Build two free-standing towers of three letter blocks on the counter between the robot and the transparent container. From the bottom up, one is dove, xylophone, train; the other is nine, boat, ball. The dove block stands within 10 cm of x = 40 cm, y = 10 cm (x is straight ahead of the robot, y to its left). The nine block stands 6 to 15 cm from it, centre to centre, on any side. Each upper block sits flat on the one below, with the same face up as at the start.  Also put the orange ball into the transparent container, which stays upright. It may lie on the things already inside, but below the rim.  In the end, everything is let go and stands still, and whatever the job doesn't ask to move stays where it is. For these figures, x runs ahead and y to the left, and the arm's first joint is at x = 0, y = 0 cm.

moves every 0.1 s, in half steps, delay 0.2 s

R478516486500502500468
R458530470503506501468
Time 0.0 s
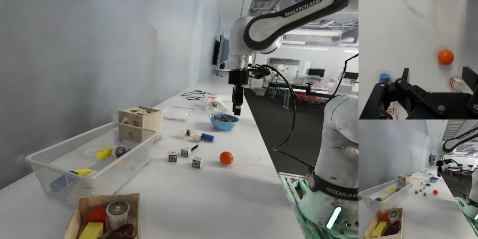C517 R561547431506599488478489403088e652450373

R437544456505510503470
R425552447507516502481
R423554446508518504490
R423554446508520504500
R423554448508520504500
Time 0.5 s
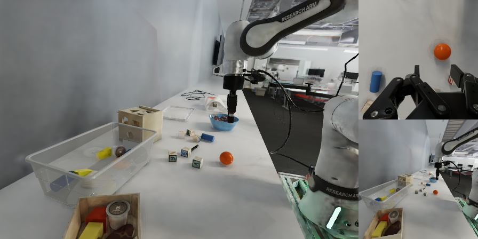C517 R552554425505599491474492404056e648448374

R424554449508522504500
R424554449508522504500
R424554449506522504500
R444538464503516503500
R449534467503514501500
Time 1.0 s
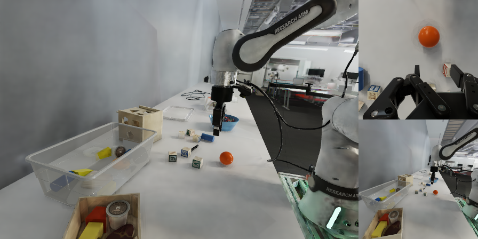C517 R540563417502600496464497407056e640447376

R450530470503514503500
R448526471503514503500
R458518476503512501500
R461516477501510502500
R462514481501508502500
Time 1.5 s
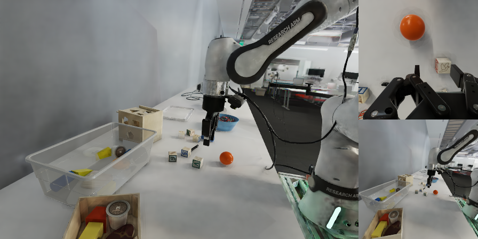C517 R532570410501600499457500410056e631446377

R463512483501506502500
R467510484
R470510485
R470508487499506503500
R470508487499506503500
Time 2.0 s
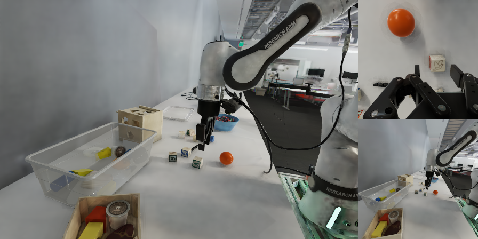C517 R528573408501600500455500410056e626446378

R470508487501506502500
R475506487
R480502490
R483500493
R486498496
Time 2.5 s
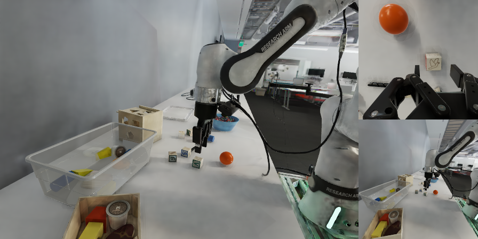C517 R526574406501600500454501411056e623446379

R486496496
R488496496
R489498497
R492500496
R495500497
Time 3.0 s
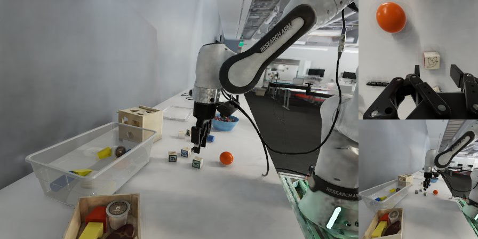C517 R525574406500600501453501412056e622446379

hold
hold
hold
hold
hold
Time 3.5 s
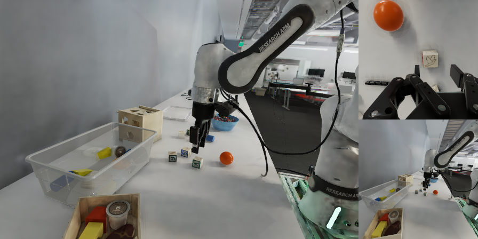C517 R524574405500600500453500412056e620446379

R499528503498498501500
R497556505498494501500
R502582506497494499500
R509602503499494498500
R511578503
R511550503
R508520504
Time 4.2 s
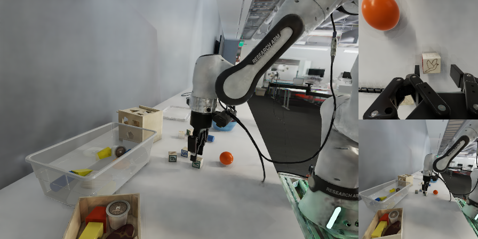C517 R523586405500600500453500412056e614447381

R506502504
R506496504
R508496504
R508496504
R508496504
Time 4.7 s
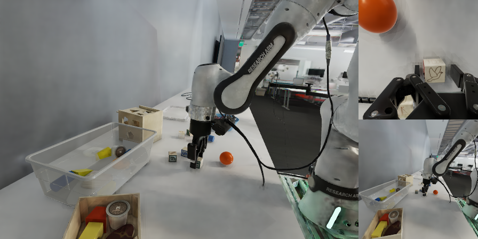C517 R523589405500600500454500411056e610447382

R508496504500498500460
R507496502500500500460
R506496500500500500460
R504498499500500500460
R504498499500500500467
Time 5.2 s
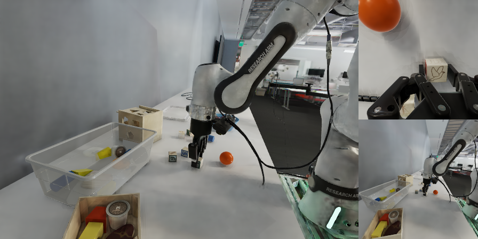C517 R524588406500600500455500411038e610447382

R502500499500500500469
R500500500500500500469
R498500501500500500469
hold
hold
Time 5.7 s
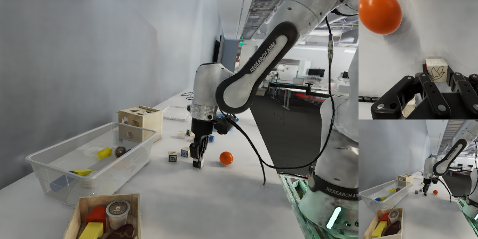C517 R524588406500600500455500411031e613447381

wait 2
R499472496
R497444492
R497432465500496500490
R499432439499492498490
R501446415499486496490
R501462401499482496490
R502480394499480496490
R504494393499480496490
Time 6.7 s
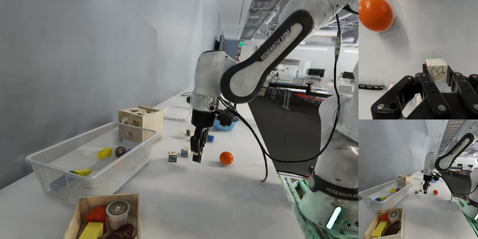C517 R522578397498600500463499407031e619446379

R507512403500484494490
R508522417500488494490
R508526434500494494490
R504534454
R500538468
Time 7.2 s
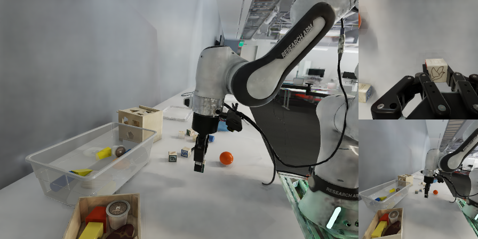C517 R523578380499600500475500403031e621446376

R496540480
R496538487
R494536489
R494534489
R495532491
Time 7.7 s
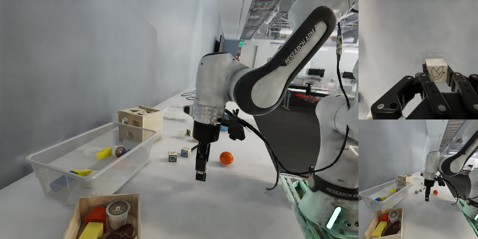C517 R523583377500600500476500403031e618446376

R495530491
R495530491
R495524491
R495518491
R496514493
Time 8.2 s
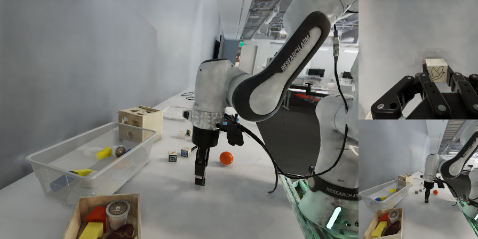C517 R523586377500600500476500403031e615446376

R496512493
R496510493
R496510493
R496510495
R497508497
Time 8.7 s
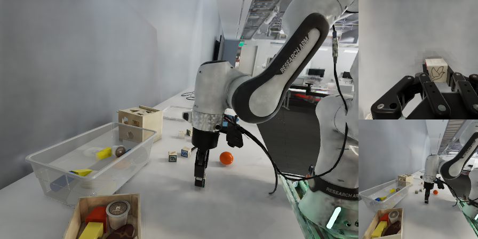C517 R523587376500600500475500403031e614447376

R496504501
R495500504
R496498506
R495496504
hold
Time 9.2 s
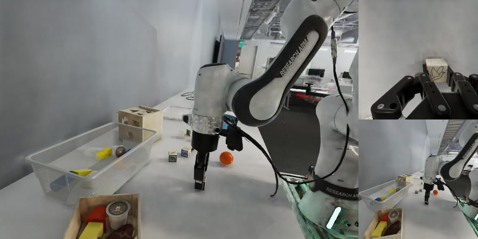C517 R523588375501600500474500403031e612447376

hold
hold
hold
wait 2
R503500501500498500516
R503500501500498500516
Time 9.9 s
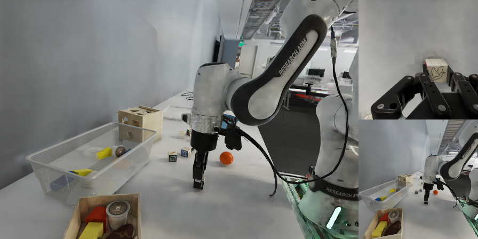C517 R522588375500600500474500404031e612447376

R503500501500498500516
R503500501500498500508
hold
hold
hold
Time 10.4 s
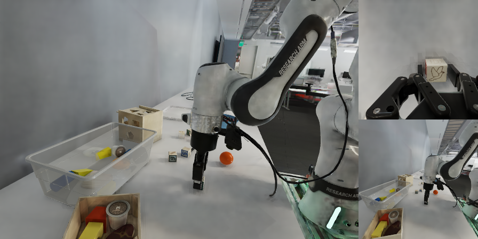C517 R522588375500600500474500403047e612447376

hold
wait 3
R503470501500500500509
R503440501500500500509
R492422520500498500508
R481412538500494500500
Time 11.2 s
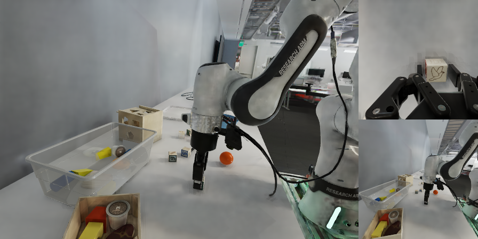C517 R522587376500600500475500403052e613447376

R468424561500488500500
R462442576498484501500
R456462584500482500500
R453476585499480498500
R448486585499478498500
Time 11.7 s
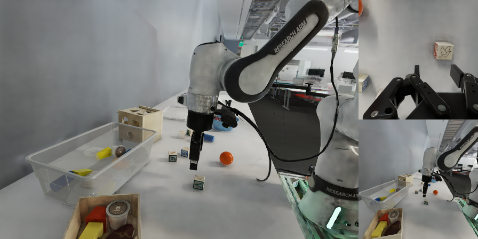C517 R517574386499600500482500402056e618446377

R443494582499478496500
R443500580499478496500
R446504573501480496500
R453504560501484496500
R460506549501486496500
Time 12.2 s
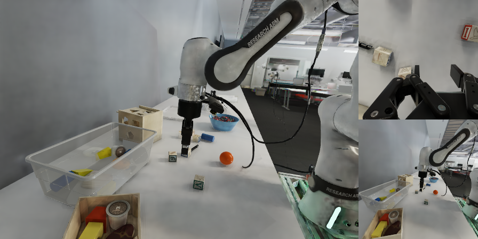C517 R509572402498600500495500400056e612447380

R465506539499488496500
R471506533499490496500
R475504527499492498500
R478504522499494498500
R479502518499494498500
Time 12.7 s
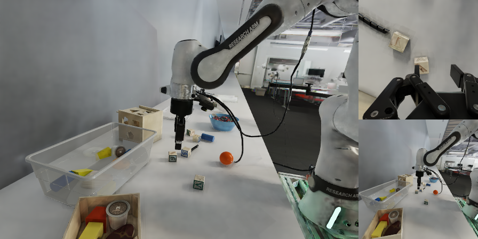C517 R505573410499600500502500400056e606449383

R480502517
R483500512
R485502513499494498500
R485502513499492498500
R489502510499492498500
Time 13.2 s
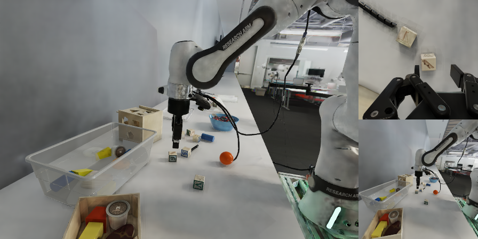C517 R503574412499600500505500400056e603449384

R489500506
R491500503
R492498501
R492498501
R492498501
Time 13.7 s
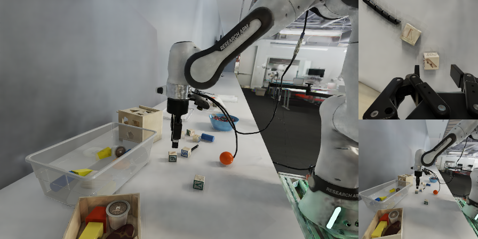C517 R502574413499600500509500400056e602450384

R494500500
R496500499
hold
hold
hold
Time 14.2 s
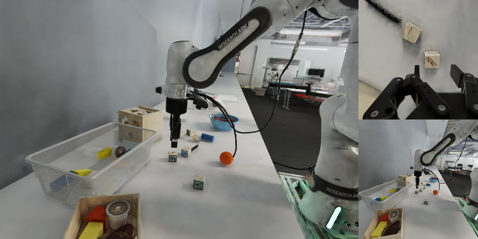C517 R501574414500600500509500400056e601450385

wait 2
R497528497
R492558496
R494584496
R496602495
R497580497
R499552496
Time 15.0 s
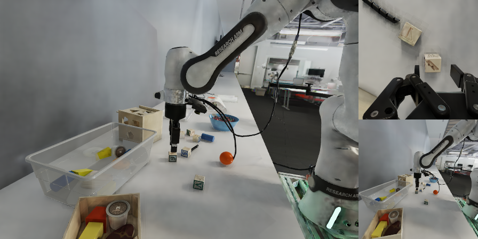C517 R501582413502600500509500400056e597452386

R497522497500502506500
R495502497500502506500
R495496497500502506500
R495496497500502506500
R497496497500502506500
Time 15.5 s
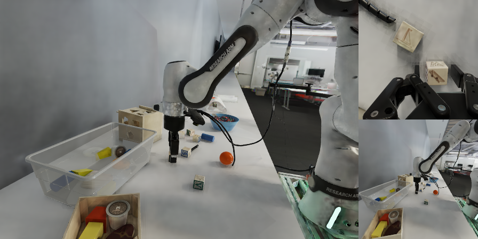C517 R501589413503600500509500400056e592454387

R501498496
R504498494499502503460
R506498494498502501460
R505496496498500501460
R503496497500500500460
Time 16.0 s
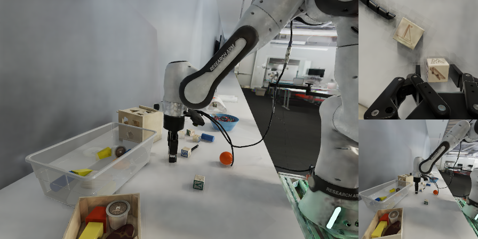C517 R500589413500600500509500400048e592454387

R502498499500500500466
R502500499500500500470
R500502500500500500470
R499502503500500500470
hold
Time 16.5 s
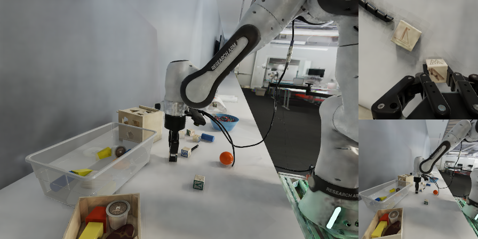C517 R501588413500600500508500400030e595453386

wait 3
R501472497
R503444495
R516430472500504500490
R533426449499508498490
R549436427499516496490
R561450412498522494490
R566460408500526494490
R568468408501528496490
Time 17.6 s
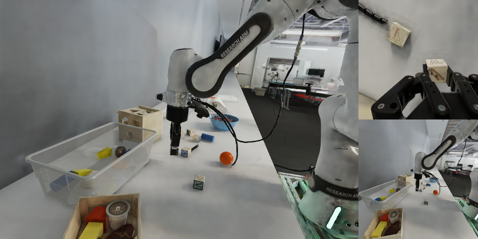C517 R503578406498600499504500400030e603450383

R569472409501530496490
R569474411501530496490
R570478413501530496490
R566482419501530496490
R553486438501524496490
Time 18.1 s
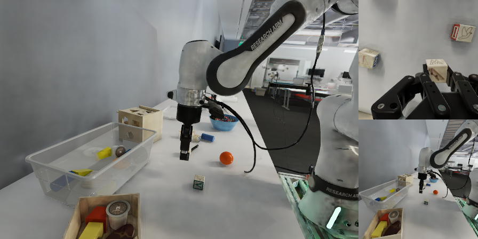C517 R512574389498600499488499401030e614447379

R546496449501518496490
R540502457503514495490
R536506463503512495490
R530508465501510496490
R523504473501508497490
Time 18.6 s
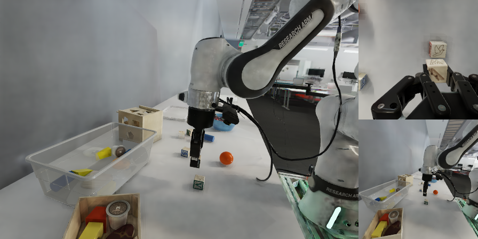C517 R519574379499600499478499402030e621446376

R515500482501508497490
R508498491502506499490
R504504494
R504508494
R503514495
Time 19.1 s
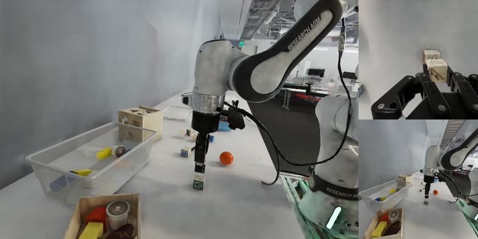C517 R522575376500600499476499403030e622446376

R503518495
R500520494
R498522494
R496518493
R494514494
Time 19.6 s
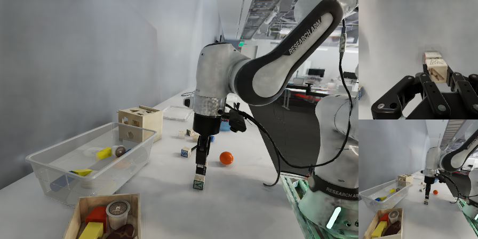C517 R523577376499600499476499403030e622446376

R494510494
R494506494
R494506494
R494506494
R494504496
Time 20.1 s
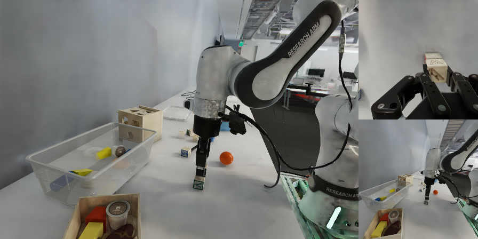C517 R523578376500600499476499403030e621446376

R496504499
R495500504
R494498506
R496498506
R497498505
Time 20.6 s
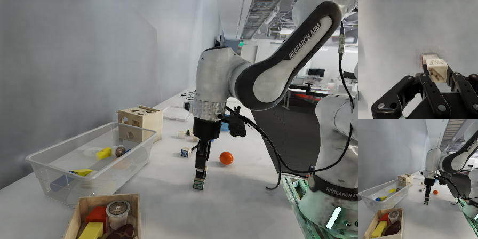C517 R523579375500600499474499403030e620446376

hold
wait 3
R503506503
R503512503
R506514504
R503512503
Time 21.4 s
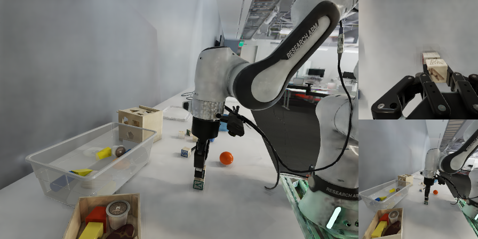C517 R522579375500600499474499403030e620446376

R501508504
R501506502
R499504503
hold
hold
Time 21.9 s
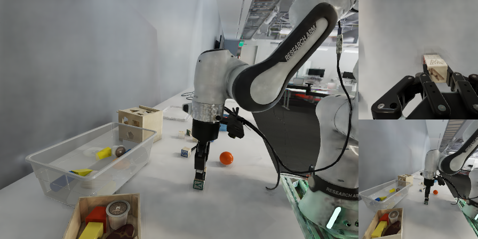C517 R523580375501600499474500403030e619446376

hold
R503502501
R504502501
hold
hold
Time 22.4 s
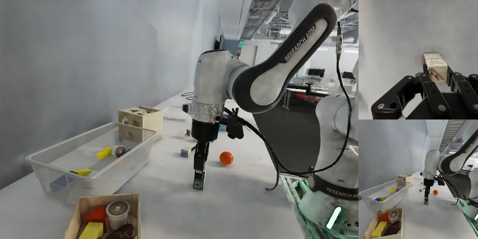C517 R522581375500600500474500403030e618446376

hold
hold
hold
R500496500500500500516
R500496500500500500516
R500496500500500500516
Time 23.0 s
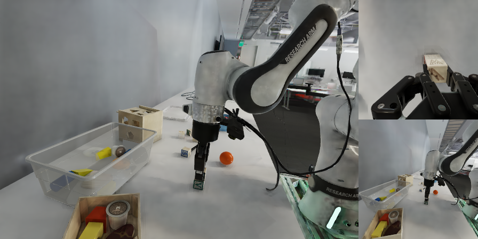C517 R522581375500600500474500403030e618446376

R500496500500500500509
hold
hold
hold
hold
hold
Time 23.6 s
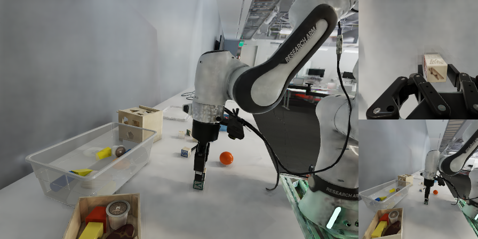C517 R522581375500600500474500403046e619446376

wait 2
R502470499500500500510
R502440499500500500510
R505426521499494498508
R506418542499488498500
R508436569499476498500
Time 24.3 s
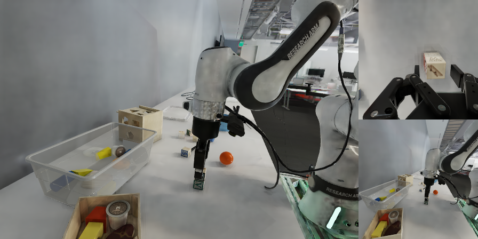C517 R522577376499600500475500403056e621446376

R508456588499468498500
R510476598499462498500
R510488600499458496500
R510496598499456496500
R507498597499456496500
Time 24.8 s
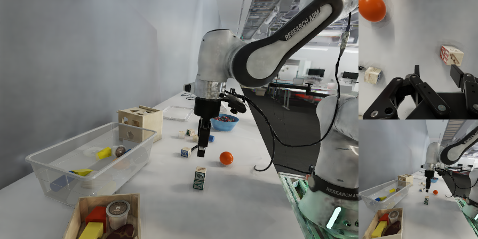C517 R523567391498600500492500400056e629446377

R505500595499456496500
R503502596499456496500
R501506599501456496500
R499510599500456494500
R498514602500456494500
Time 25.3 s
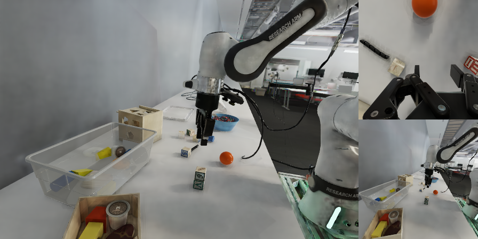C517 R526566409498600500519500402056e629446380

R496516602500456494500
R497516604500456494500
R495518605501456496500
R495518605501456496500
R495520605501456496500
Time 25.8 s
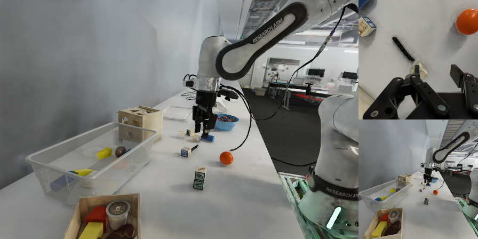C517 R528567425498600500542501409056e625446383

R493522606501456496500
R491524606499456496500
R490524602499458498500
R487524593497462499500
R485522575497470499500
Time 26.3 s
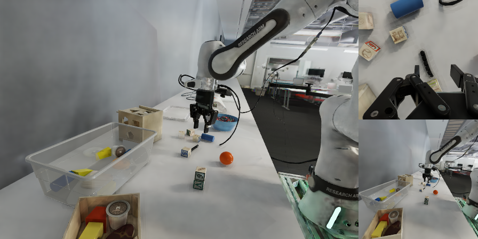C517 R530569446500600501567501426056e618447387

R483520563497474499500
R481520551496480501500
R480518542496482501500
R483516537496486501500
R484514533496488501500
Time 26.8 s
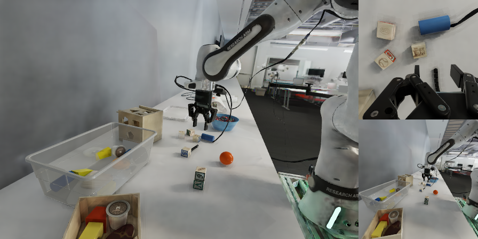C517 R531571457501600501578500438056e612448390

R484514528496490501500
R484514527496492501500
R484512520496494501500
R485512520496490501500
R485512520496486501500
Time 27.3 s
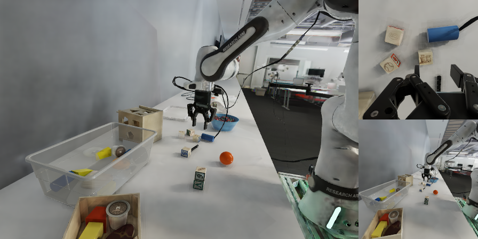C517 R531572461501600501582500443056e609449392

R486512515496488501500
R485512511496494501500
R484510508
R485510505
R485510505
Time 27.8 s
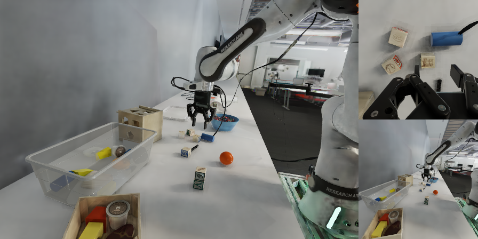C517 R531573463501600502585500448056e607449392

R485510505
R487508506
R491506505
R497504503
hold
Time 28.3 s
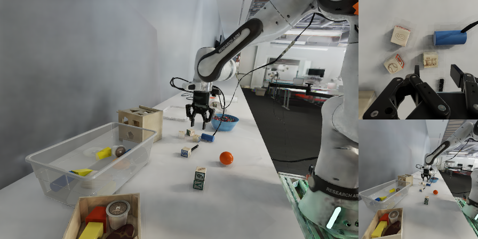C517 R529574464500600500585500448056e606450393

hold
R501496497
R501496497
R503496497
R503496497
R503498495
R503496495
R501496497
R501496497
R501496497
R501498497
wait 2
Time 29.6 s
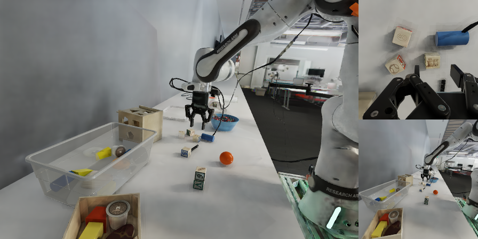C517 R528574464501600500585499448056e605450393

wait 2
R501532497500496500500
R499560496500494500500
R501588496501494502500
R498606501
R496588506
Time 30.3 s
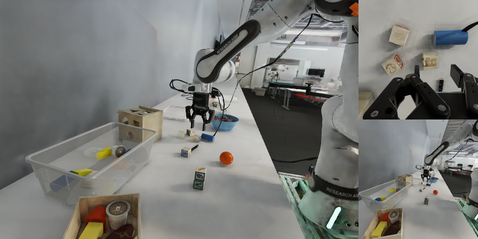C517 R530577462501600498586498449056e603451394

R492560509
R489532512
R487514511
R487508511
R491508509
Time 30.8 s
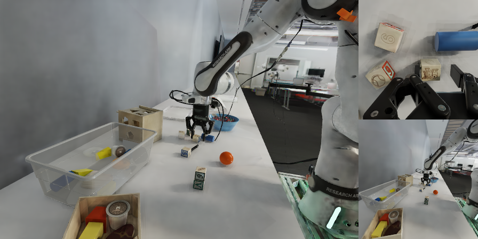C517 R530587462501600499587498450056e598453395

R494508506
R497508503
R498506501500500500460
R498502501500500500460
R498500501500500500460
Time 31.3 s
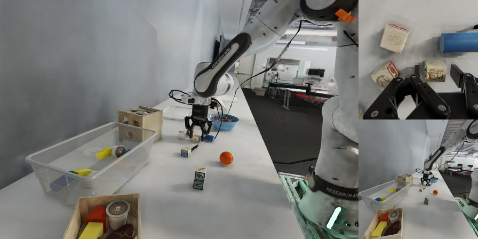C517 R529588463500600500587500450053e597453396

R501498502500500500460
R501498502500500500466
R500498500500500500470
R500498500500500500470
R498498501500500500470
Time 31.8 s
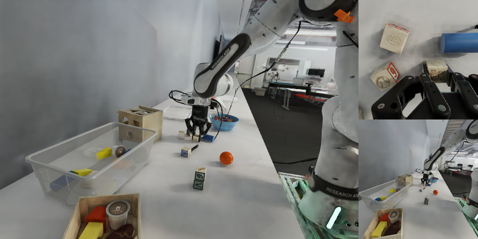C517 R529589463500600500587500450030e598453395

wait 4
R501470496
R502440493
R499426466499506498490
R505418439499514496490
R507426415499526496490
R510436398499536496490
R516450389501542496490
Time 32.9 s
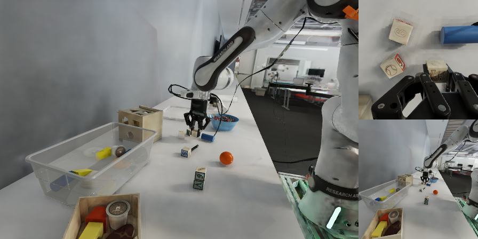C517 R526579459498600500584501446030e603451393

R521458387501546496490
R521464387501548496490
R524466389501548496490
R523468391501548496490
R523468393501548496490
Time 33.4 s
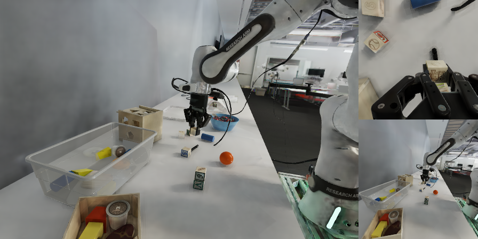C517 R523572441498600499567501425030e613448388

R524470395503548495490
R524472395503548495490
R523474398503548495490
R523476398503550495490
R523478399503550495490
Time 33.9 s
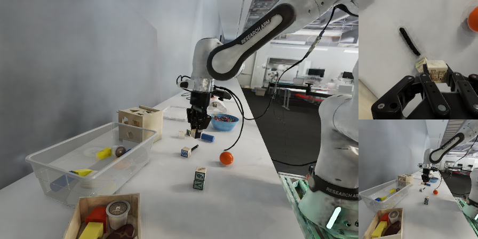C517 R522568424498600498545499411030e620446383

R523480399503550495490
R521482400503550495490
R521484398503550497490
R520486396501550497490
R519490394501550497490
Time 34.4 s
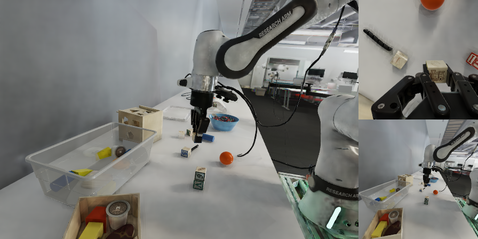C517 R521565404499600500514500401030e626446379

R520492396499550496490
R519496401501550496490
R521498430501538496490
R521504438501528496490
R522508446499522496490
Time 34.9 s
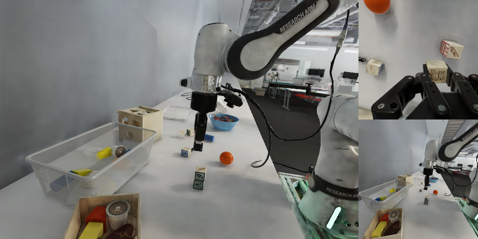C517 R520564387498600500489500401030e628446376

R521512449499520496490
R519512456501516497490
R517514469501512497490
R516518478501508497490
R513522487499506498490
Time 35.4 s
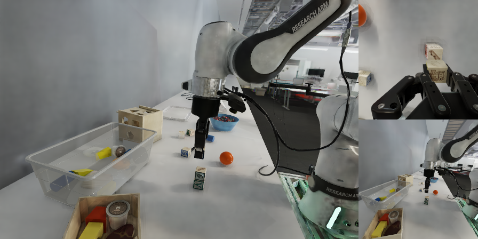C517 R521565378499600500478499402030e628446375

R510526492500506500490
R509530495
R509530495
R509528495
R506526494
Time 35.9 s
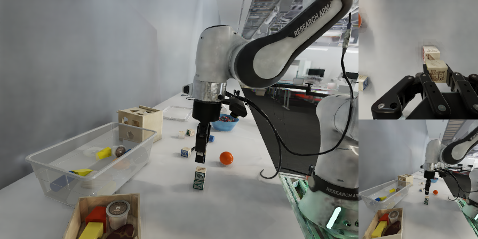C517 R522568376500600499477499403030e627446375

R506520494
R506516494
R509512495
R509508495
R509508495
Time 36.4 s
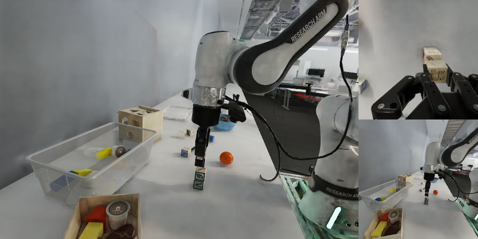C517 R521570376500600499477499403030e626446375

R509508495
R507506496
R506504498
hold
hold
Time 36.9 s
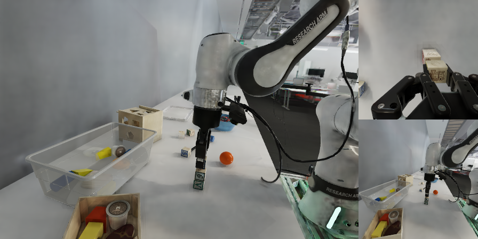C517 R522571375500600499475499403030e625446375

R501496504
R501496504
R501496504
R501496504
R501496504
R501496504
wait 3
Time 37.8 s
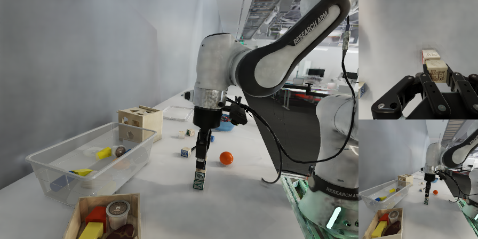C517 R522571375499600499474499403030e626446375

hold
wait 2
R502506499
R502512499
R503516501
R500514500
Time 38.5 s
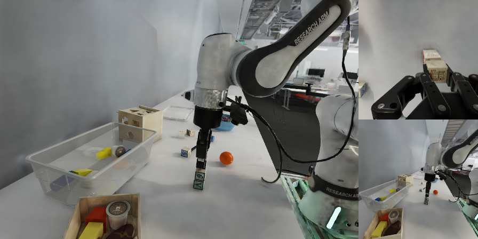C517 R523571375500600500475500403030e626446375

R496512501
R494508500
R492506501
R491506499
R491506499
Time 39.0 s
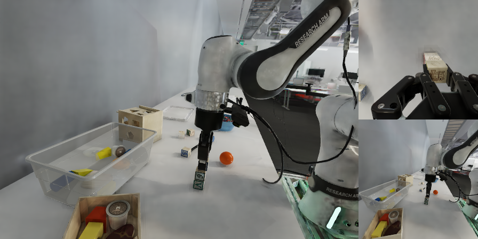C517 R524572376500600500475500403030e626446375

R494506500
R496506499
R496506499
R497504499
hold
hold
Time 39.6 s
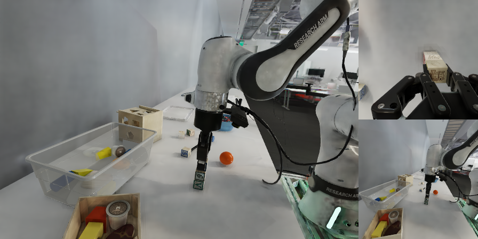C517 R523573376500600500475500403030e625446375

hold
hold
hold
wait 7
R500500500499500498516
R500500500499500498516
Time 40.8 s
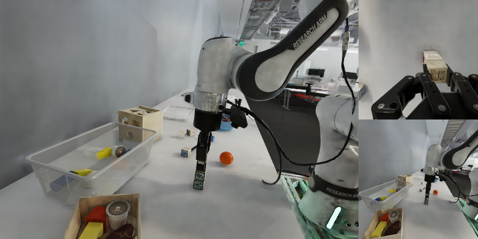C517 R523573375499600500475500403030e625446375

R500500500499500498516
R502502499499500498509
hold
hold
hold
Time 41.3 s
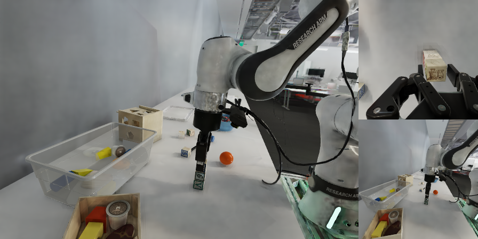C517 R522573375499600500475500403046e625446375

hold
hold
hold
hold
R500468500500500500510
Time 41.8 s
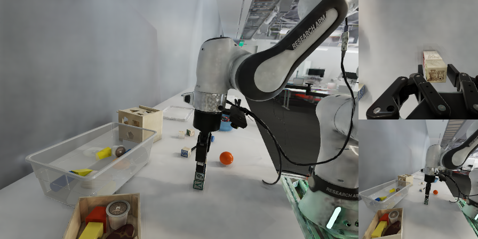C517 R523573375500600500475500403046e625446375

R500438500500500500510
R499426523501502502508
R501424548501506502500
R507444578501510504489
R510464598501514502489
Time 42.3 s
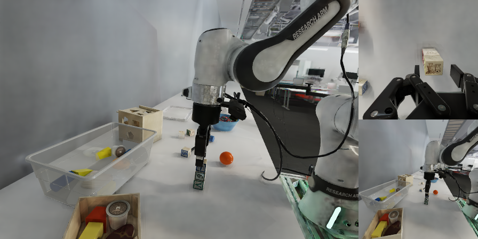C517 R522566377501600499473500404056e627446375

R508482607501514502491
R509492609503514501500
R506498606503514501500
R505502604502514499500
R501506603502514499500
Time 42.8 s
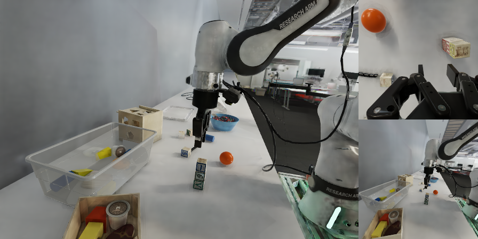C517 R522562393500600499463499407045e630446376

R499510604502512499500
R497514604500512500500
R495514605500512500500
R493516606503514501500
R492516608503514501500
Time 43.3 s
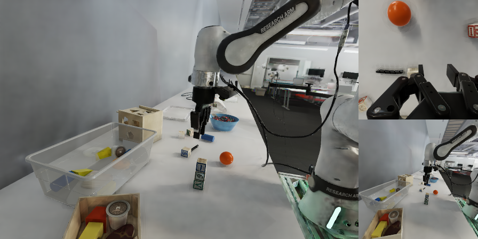C517 R524562411501600499453500412045e627446378

R489518607503514501500
R487520608503514503500
R488520609503512503500
R488522609503512503500
R486522610503512503500
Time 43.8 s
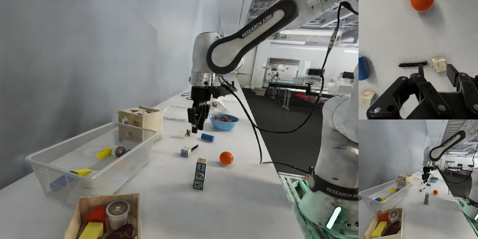C517 R524565431502600499441500419045e619446383

R486522610503514503500
R484522611503514503500
R484522611504514505500
R484524609502514506500
R483524607502514506500
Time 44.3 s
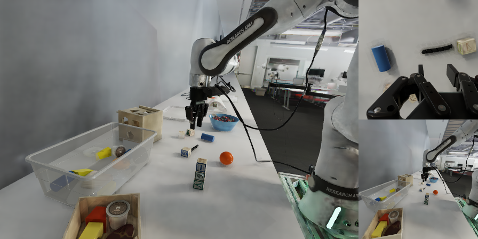C517 R524567447502600499433501425045e612448388

R483524607500516506500
R481522601500514506500
R482518578500510506500
R482518567500508506500
R484516558500508506500
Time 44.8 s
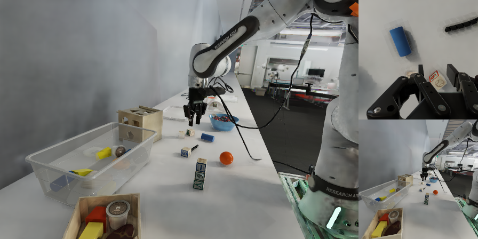C517 R525570466503600500426502433045e604451394

R484512554500506506500
R487510549500506506500
R487508538499504504500
R489508531
R490506527
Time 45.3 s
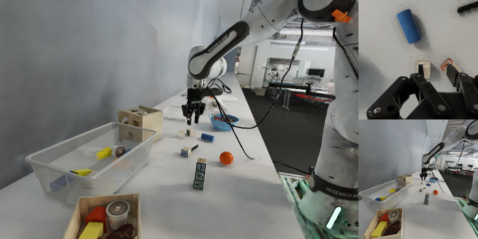C517 R524572475503600501422502438045e598454399

R492506526497502505500
R494506525497502505500
R496506525497502505500
R495504523
R495504516
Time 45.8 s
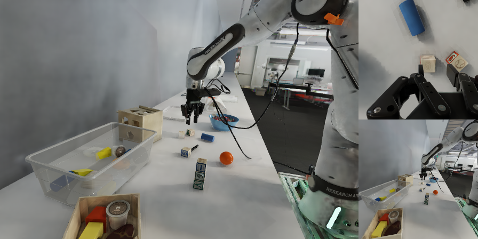C517 R523573480502600501420503440045e596455401

R493502511
R496502506
R495500504
R497500503497498505500
R497500503497498505500
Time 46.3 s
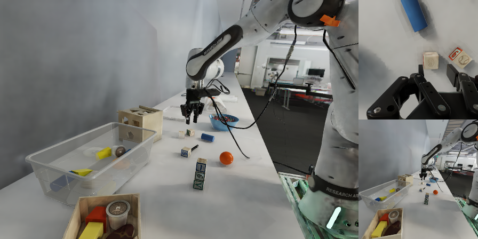C517 R523574482502600501420503440045e595456402

hold
hold
hold
hold
hold
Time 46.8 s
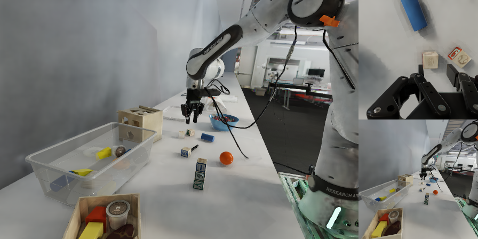C517 R523574482500600500420500440045e595456402

hold
R496530506500496500500
R494558508500492500500
R496586508500492500500
R499602504
R501578502
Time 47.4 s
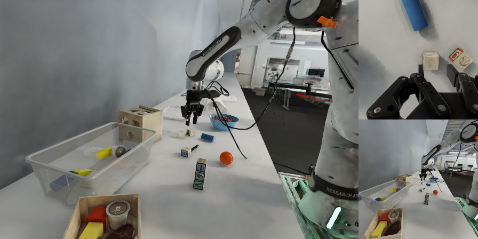C517 R522577482500600499422500438045e594457403

R499546498
R499516496
R496496495
R496492495
R496492495
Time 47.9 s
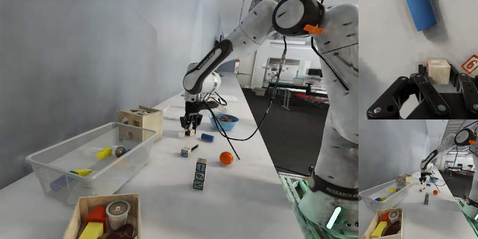C517 R523589483502600499423501437045e588462406

R498492494
R502492493
R504494492501500502460
R506498494501500502460
R506500494500500500460
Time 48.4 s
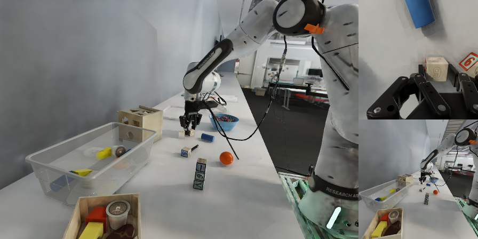C517 R522588483500600500423500436041e589461406

R505502496500500500468
R503502497500500500470
R500502500500500500470
R500502500500500500470
hold
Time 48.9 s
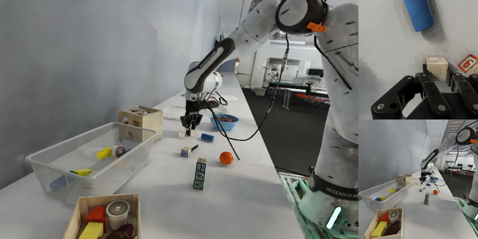C517 R523588482500600500423500437031e590460405

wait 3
R500472500
R499442498
R495410466499498498490
R495386430499494498490
R496398406499488496490
R500422392500484494490
R507452388502482493490
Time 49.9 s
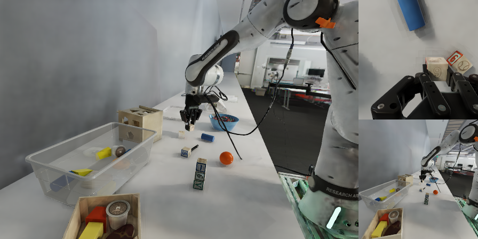C517 R519576477497600500425498434031e595456401

R511472393501482491490
R512484397501482491490
R509486400502482493490
R507490403504482494490
R506490403504482494490
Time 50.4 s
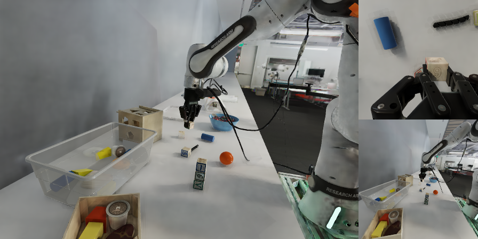C517 R517571457498600498435497424031e603451393

R502494404505482496490
R501496407505482496490
R497500410506482498490
R498502412506482498490
R496506413506480498490
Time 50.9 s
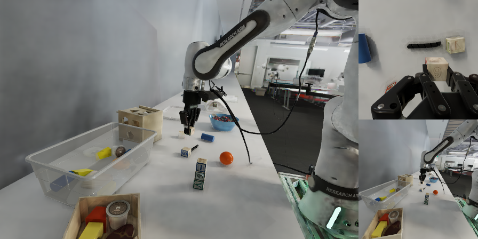C517 R516571437500600497446497416031e608448388

R494506413506480500490
R494510413506480500490
R494512413506480500490
R492514414506480500490
R492516414506480500490
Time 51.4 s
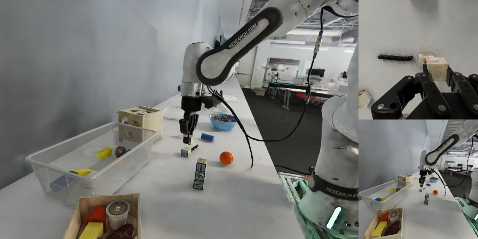C517 R515574419500600497459497409031e610448384

R491520417506480500490
R490522421506482500490
R492516446506488500490
R492520458506492500490
R492524469506496498490
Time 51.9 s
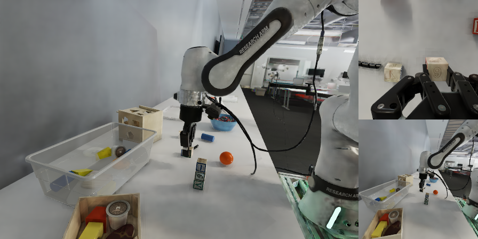C517 R514578402500600498472498404031e610447381

R490528472506498498490
R487528475506498498490
R486526484
R487522494
R488520502
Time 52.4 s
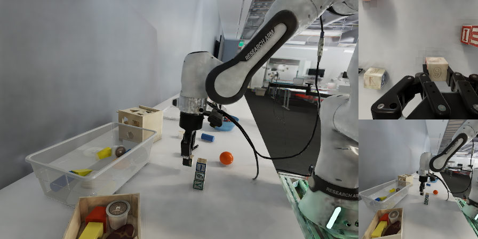C517 R514582395500600498475498403031e609448380

R489522504
R489524506
R489524506
R489524504
R489522504
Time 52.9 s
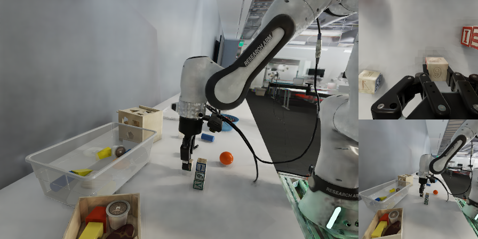C517 R513585395500600498476498403031e606448381

R489516504
R491512503
R491508503
R489504504
R489504504
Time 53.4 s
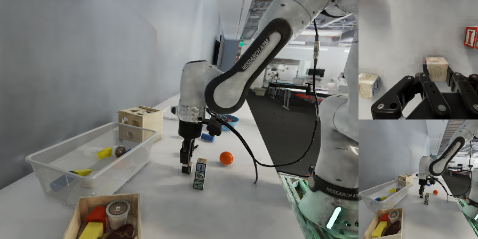C517 R513588395500600498476498403031e605449381

R489504504
R491504503
R491502503
R491502505
R494500506
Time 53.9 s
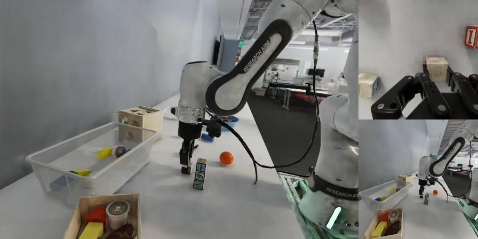C517 R513588395500600500475500403031e604449381

R496500506
hold
hold
hold
R504500499
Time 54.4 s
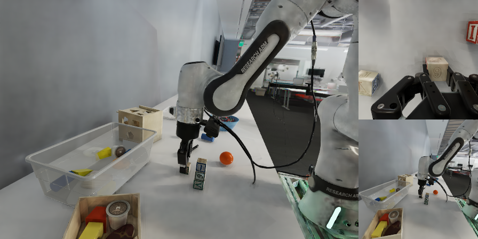C517 R512588395500600500474500403031e603449381

R504498499
R504500499
R504500499
R504500499
R504500499
R504498499
R504498499
R504500501
R504500501
R504498501
R504498501500500500516
R504498501500500500516
R504498501500500500516
R502498499500500500508
hold
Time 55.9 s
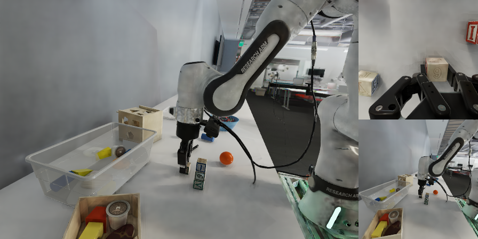C517 R512588395501600500474500403046e603449381

hold
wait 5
R500472500500500500510
R500446500500500500510
R500424500500492500508
R498408501499484503500
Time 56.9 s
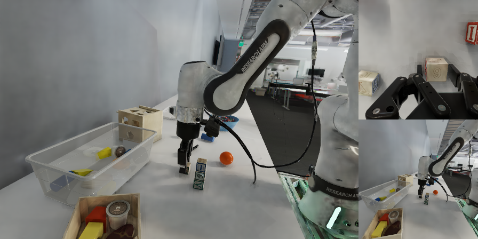C517 R512587395501600500474500403056e605449381

R497404503499470503500
R497404503498458501500
R497408505498452501500
R496410506497448499500
R495414510497448499500
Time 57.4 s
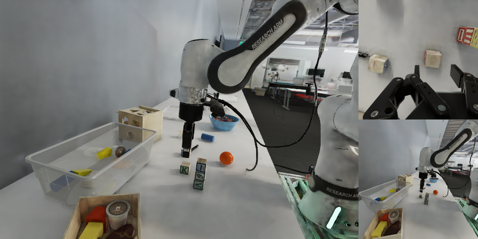C517 R513572396500600501489501401056e615447379

R494414513497446499500
R492422528498446501500
R492428539498446501500
R494458557500446500500
R495486567499444498500
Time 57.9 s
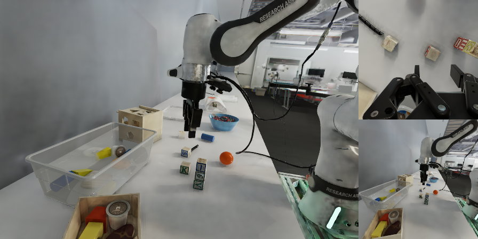C517 R514554400500600500526500403056e623446379

R496522571499444498500
R494544570499444498500
R490562565501444497500
R483574563502444499500
R479580558503448501500
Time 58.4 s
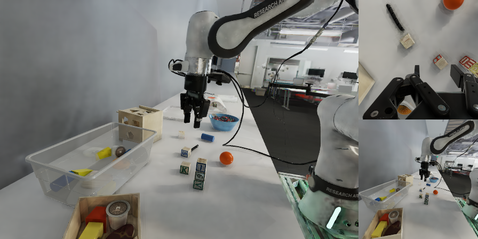C517 R517555412501600499557499418056e623446381

R480578553503452503500
R481566544501460504500
R481556538501466504500
R481546532501472504500
R480538528501478504500
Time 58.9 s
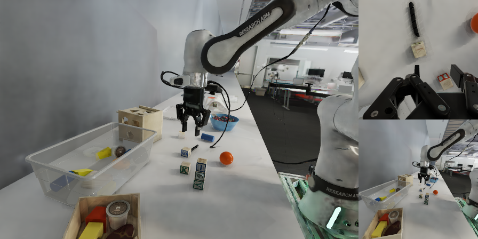C517 R517566420502600499578498437056e616446383

R480534523501482504500
R480532523502484506500
R480530522502486506500
R482528521502488506500
R483528518499484504500
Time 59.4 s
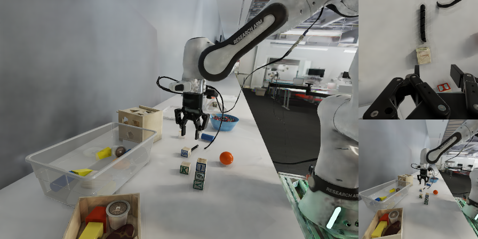C517 R517570423502600500585498447056e613447384

R483528518499480504500
R482524515499484504500
R481520513499490504500
R480516509500496506500
R480514509500498506500
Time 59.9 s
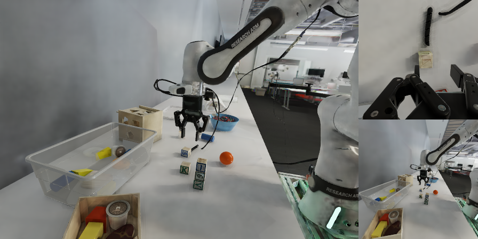C517 R517572424503600500590498456056e611447385

R480512509
R480512509
R483512506
R488510502
R491506499
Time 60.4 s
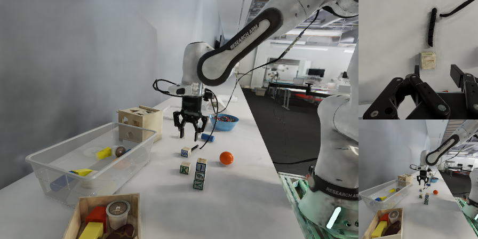C517 R516573425501600501590500457056e610448385

R493500498
R495496497
R496494499
R497496499
hold
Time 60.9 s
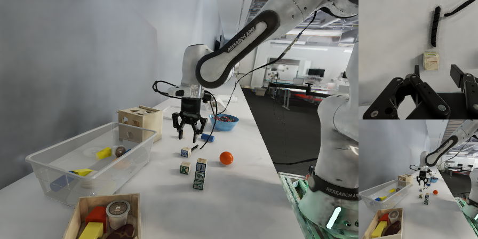C517 R515574426500600500590500457056e609448385

hold
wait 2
R499526498
R497554497
R499580496
R503600497
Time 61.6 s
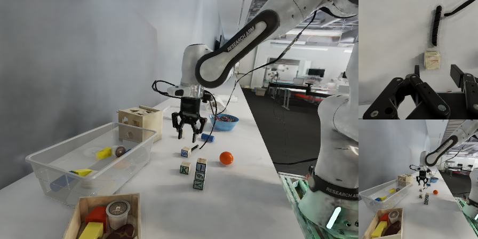C517 R514575425500600500590500456056e607449386

R506580498
R506550500
R504520501
hold
R500496500
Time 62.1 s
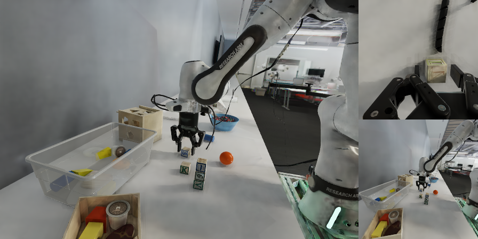C517 R515588425502600500590498456056e600451387

R501496497
R503496497
R505498496
R505498496500502500460
R505496496500502500460
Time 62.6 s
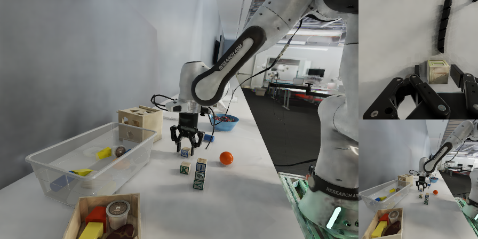C517 R514588425500600500590500457056e599451387

R503496497500502500460
R503498497500502500460
R501498497500502500466
R500500500500502500470
R500502500500502500470
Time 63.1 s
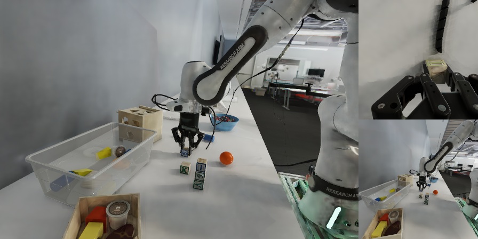C517 R515588425500600500590500457030e600451387

R498502501500502500470
hold
hold
hold
hold
R498474501
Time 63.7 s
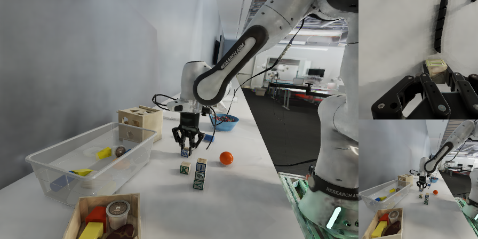C517 R515588425500600500590500456030e601450387

R497450499
R499426490500514500490
R502410480499530498490
R504404469501542496490
R507404464500546494490
R508410461502548493490
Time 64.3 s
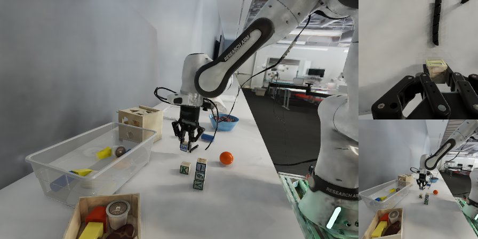C517 R513578423497600499583502445030e607449385

R508414461502550493490
R508418461504550492490
R508418461504550492490
R508422460504550492490
R506424456504552492490
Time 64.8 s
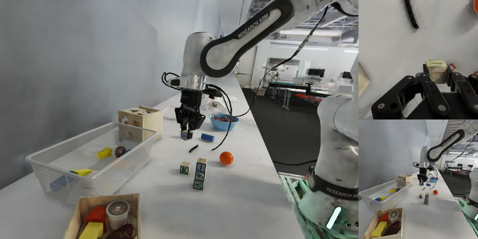C517 R513563414497600498561500421030e617446382

R506432449504552492490
R506440443506552492490
R506472441506552492490
R506502443504552492490
R507538458503552491490
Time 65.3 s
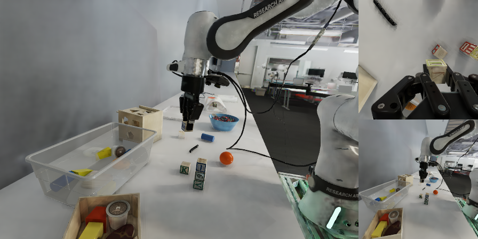C517 R512552402497600498530499405030e623446379

R511564471503552491490
R506582485502552493490
R500590494503550495490
R497570499503536497490
R496564501503532497490
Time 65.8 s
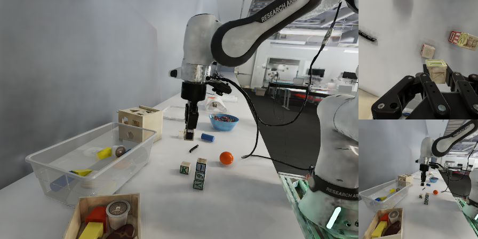C517 R513559395499600499500499400030e623446378

R495554504501530497490
R496552506501528497490
R496544508501524497490
R498536507501516497490
R497526505501508497490
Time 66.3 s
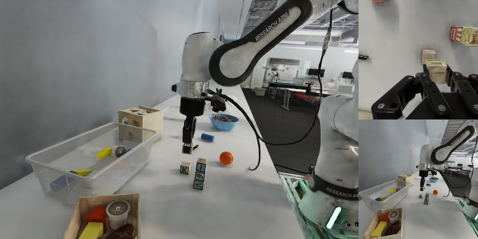C517 R513571394500600499478499402030e617446379

R497524505
R497524505
R497528505
R497528505
R497528505
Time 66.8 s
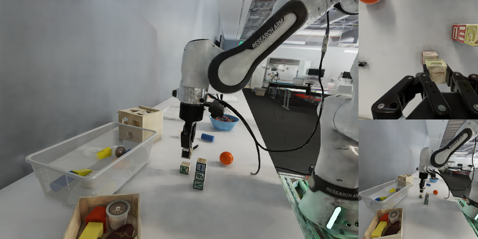C517 R513574394500600499474499403030e614447379

R497528503
R497522503
R497516503
R497512505
R497508505
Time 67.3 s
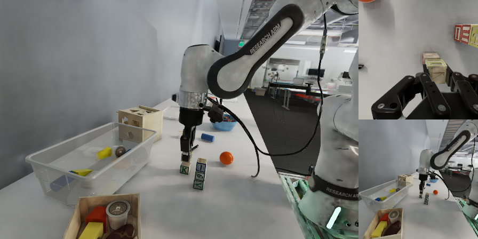C517 R513577394500600499474499403030e612447380

R497506505
R497504503
R497502503
R495500504
R495498504
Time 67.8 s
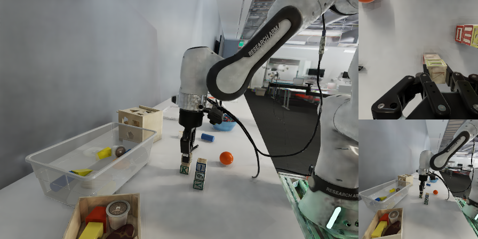C517 R513578395501600499474499403030e611447380

R497498503
hold
hold
hold
hold
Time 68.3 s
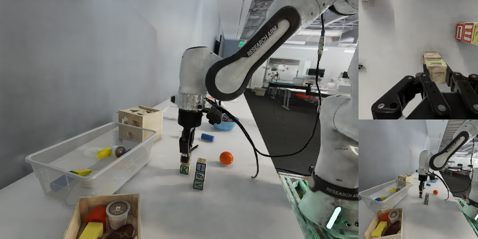C517 R512578395500600499474499403030e610447380

R503506501
R504512501
R504514501
R504512501
R503508501
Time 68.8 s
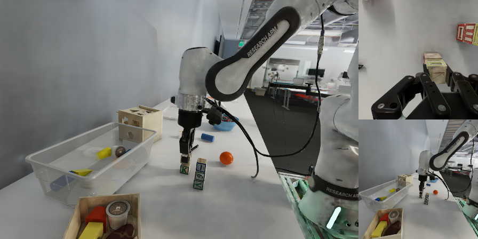C517 R513579395501600499475500403030e610447380

R501504502
hold
hold
hold
hold
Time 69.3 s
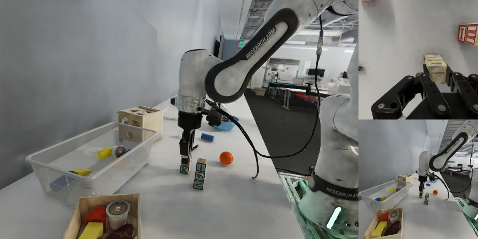C517 R513580395501600499475500403030e609448380

R504502499501500502516
R504502499501500502516
R504502499500500500516
R504500499500500500508
hold
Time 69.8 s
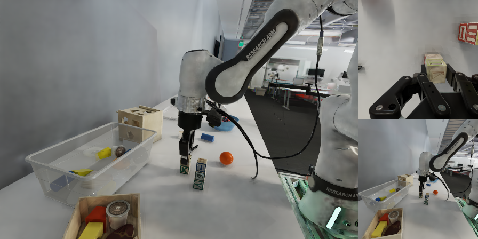C517 R513580395500600500475500403045e609448380

hold
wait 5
R502468499500500500511
R502438499500500500511
R501422521500500500509
R504418543499498498500
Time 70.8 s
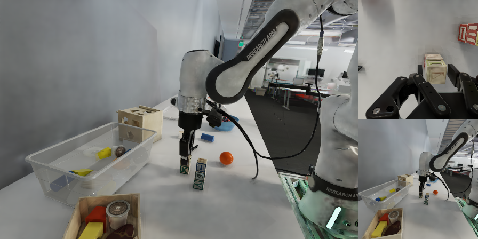C517 R512579395499600500475500403056e611447380

R505434570501496496500
R505454591499492496500
R502476601498490494500
R501488603498488494500
R499496604497488492500
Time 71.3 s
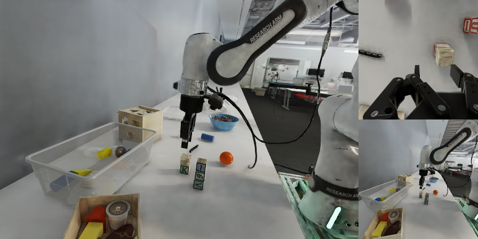C517 R513568406497600501475500403056e616446380

R494502601497486492500
R492506602497486492500
R490510602497486492500
R488512603497488492500
R489514605497488492500
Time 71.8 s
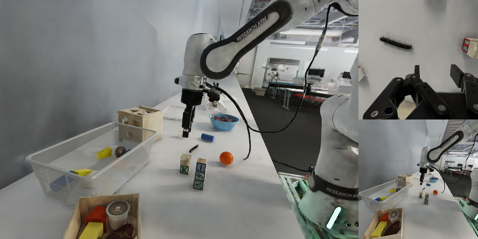C517 R513566425497600502480501402056e614447384

R489516605497488492500
R488516603496486493500
R488518603496486493500
R486518602494488494500
R485520600494488494500
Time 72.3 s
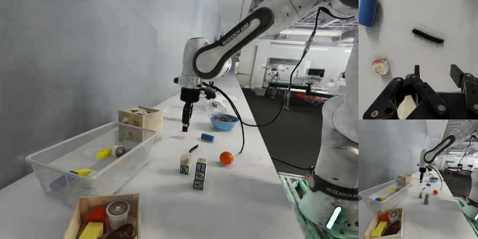C517 R513568444498600503485503401056e607449388

R483520594492488494500
R483518569492490494500
R482518559491492497500
R480516549491492497500
R484516546491492497500
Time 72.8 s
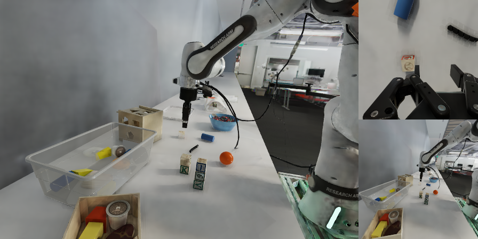C517 R513570459499600504489504401056e601452393

R484514541491494497500
R487512530491494499500
R487512525491494499500
R488510521491494499500
R488510521491496499500
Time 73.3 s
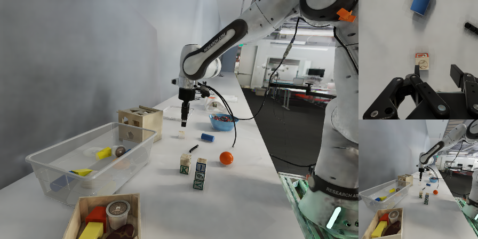C517 R512572467500600504492504400056e596454397

R488510521491496499500
R488510521491496499500
R489512518491496499500
R489510512491496499500
R490510508491496499500
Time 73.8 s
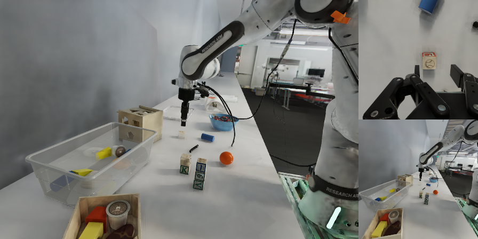C517 R512572471500600504492504400056e595455398

R491508503491496499500
R490506501491496499500
R491506499491496499500
R491506499491496499500
R492506503493498498500
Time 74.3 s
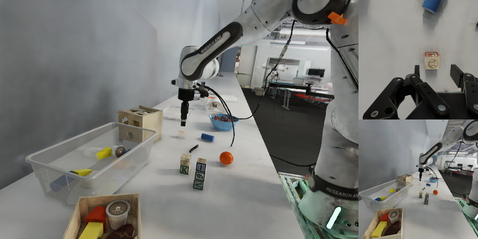C517 R512573472500600503493503400056e594456399

R493506504
R495504504
hold
hold
R501498497
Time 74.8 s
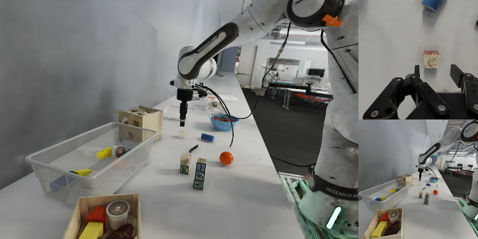C517 R511574472501600500494500400056e592457400

R503496497
R503496497
R503496497
R503496497
R503496497
R503496497
R503496497
R503498497
R503498497
R503500497
R503500497
R503502497
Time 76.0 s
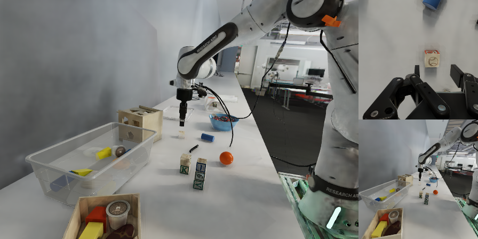C517 R510573472500600500494500400056e592457400

R503502497
hold
hold
hold
hold
hold
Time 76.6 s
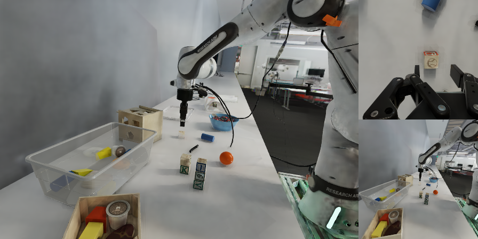C517 R511574472501600499494499400056e591457400

R499528503
R497556503503504501500
R499584503
R497604503
R493584504
R489558506
R484528508
R482512508
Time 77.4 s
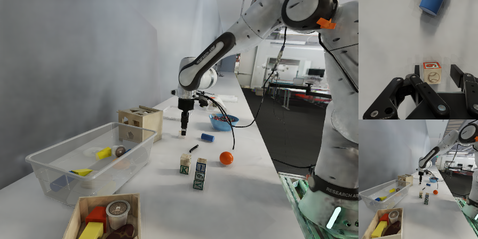C517 R514586471502600500493500400056e589459401

R482506508
R484506508
R485508507
R489508506
R493508504498498501460
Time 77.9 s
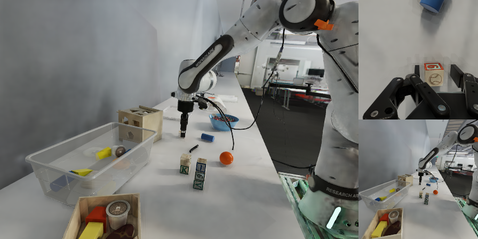C517 R512587471500600501492501400056e588460402

R496506506498498501460
R496502508500498500460
R500500506500498500460
R501498504500498500467
R502500499499498498470
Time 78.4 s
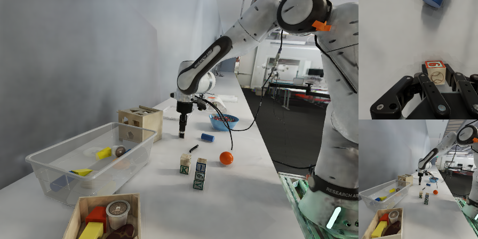C517 R511588472500600501492500400030e587461402

R501500497499500498470
R501498497499500498470
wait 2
R504498499
R504498499
R503470495
R504440492
R504426469
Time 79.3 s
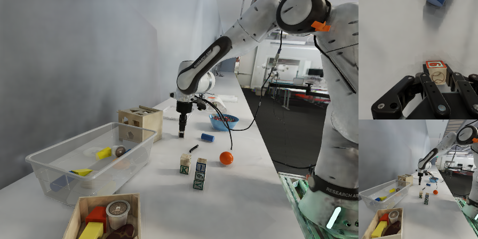C517 R511588472500600500493500400030e587460402

R507418445500502500490
R513426418502506499490
R518438401502508499490
R523452391504508499490
R528458387503508497490
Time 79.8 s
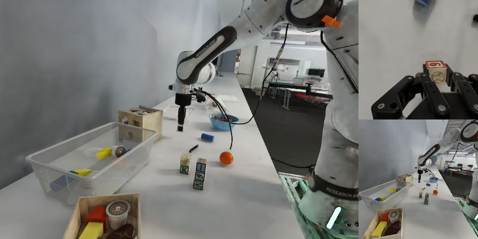C517 R509576465499600499492499400030e592457398

R530462389503508497490
R531464391502510499490
R530466393502510499490
R531468392504510499490
R530470393504510499490
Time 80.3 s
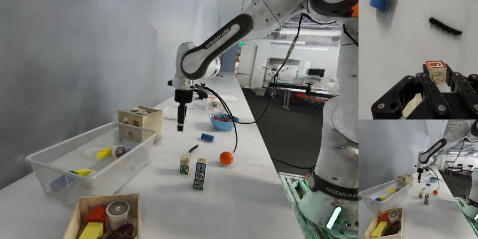C517 R508570446500600499488499401030e600451391

R530472393504510499490
R530474393504510499490
R530476395504508499490
R531480397504508501490
R529482398504510501490
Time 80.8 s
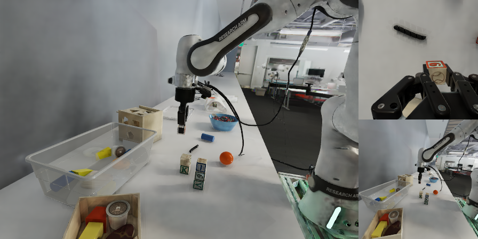C517 R509566427500600499483499401030e608448386

R529484398504510501490
R529486398504510501490
R528492402504508499490
R528496413504508499490
R528500432504508499490
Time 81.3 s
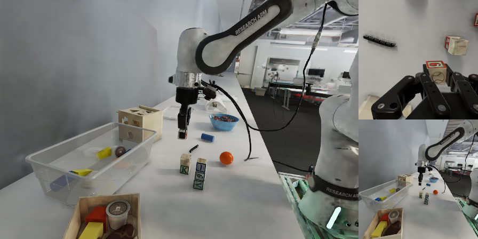C517 R510564410500600499479499402030e614447382

R526508447504508501490
R524512458504506501490
R523516467503506501490
R517512475503504503490
R514516485503504503490
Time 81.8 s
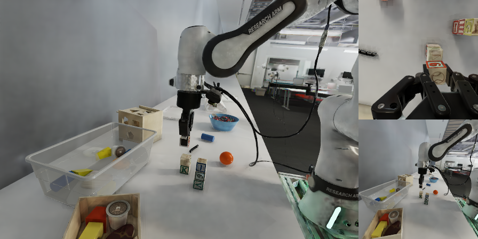C517 R512565397502600499476499403030e616446379

R510516492504504505490
R509520495504502505490
R507522496504502505490
R505524496504502505490
R503524497504502505490
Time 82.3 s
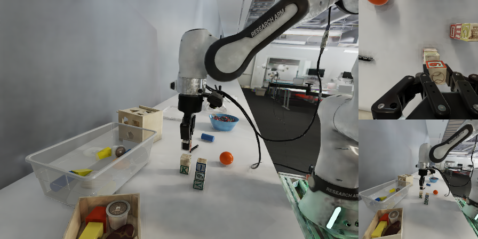C517 R513568395502600499476499403030e616446379

R503520497504502505490
R501516497
R501512497
R501510497
R501508497
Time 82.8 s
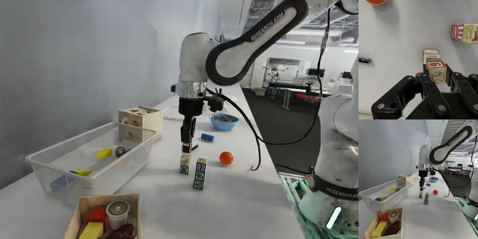C517 R513570395502600499476499403030e615446379

R503508497
R503508497
R504504499
hold
R503496503
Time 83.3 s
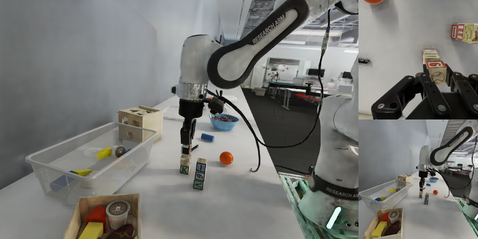C517 R513571395500600500475500403030e615446379

R503496503
R503494503
R503496503
R503496503
hold
hold
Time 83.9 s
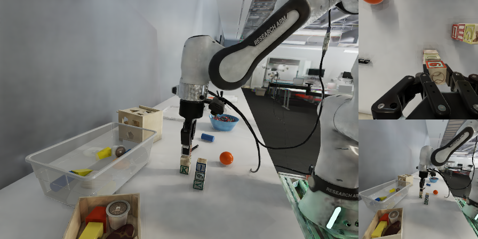C517 R513571395500600501475501403030e616446379

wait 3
R501506497
R503512497
R504514499
R502512499
R498508501
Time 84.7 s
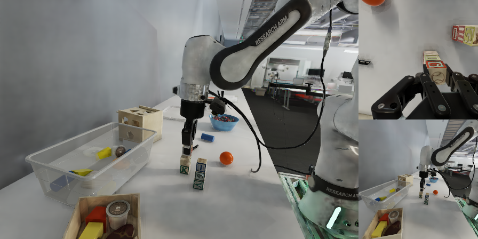C517 R514571395500600501475501403030e616446379

R496506501
R494504500
R494504500
R496504499
R496504501
R498504501
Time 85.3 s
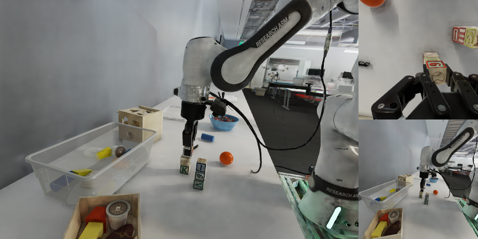C517 R514572395500600501475501403030e616446379

R498504501
R498504501
R498504501
hold
hold
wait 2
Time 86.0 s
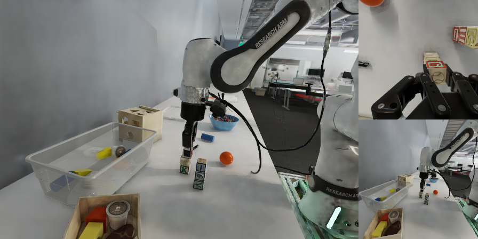C517 R514573395500600501475501403030e616446379

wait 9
R500500500499500498516
R500500500499500498516
R500500500499500498516
R502500499499500498509
hold
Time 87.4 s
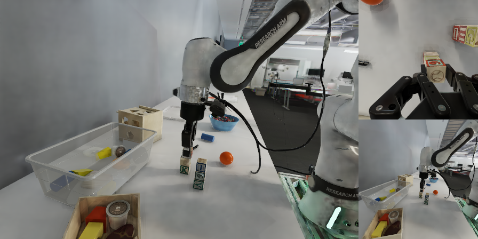C517 R513572395500600501475500403045e615446379

hold
hold
hold
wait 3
R500470500500500500510
R500440500500500500510
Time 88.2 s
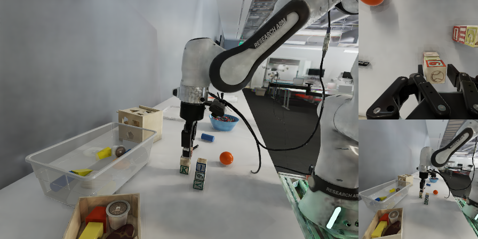C517 R514573395500600500475501403046e616446379

R521430512500500500508
R546430523499500498500
R575452536499500496524
R592472543497500492524
R602492546497500492521
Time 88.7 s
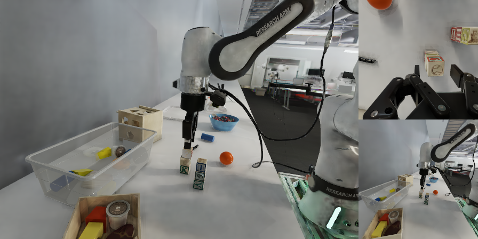C517 R515565397503600500475501403057e620446379

R606506545497500491512
R605512543499500490500
R600514540499498492500
R577510527
R569508523501498496500
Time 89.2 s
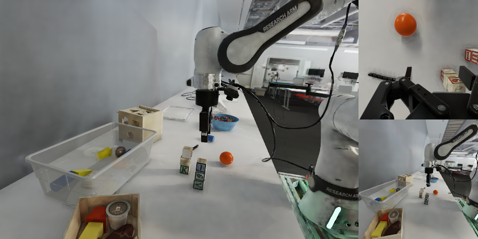C517 R531564406511599497474500403080e628446378

R561506520
R559508518501498496500
R553508518
R540504512
R535504509502500499500
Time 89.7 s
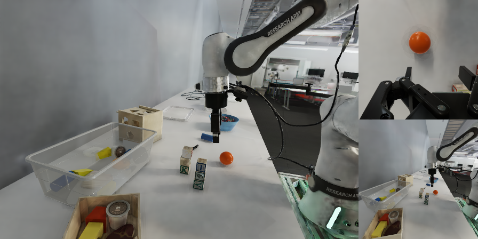C517 R542566411516599495474499403080e633446378

R532502508
R532502508
R532504508
R532504508503498501500
R532504508
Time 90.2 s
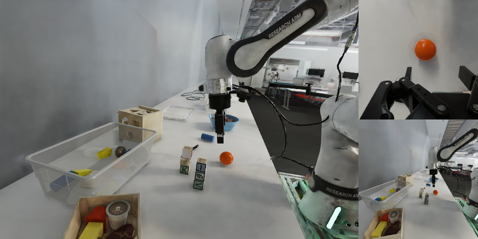C517 R546567413517598495474499403080e634446378

R527502506
R522500503
R517498501
R515498501
R515498499
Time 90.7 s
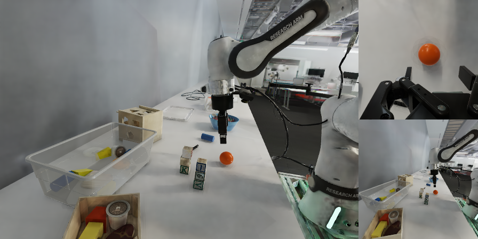C517 R548567414518598495474499403080e636446378

R513500500
R508500499
hold
hold
R494502502
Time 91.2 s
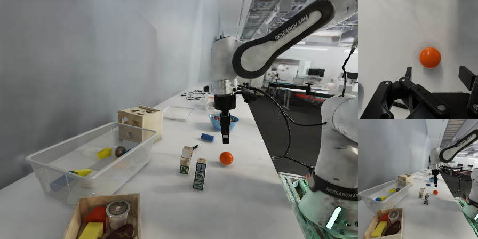C517 R550567413517598496475500403080e638446377

R492502503
R492504503
R492504503
R494504502
R496504501
R498504501
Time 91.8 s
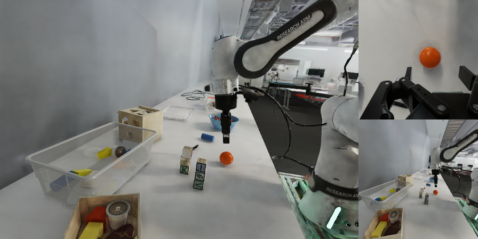C517 R550567413516599496475500403080e639447377

R498504501
hold
hold
hold
hold
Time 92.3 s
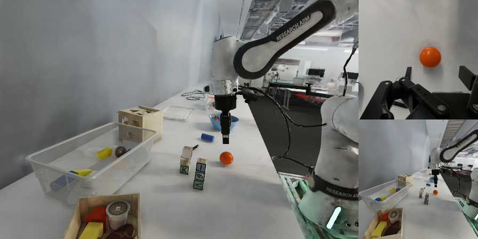C517 R550567413516599496475500403080e638446377

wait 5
R502528499499502498500
R504558499
R508570499
R517588494
R523596492
R527592491
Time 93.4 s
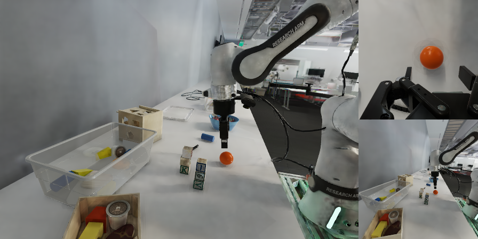C517 R550575414517599496475500403080e634446378

R523566492
R517538494
R509516497
R506504498
R506502498
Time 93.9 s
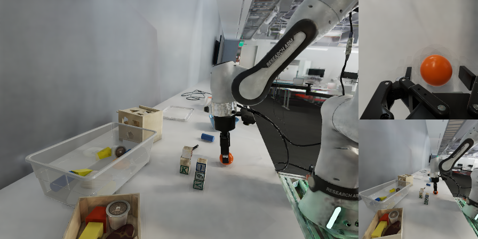C517 R552586413518598496475500403080e627446381

R506500498
R506500498
R504498499
R502496499500500500460
R500496500500500500460
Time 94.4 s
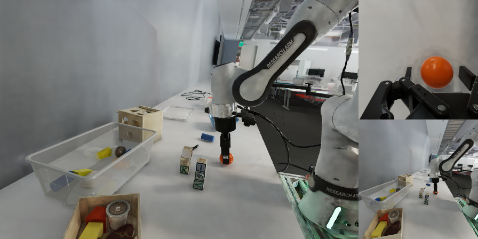C517 R553587413518598496474500403080e626446381

R500496500500500500460
R502498499500500500460
R502498499500500500460
R502500499500500500460
R502500499500500500460
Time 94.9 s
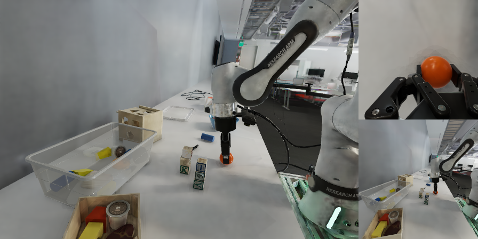C517 R553586413517598496474500403050e627446380

R500500500500500500460
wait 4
R492470503
R486442503
R453410499
R422386493
R403394486500500500490
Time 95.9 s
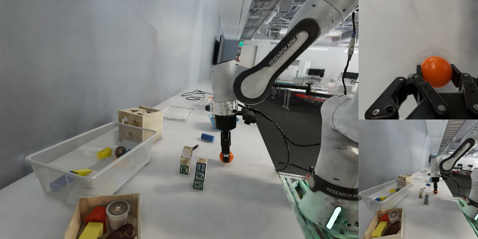C517 R552582413516599496474500403050e629446380

R397414475
R399438470496502499490
R400456466495504497490
R398466467493504498490
R394472468492504496490
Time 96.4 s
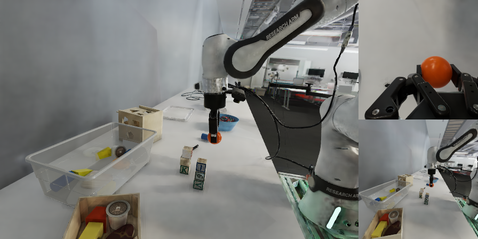C517 R536564413512599499474502404050e630446379

R392474467492502496490
R389476465492502496490
R387478464492502496490
R386480462492502496490
R386482462492502496490
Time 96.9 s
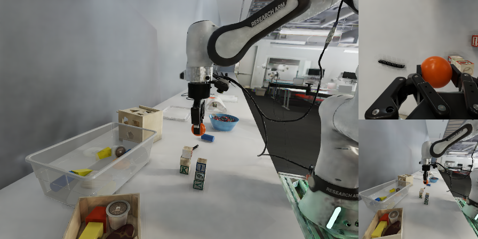C517 R519558411509600500472502404050e621446380

R384484461492504496490
R384488461492504496490
R384490461492502496490
R383494459492502496490
R383496459492502496490
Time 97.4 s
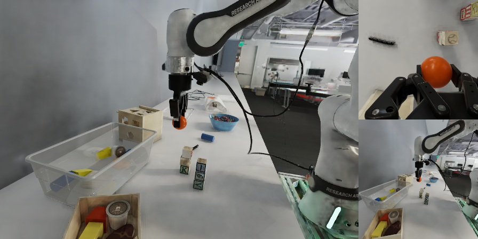C517 R502552409506600501470503405050e609448382

R380498458492502496490
R380502458493502498490
R380506456493502498490
R380510456492502496490
R380514456492502496490
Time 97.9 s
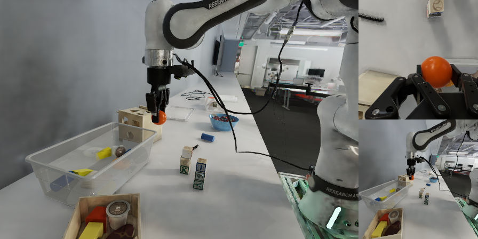C517 R483549406503600502468503405050e596452383

R378518457492502496490
R378524457492502496490
R380528456493502498490
R380538456493500498490
R387542458493500498490
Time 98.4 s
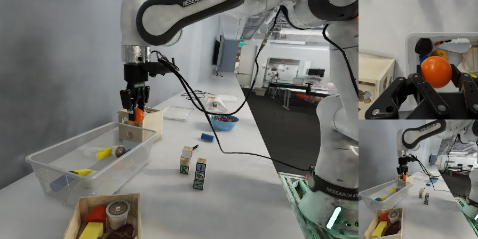C517 R465548403501600503466503406050e582460384

R413540462492500496490
R423544465492500496490
R434546465492500496490
R439544463492500496490
R446544463492500496490
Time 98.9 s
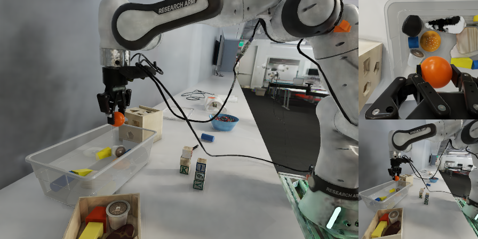C517 R451552401499600503465503406050e570469384

R454542463492498496490
R463542464492498494490
R471540465492498494490
R474538467492498494490
R476538466492498496490
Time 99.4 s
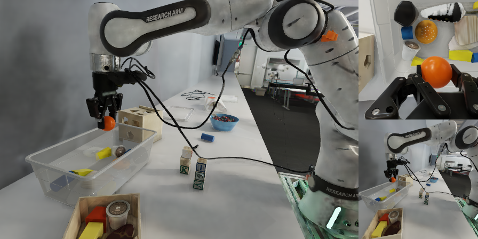C517 R444556401499600503464503407050e565475384

R478536465492498496490
R480536465492498496490
R482532466492498496490
R487528466492498496490
R489526468492498496490
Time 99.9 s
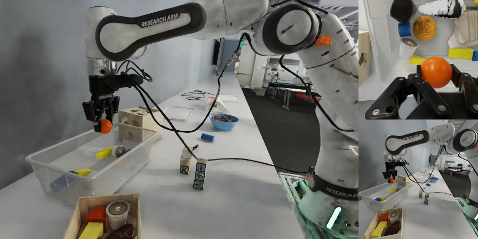C517 R442559400498600503464503407050e562478384

R489524468492498494490
R491522467492498494490
R491524467492498494490
R492522471492498496490
R494516481
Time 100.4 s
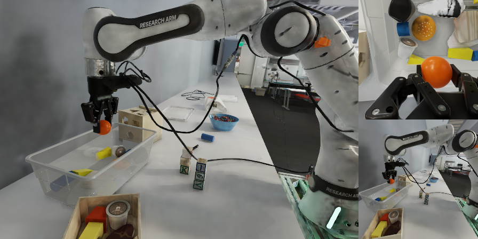C517 R442560399500600502465502406050e561479384

R497506491
hold
R501494502
R503494503
R503496503
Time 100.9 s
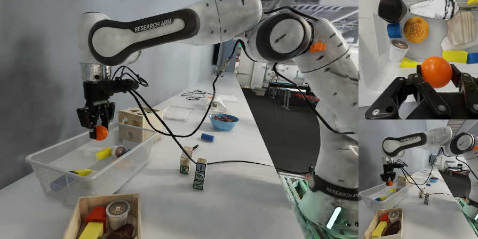C517 R440562396501600500465500406050e559482384

R505500503
R505500503
R505500503
R505500503
R505500503
R504500501
R504500499
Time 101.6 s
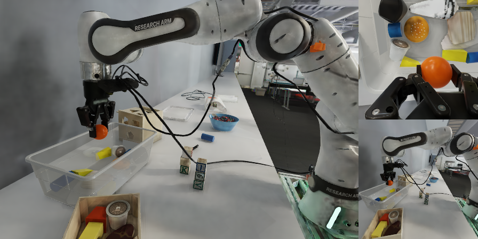C517 R440562396500600500465500406050e559482384

R504500499
R504500499
R504500499
hold
hold
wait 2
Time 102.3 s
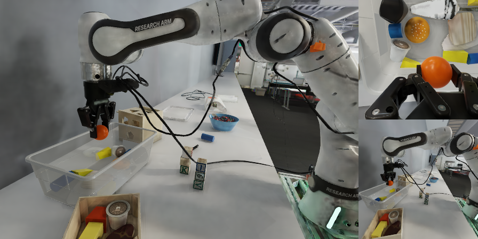C517 R441562396501600500465500406050e559482384

hold
hold
hold
hold
R500530506
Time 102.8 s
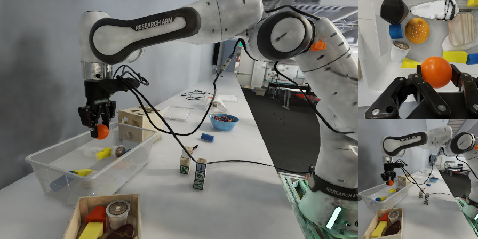C517 R441562396501600500465500406050e560481384

R502558512
R503564514
R502574512
R497572509
R492564507
R489560506
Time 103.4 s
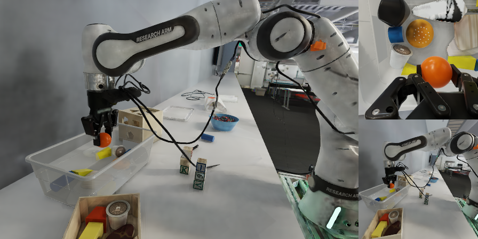C517 R443571397502600500465500406050e560482385

R487552504
R487546504
R487540504
R485532505
R485528505
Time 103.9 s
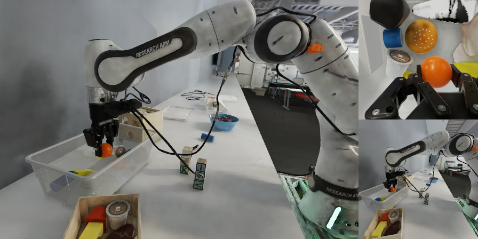C517 R443580397502600500465500406050e559483385

R485528505
R485528505
R487530504
R487526504
R487520504
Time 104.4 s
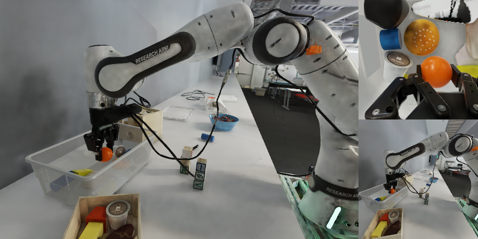C517 R443583397502600500465500406050e558484385

R485514505
R485512505
R487510504
R489506504
R489502504
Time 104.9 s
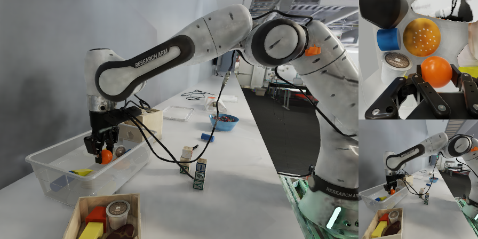C517 R443585397501600500465500406050e557485385

R491502503
R494502502
hold
hold
hold
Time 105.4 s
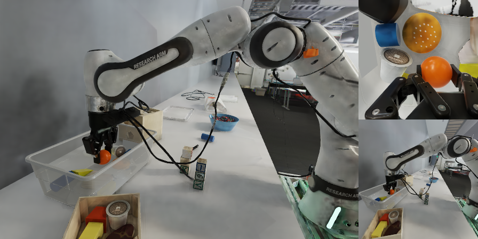C517 R441585398500600500465500406050e557486385

R504502499
R504502499
R504502499
R504502499
R504502499
R504502499
R504502499
R504502499
R504502499
R504502499
R504502499
R504502499
R504502499
R504502499500500500514
R502502499500500500513
R502502499500500500513
R500498500500500500506
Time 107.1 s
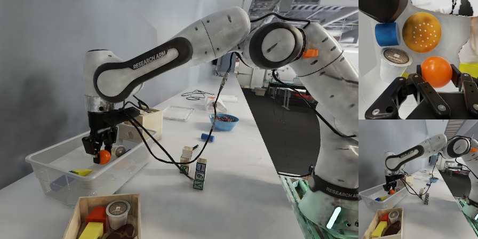C517 R442586398501600500465500406056e556487385

R496490501
R494484502
R494484502
R496486501
R501490502
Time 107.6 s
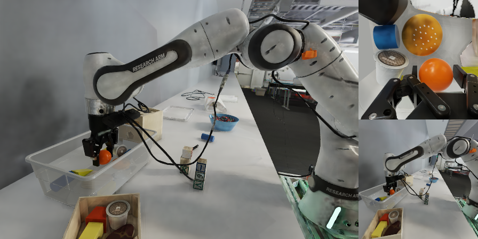C517 R442587398501600500465500406063e556487385

R503494501
R504496501
R504474501
R506450498
R506408498
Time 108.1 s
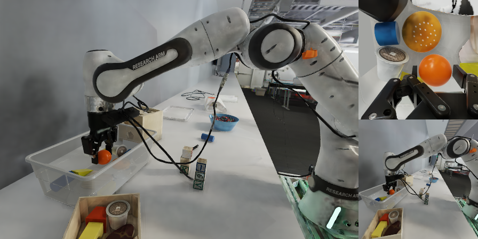C517 R441585398500600500465500406063e557486385

R504374499
R502354499500500500526
R502348499500500500526
R500360500500500500523
R498376501500500500513
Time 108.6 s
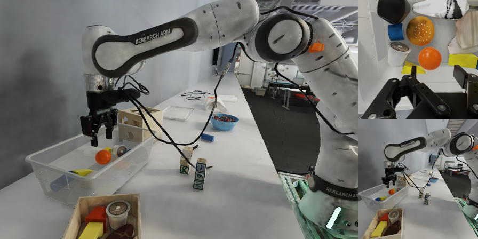C517 R442564398501600500465500406075e560481385

R496424501
R494466502
R493500504
R493514504
R493514504
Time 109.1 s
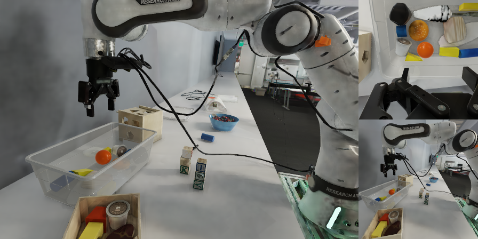C517 R442546397500600499465499406089e562478384

R491514505
R491512505
R491508503
R492502503
R494498502
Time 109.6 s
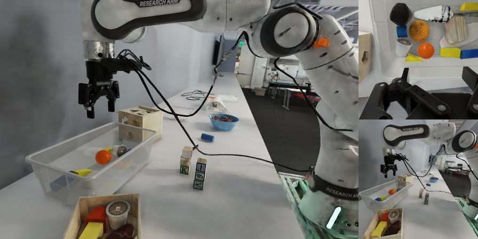C517 R442548398501600499465500406089e561479385

R498496501
hold
hold
hold
hold
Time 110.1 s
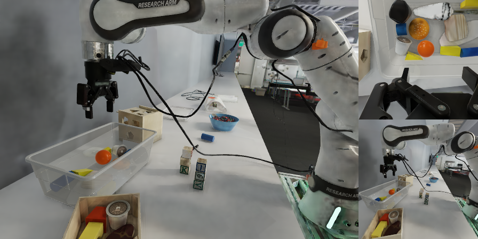C517 R441548398500600499465500406089e561480385

hold
hold
hold
hold
hold
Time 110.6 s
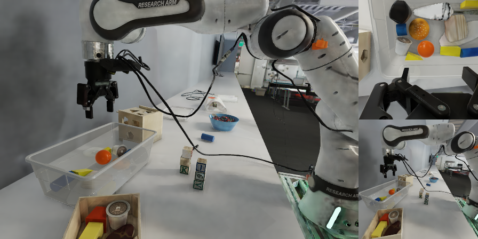C517 R441548398500600499465500406089e561480385

hold
hold
hold
hold
hold
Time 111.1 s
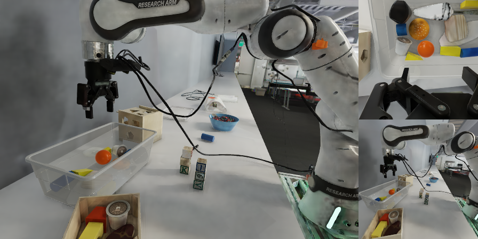C517 R441548398500600499465500406089e561480385

hold
hold
hold
hold
hold
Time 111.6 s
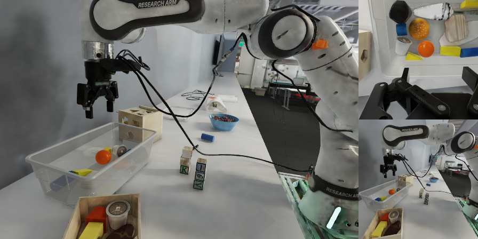C517 R441548398500600499465500406089e561480385

done
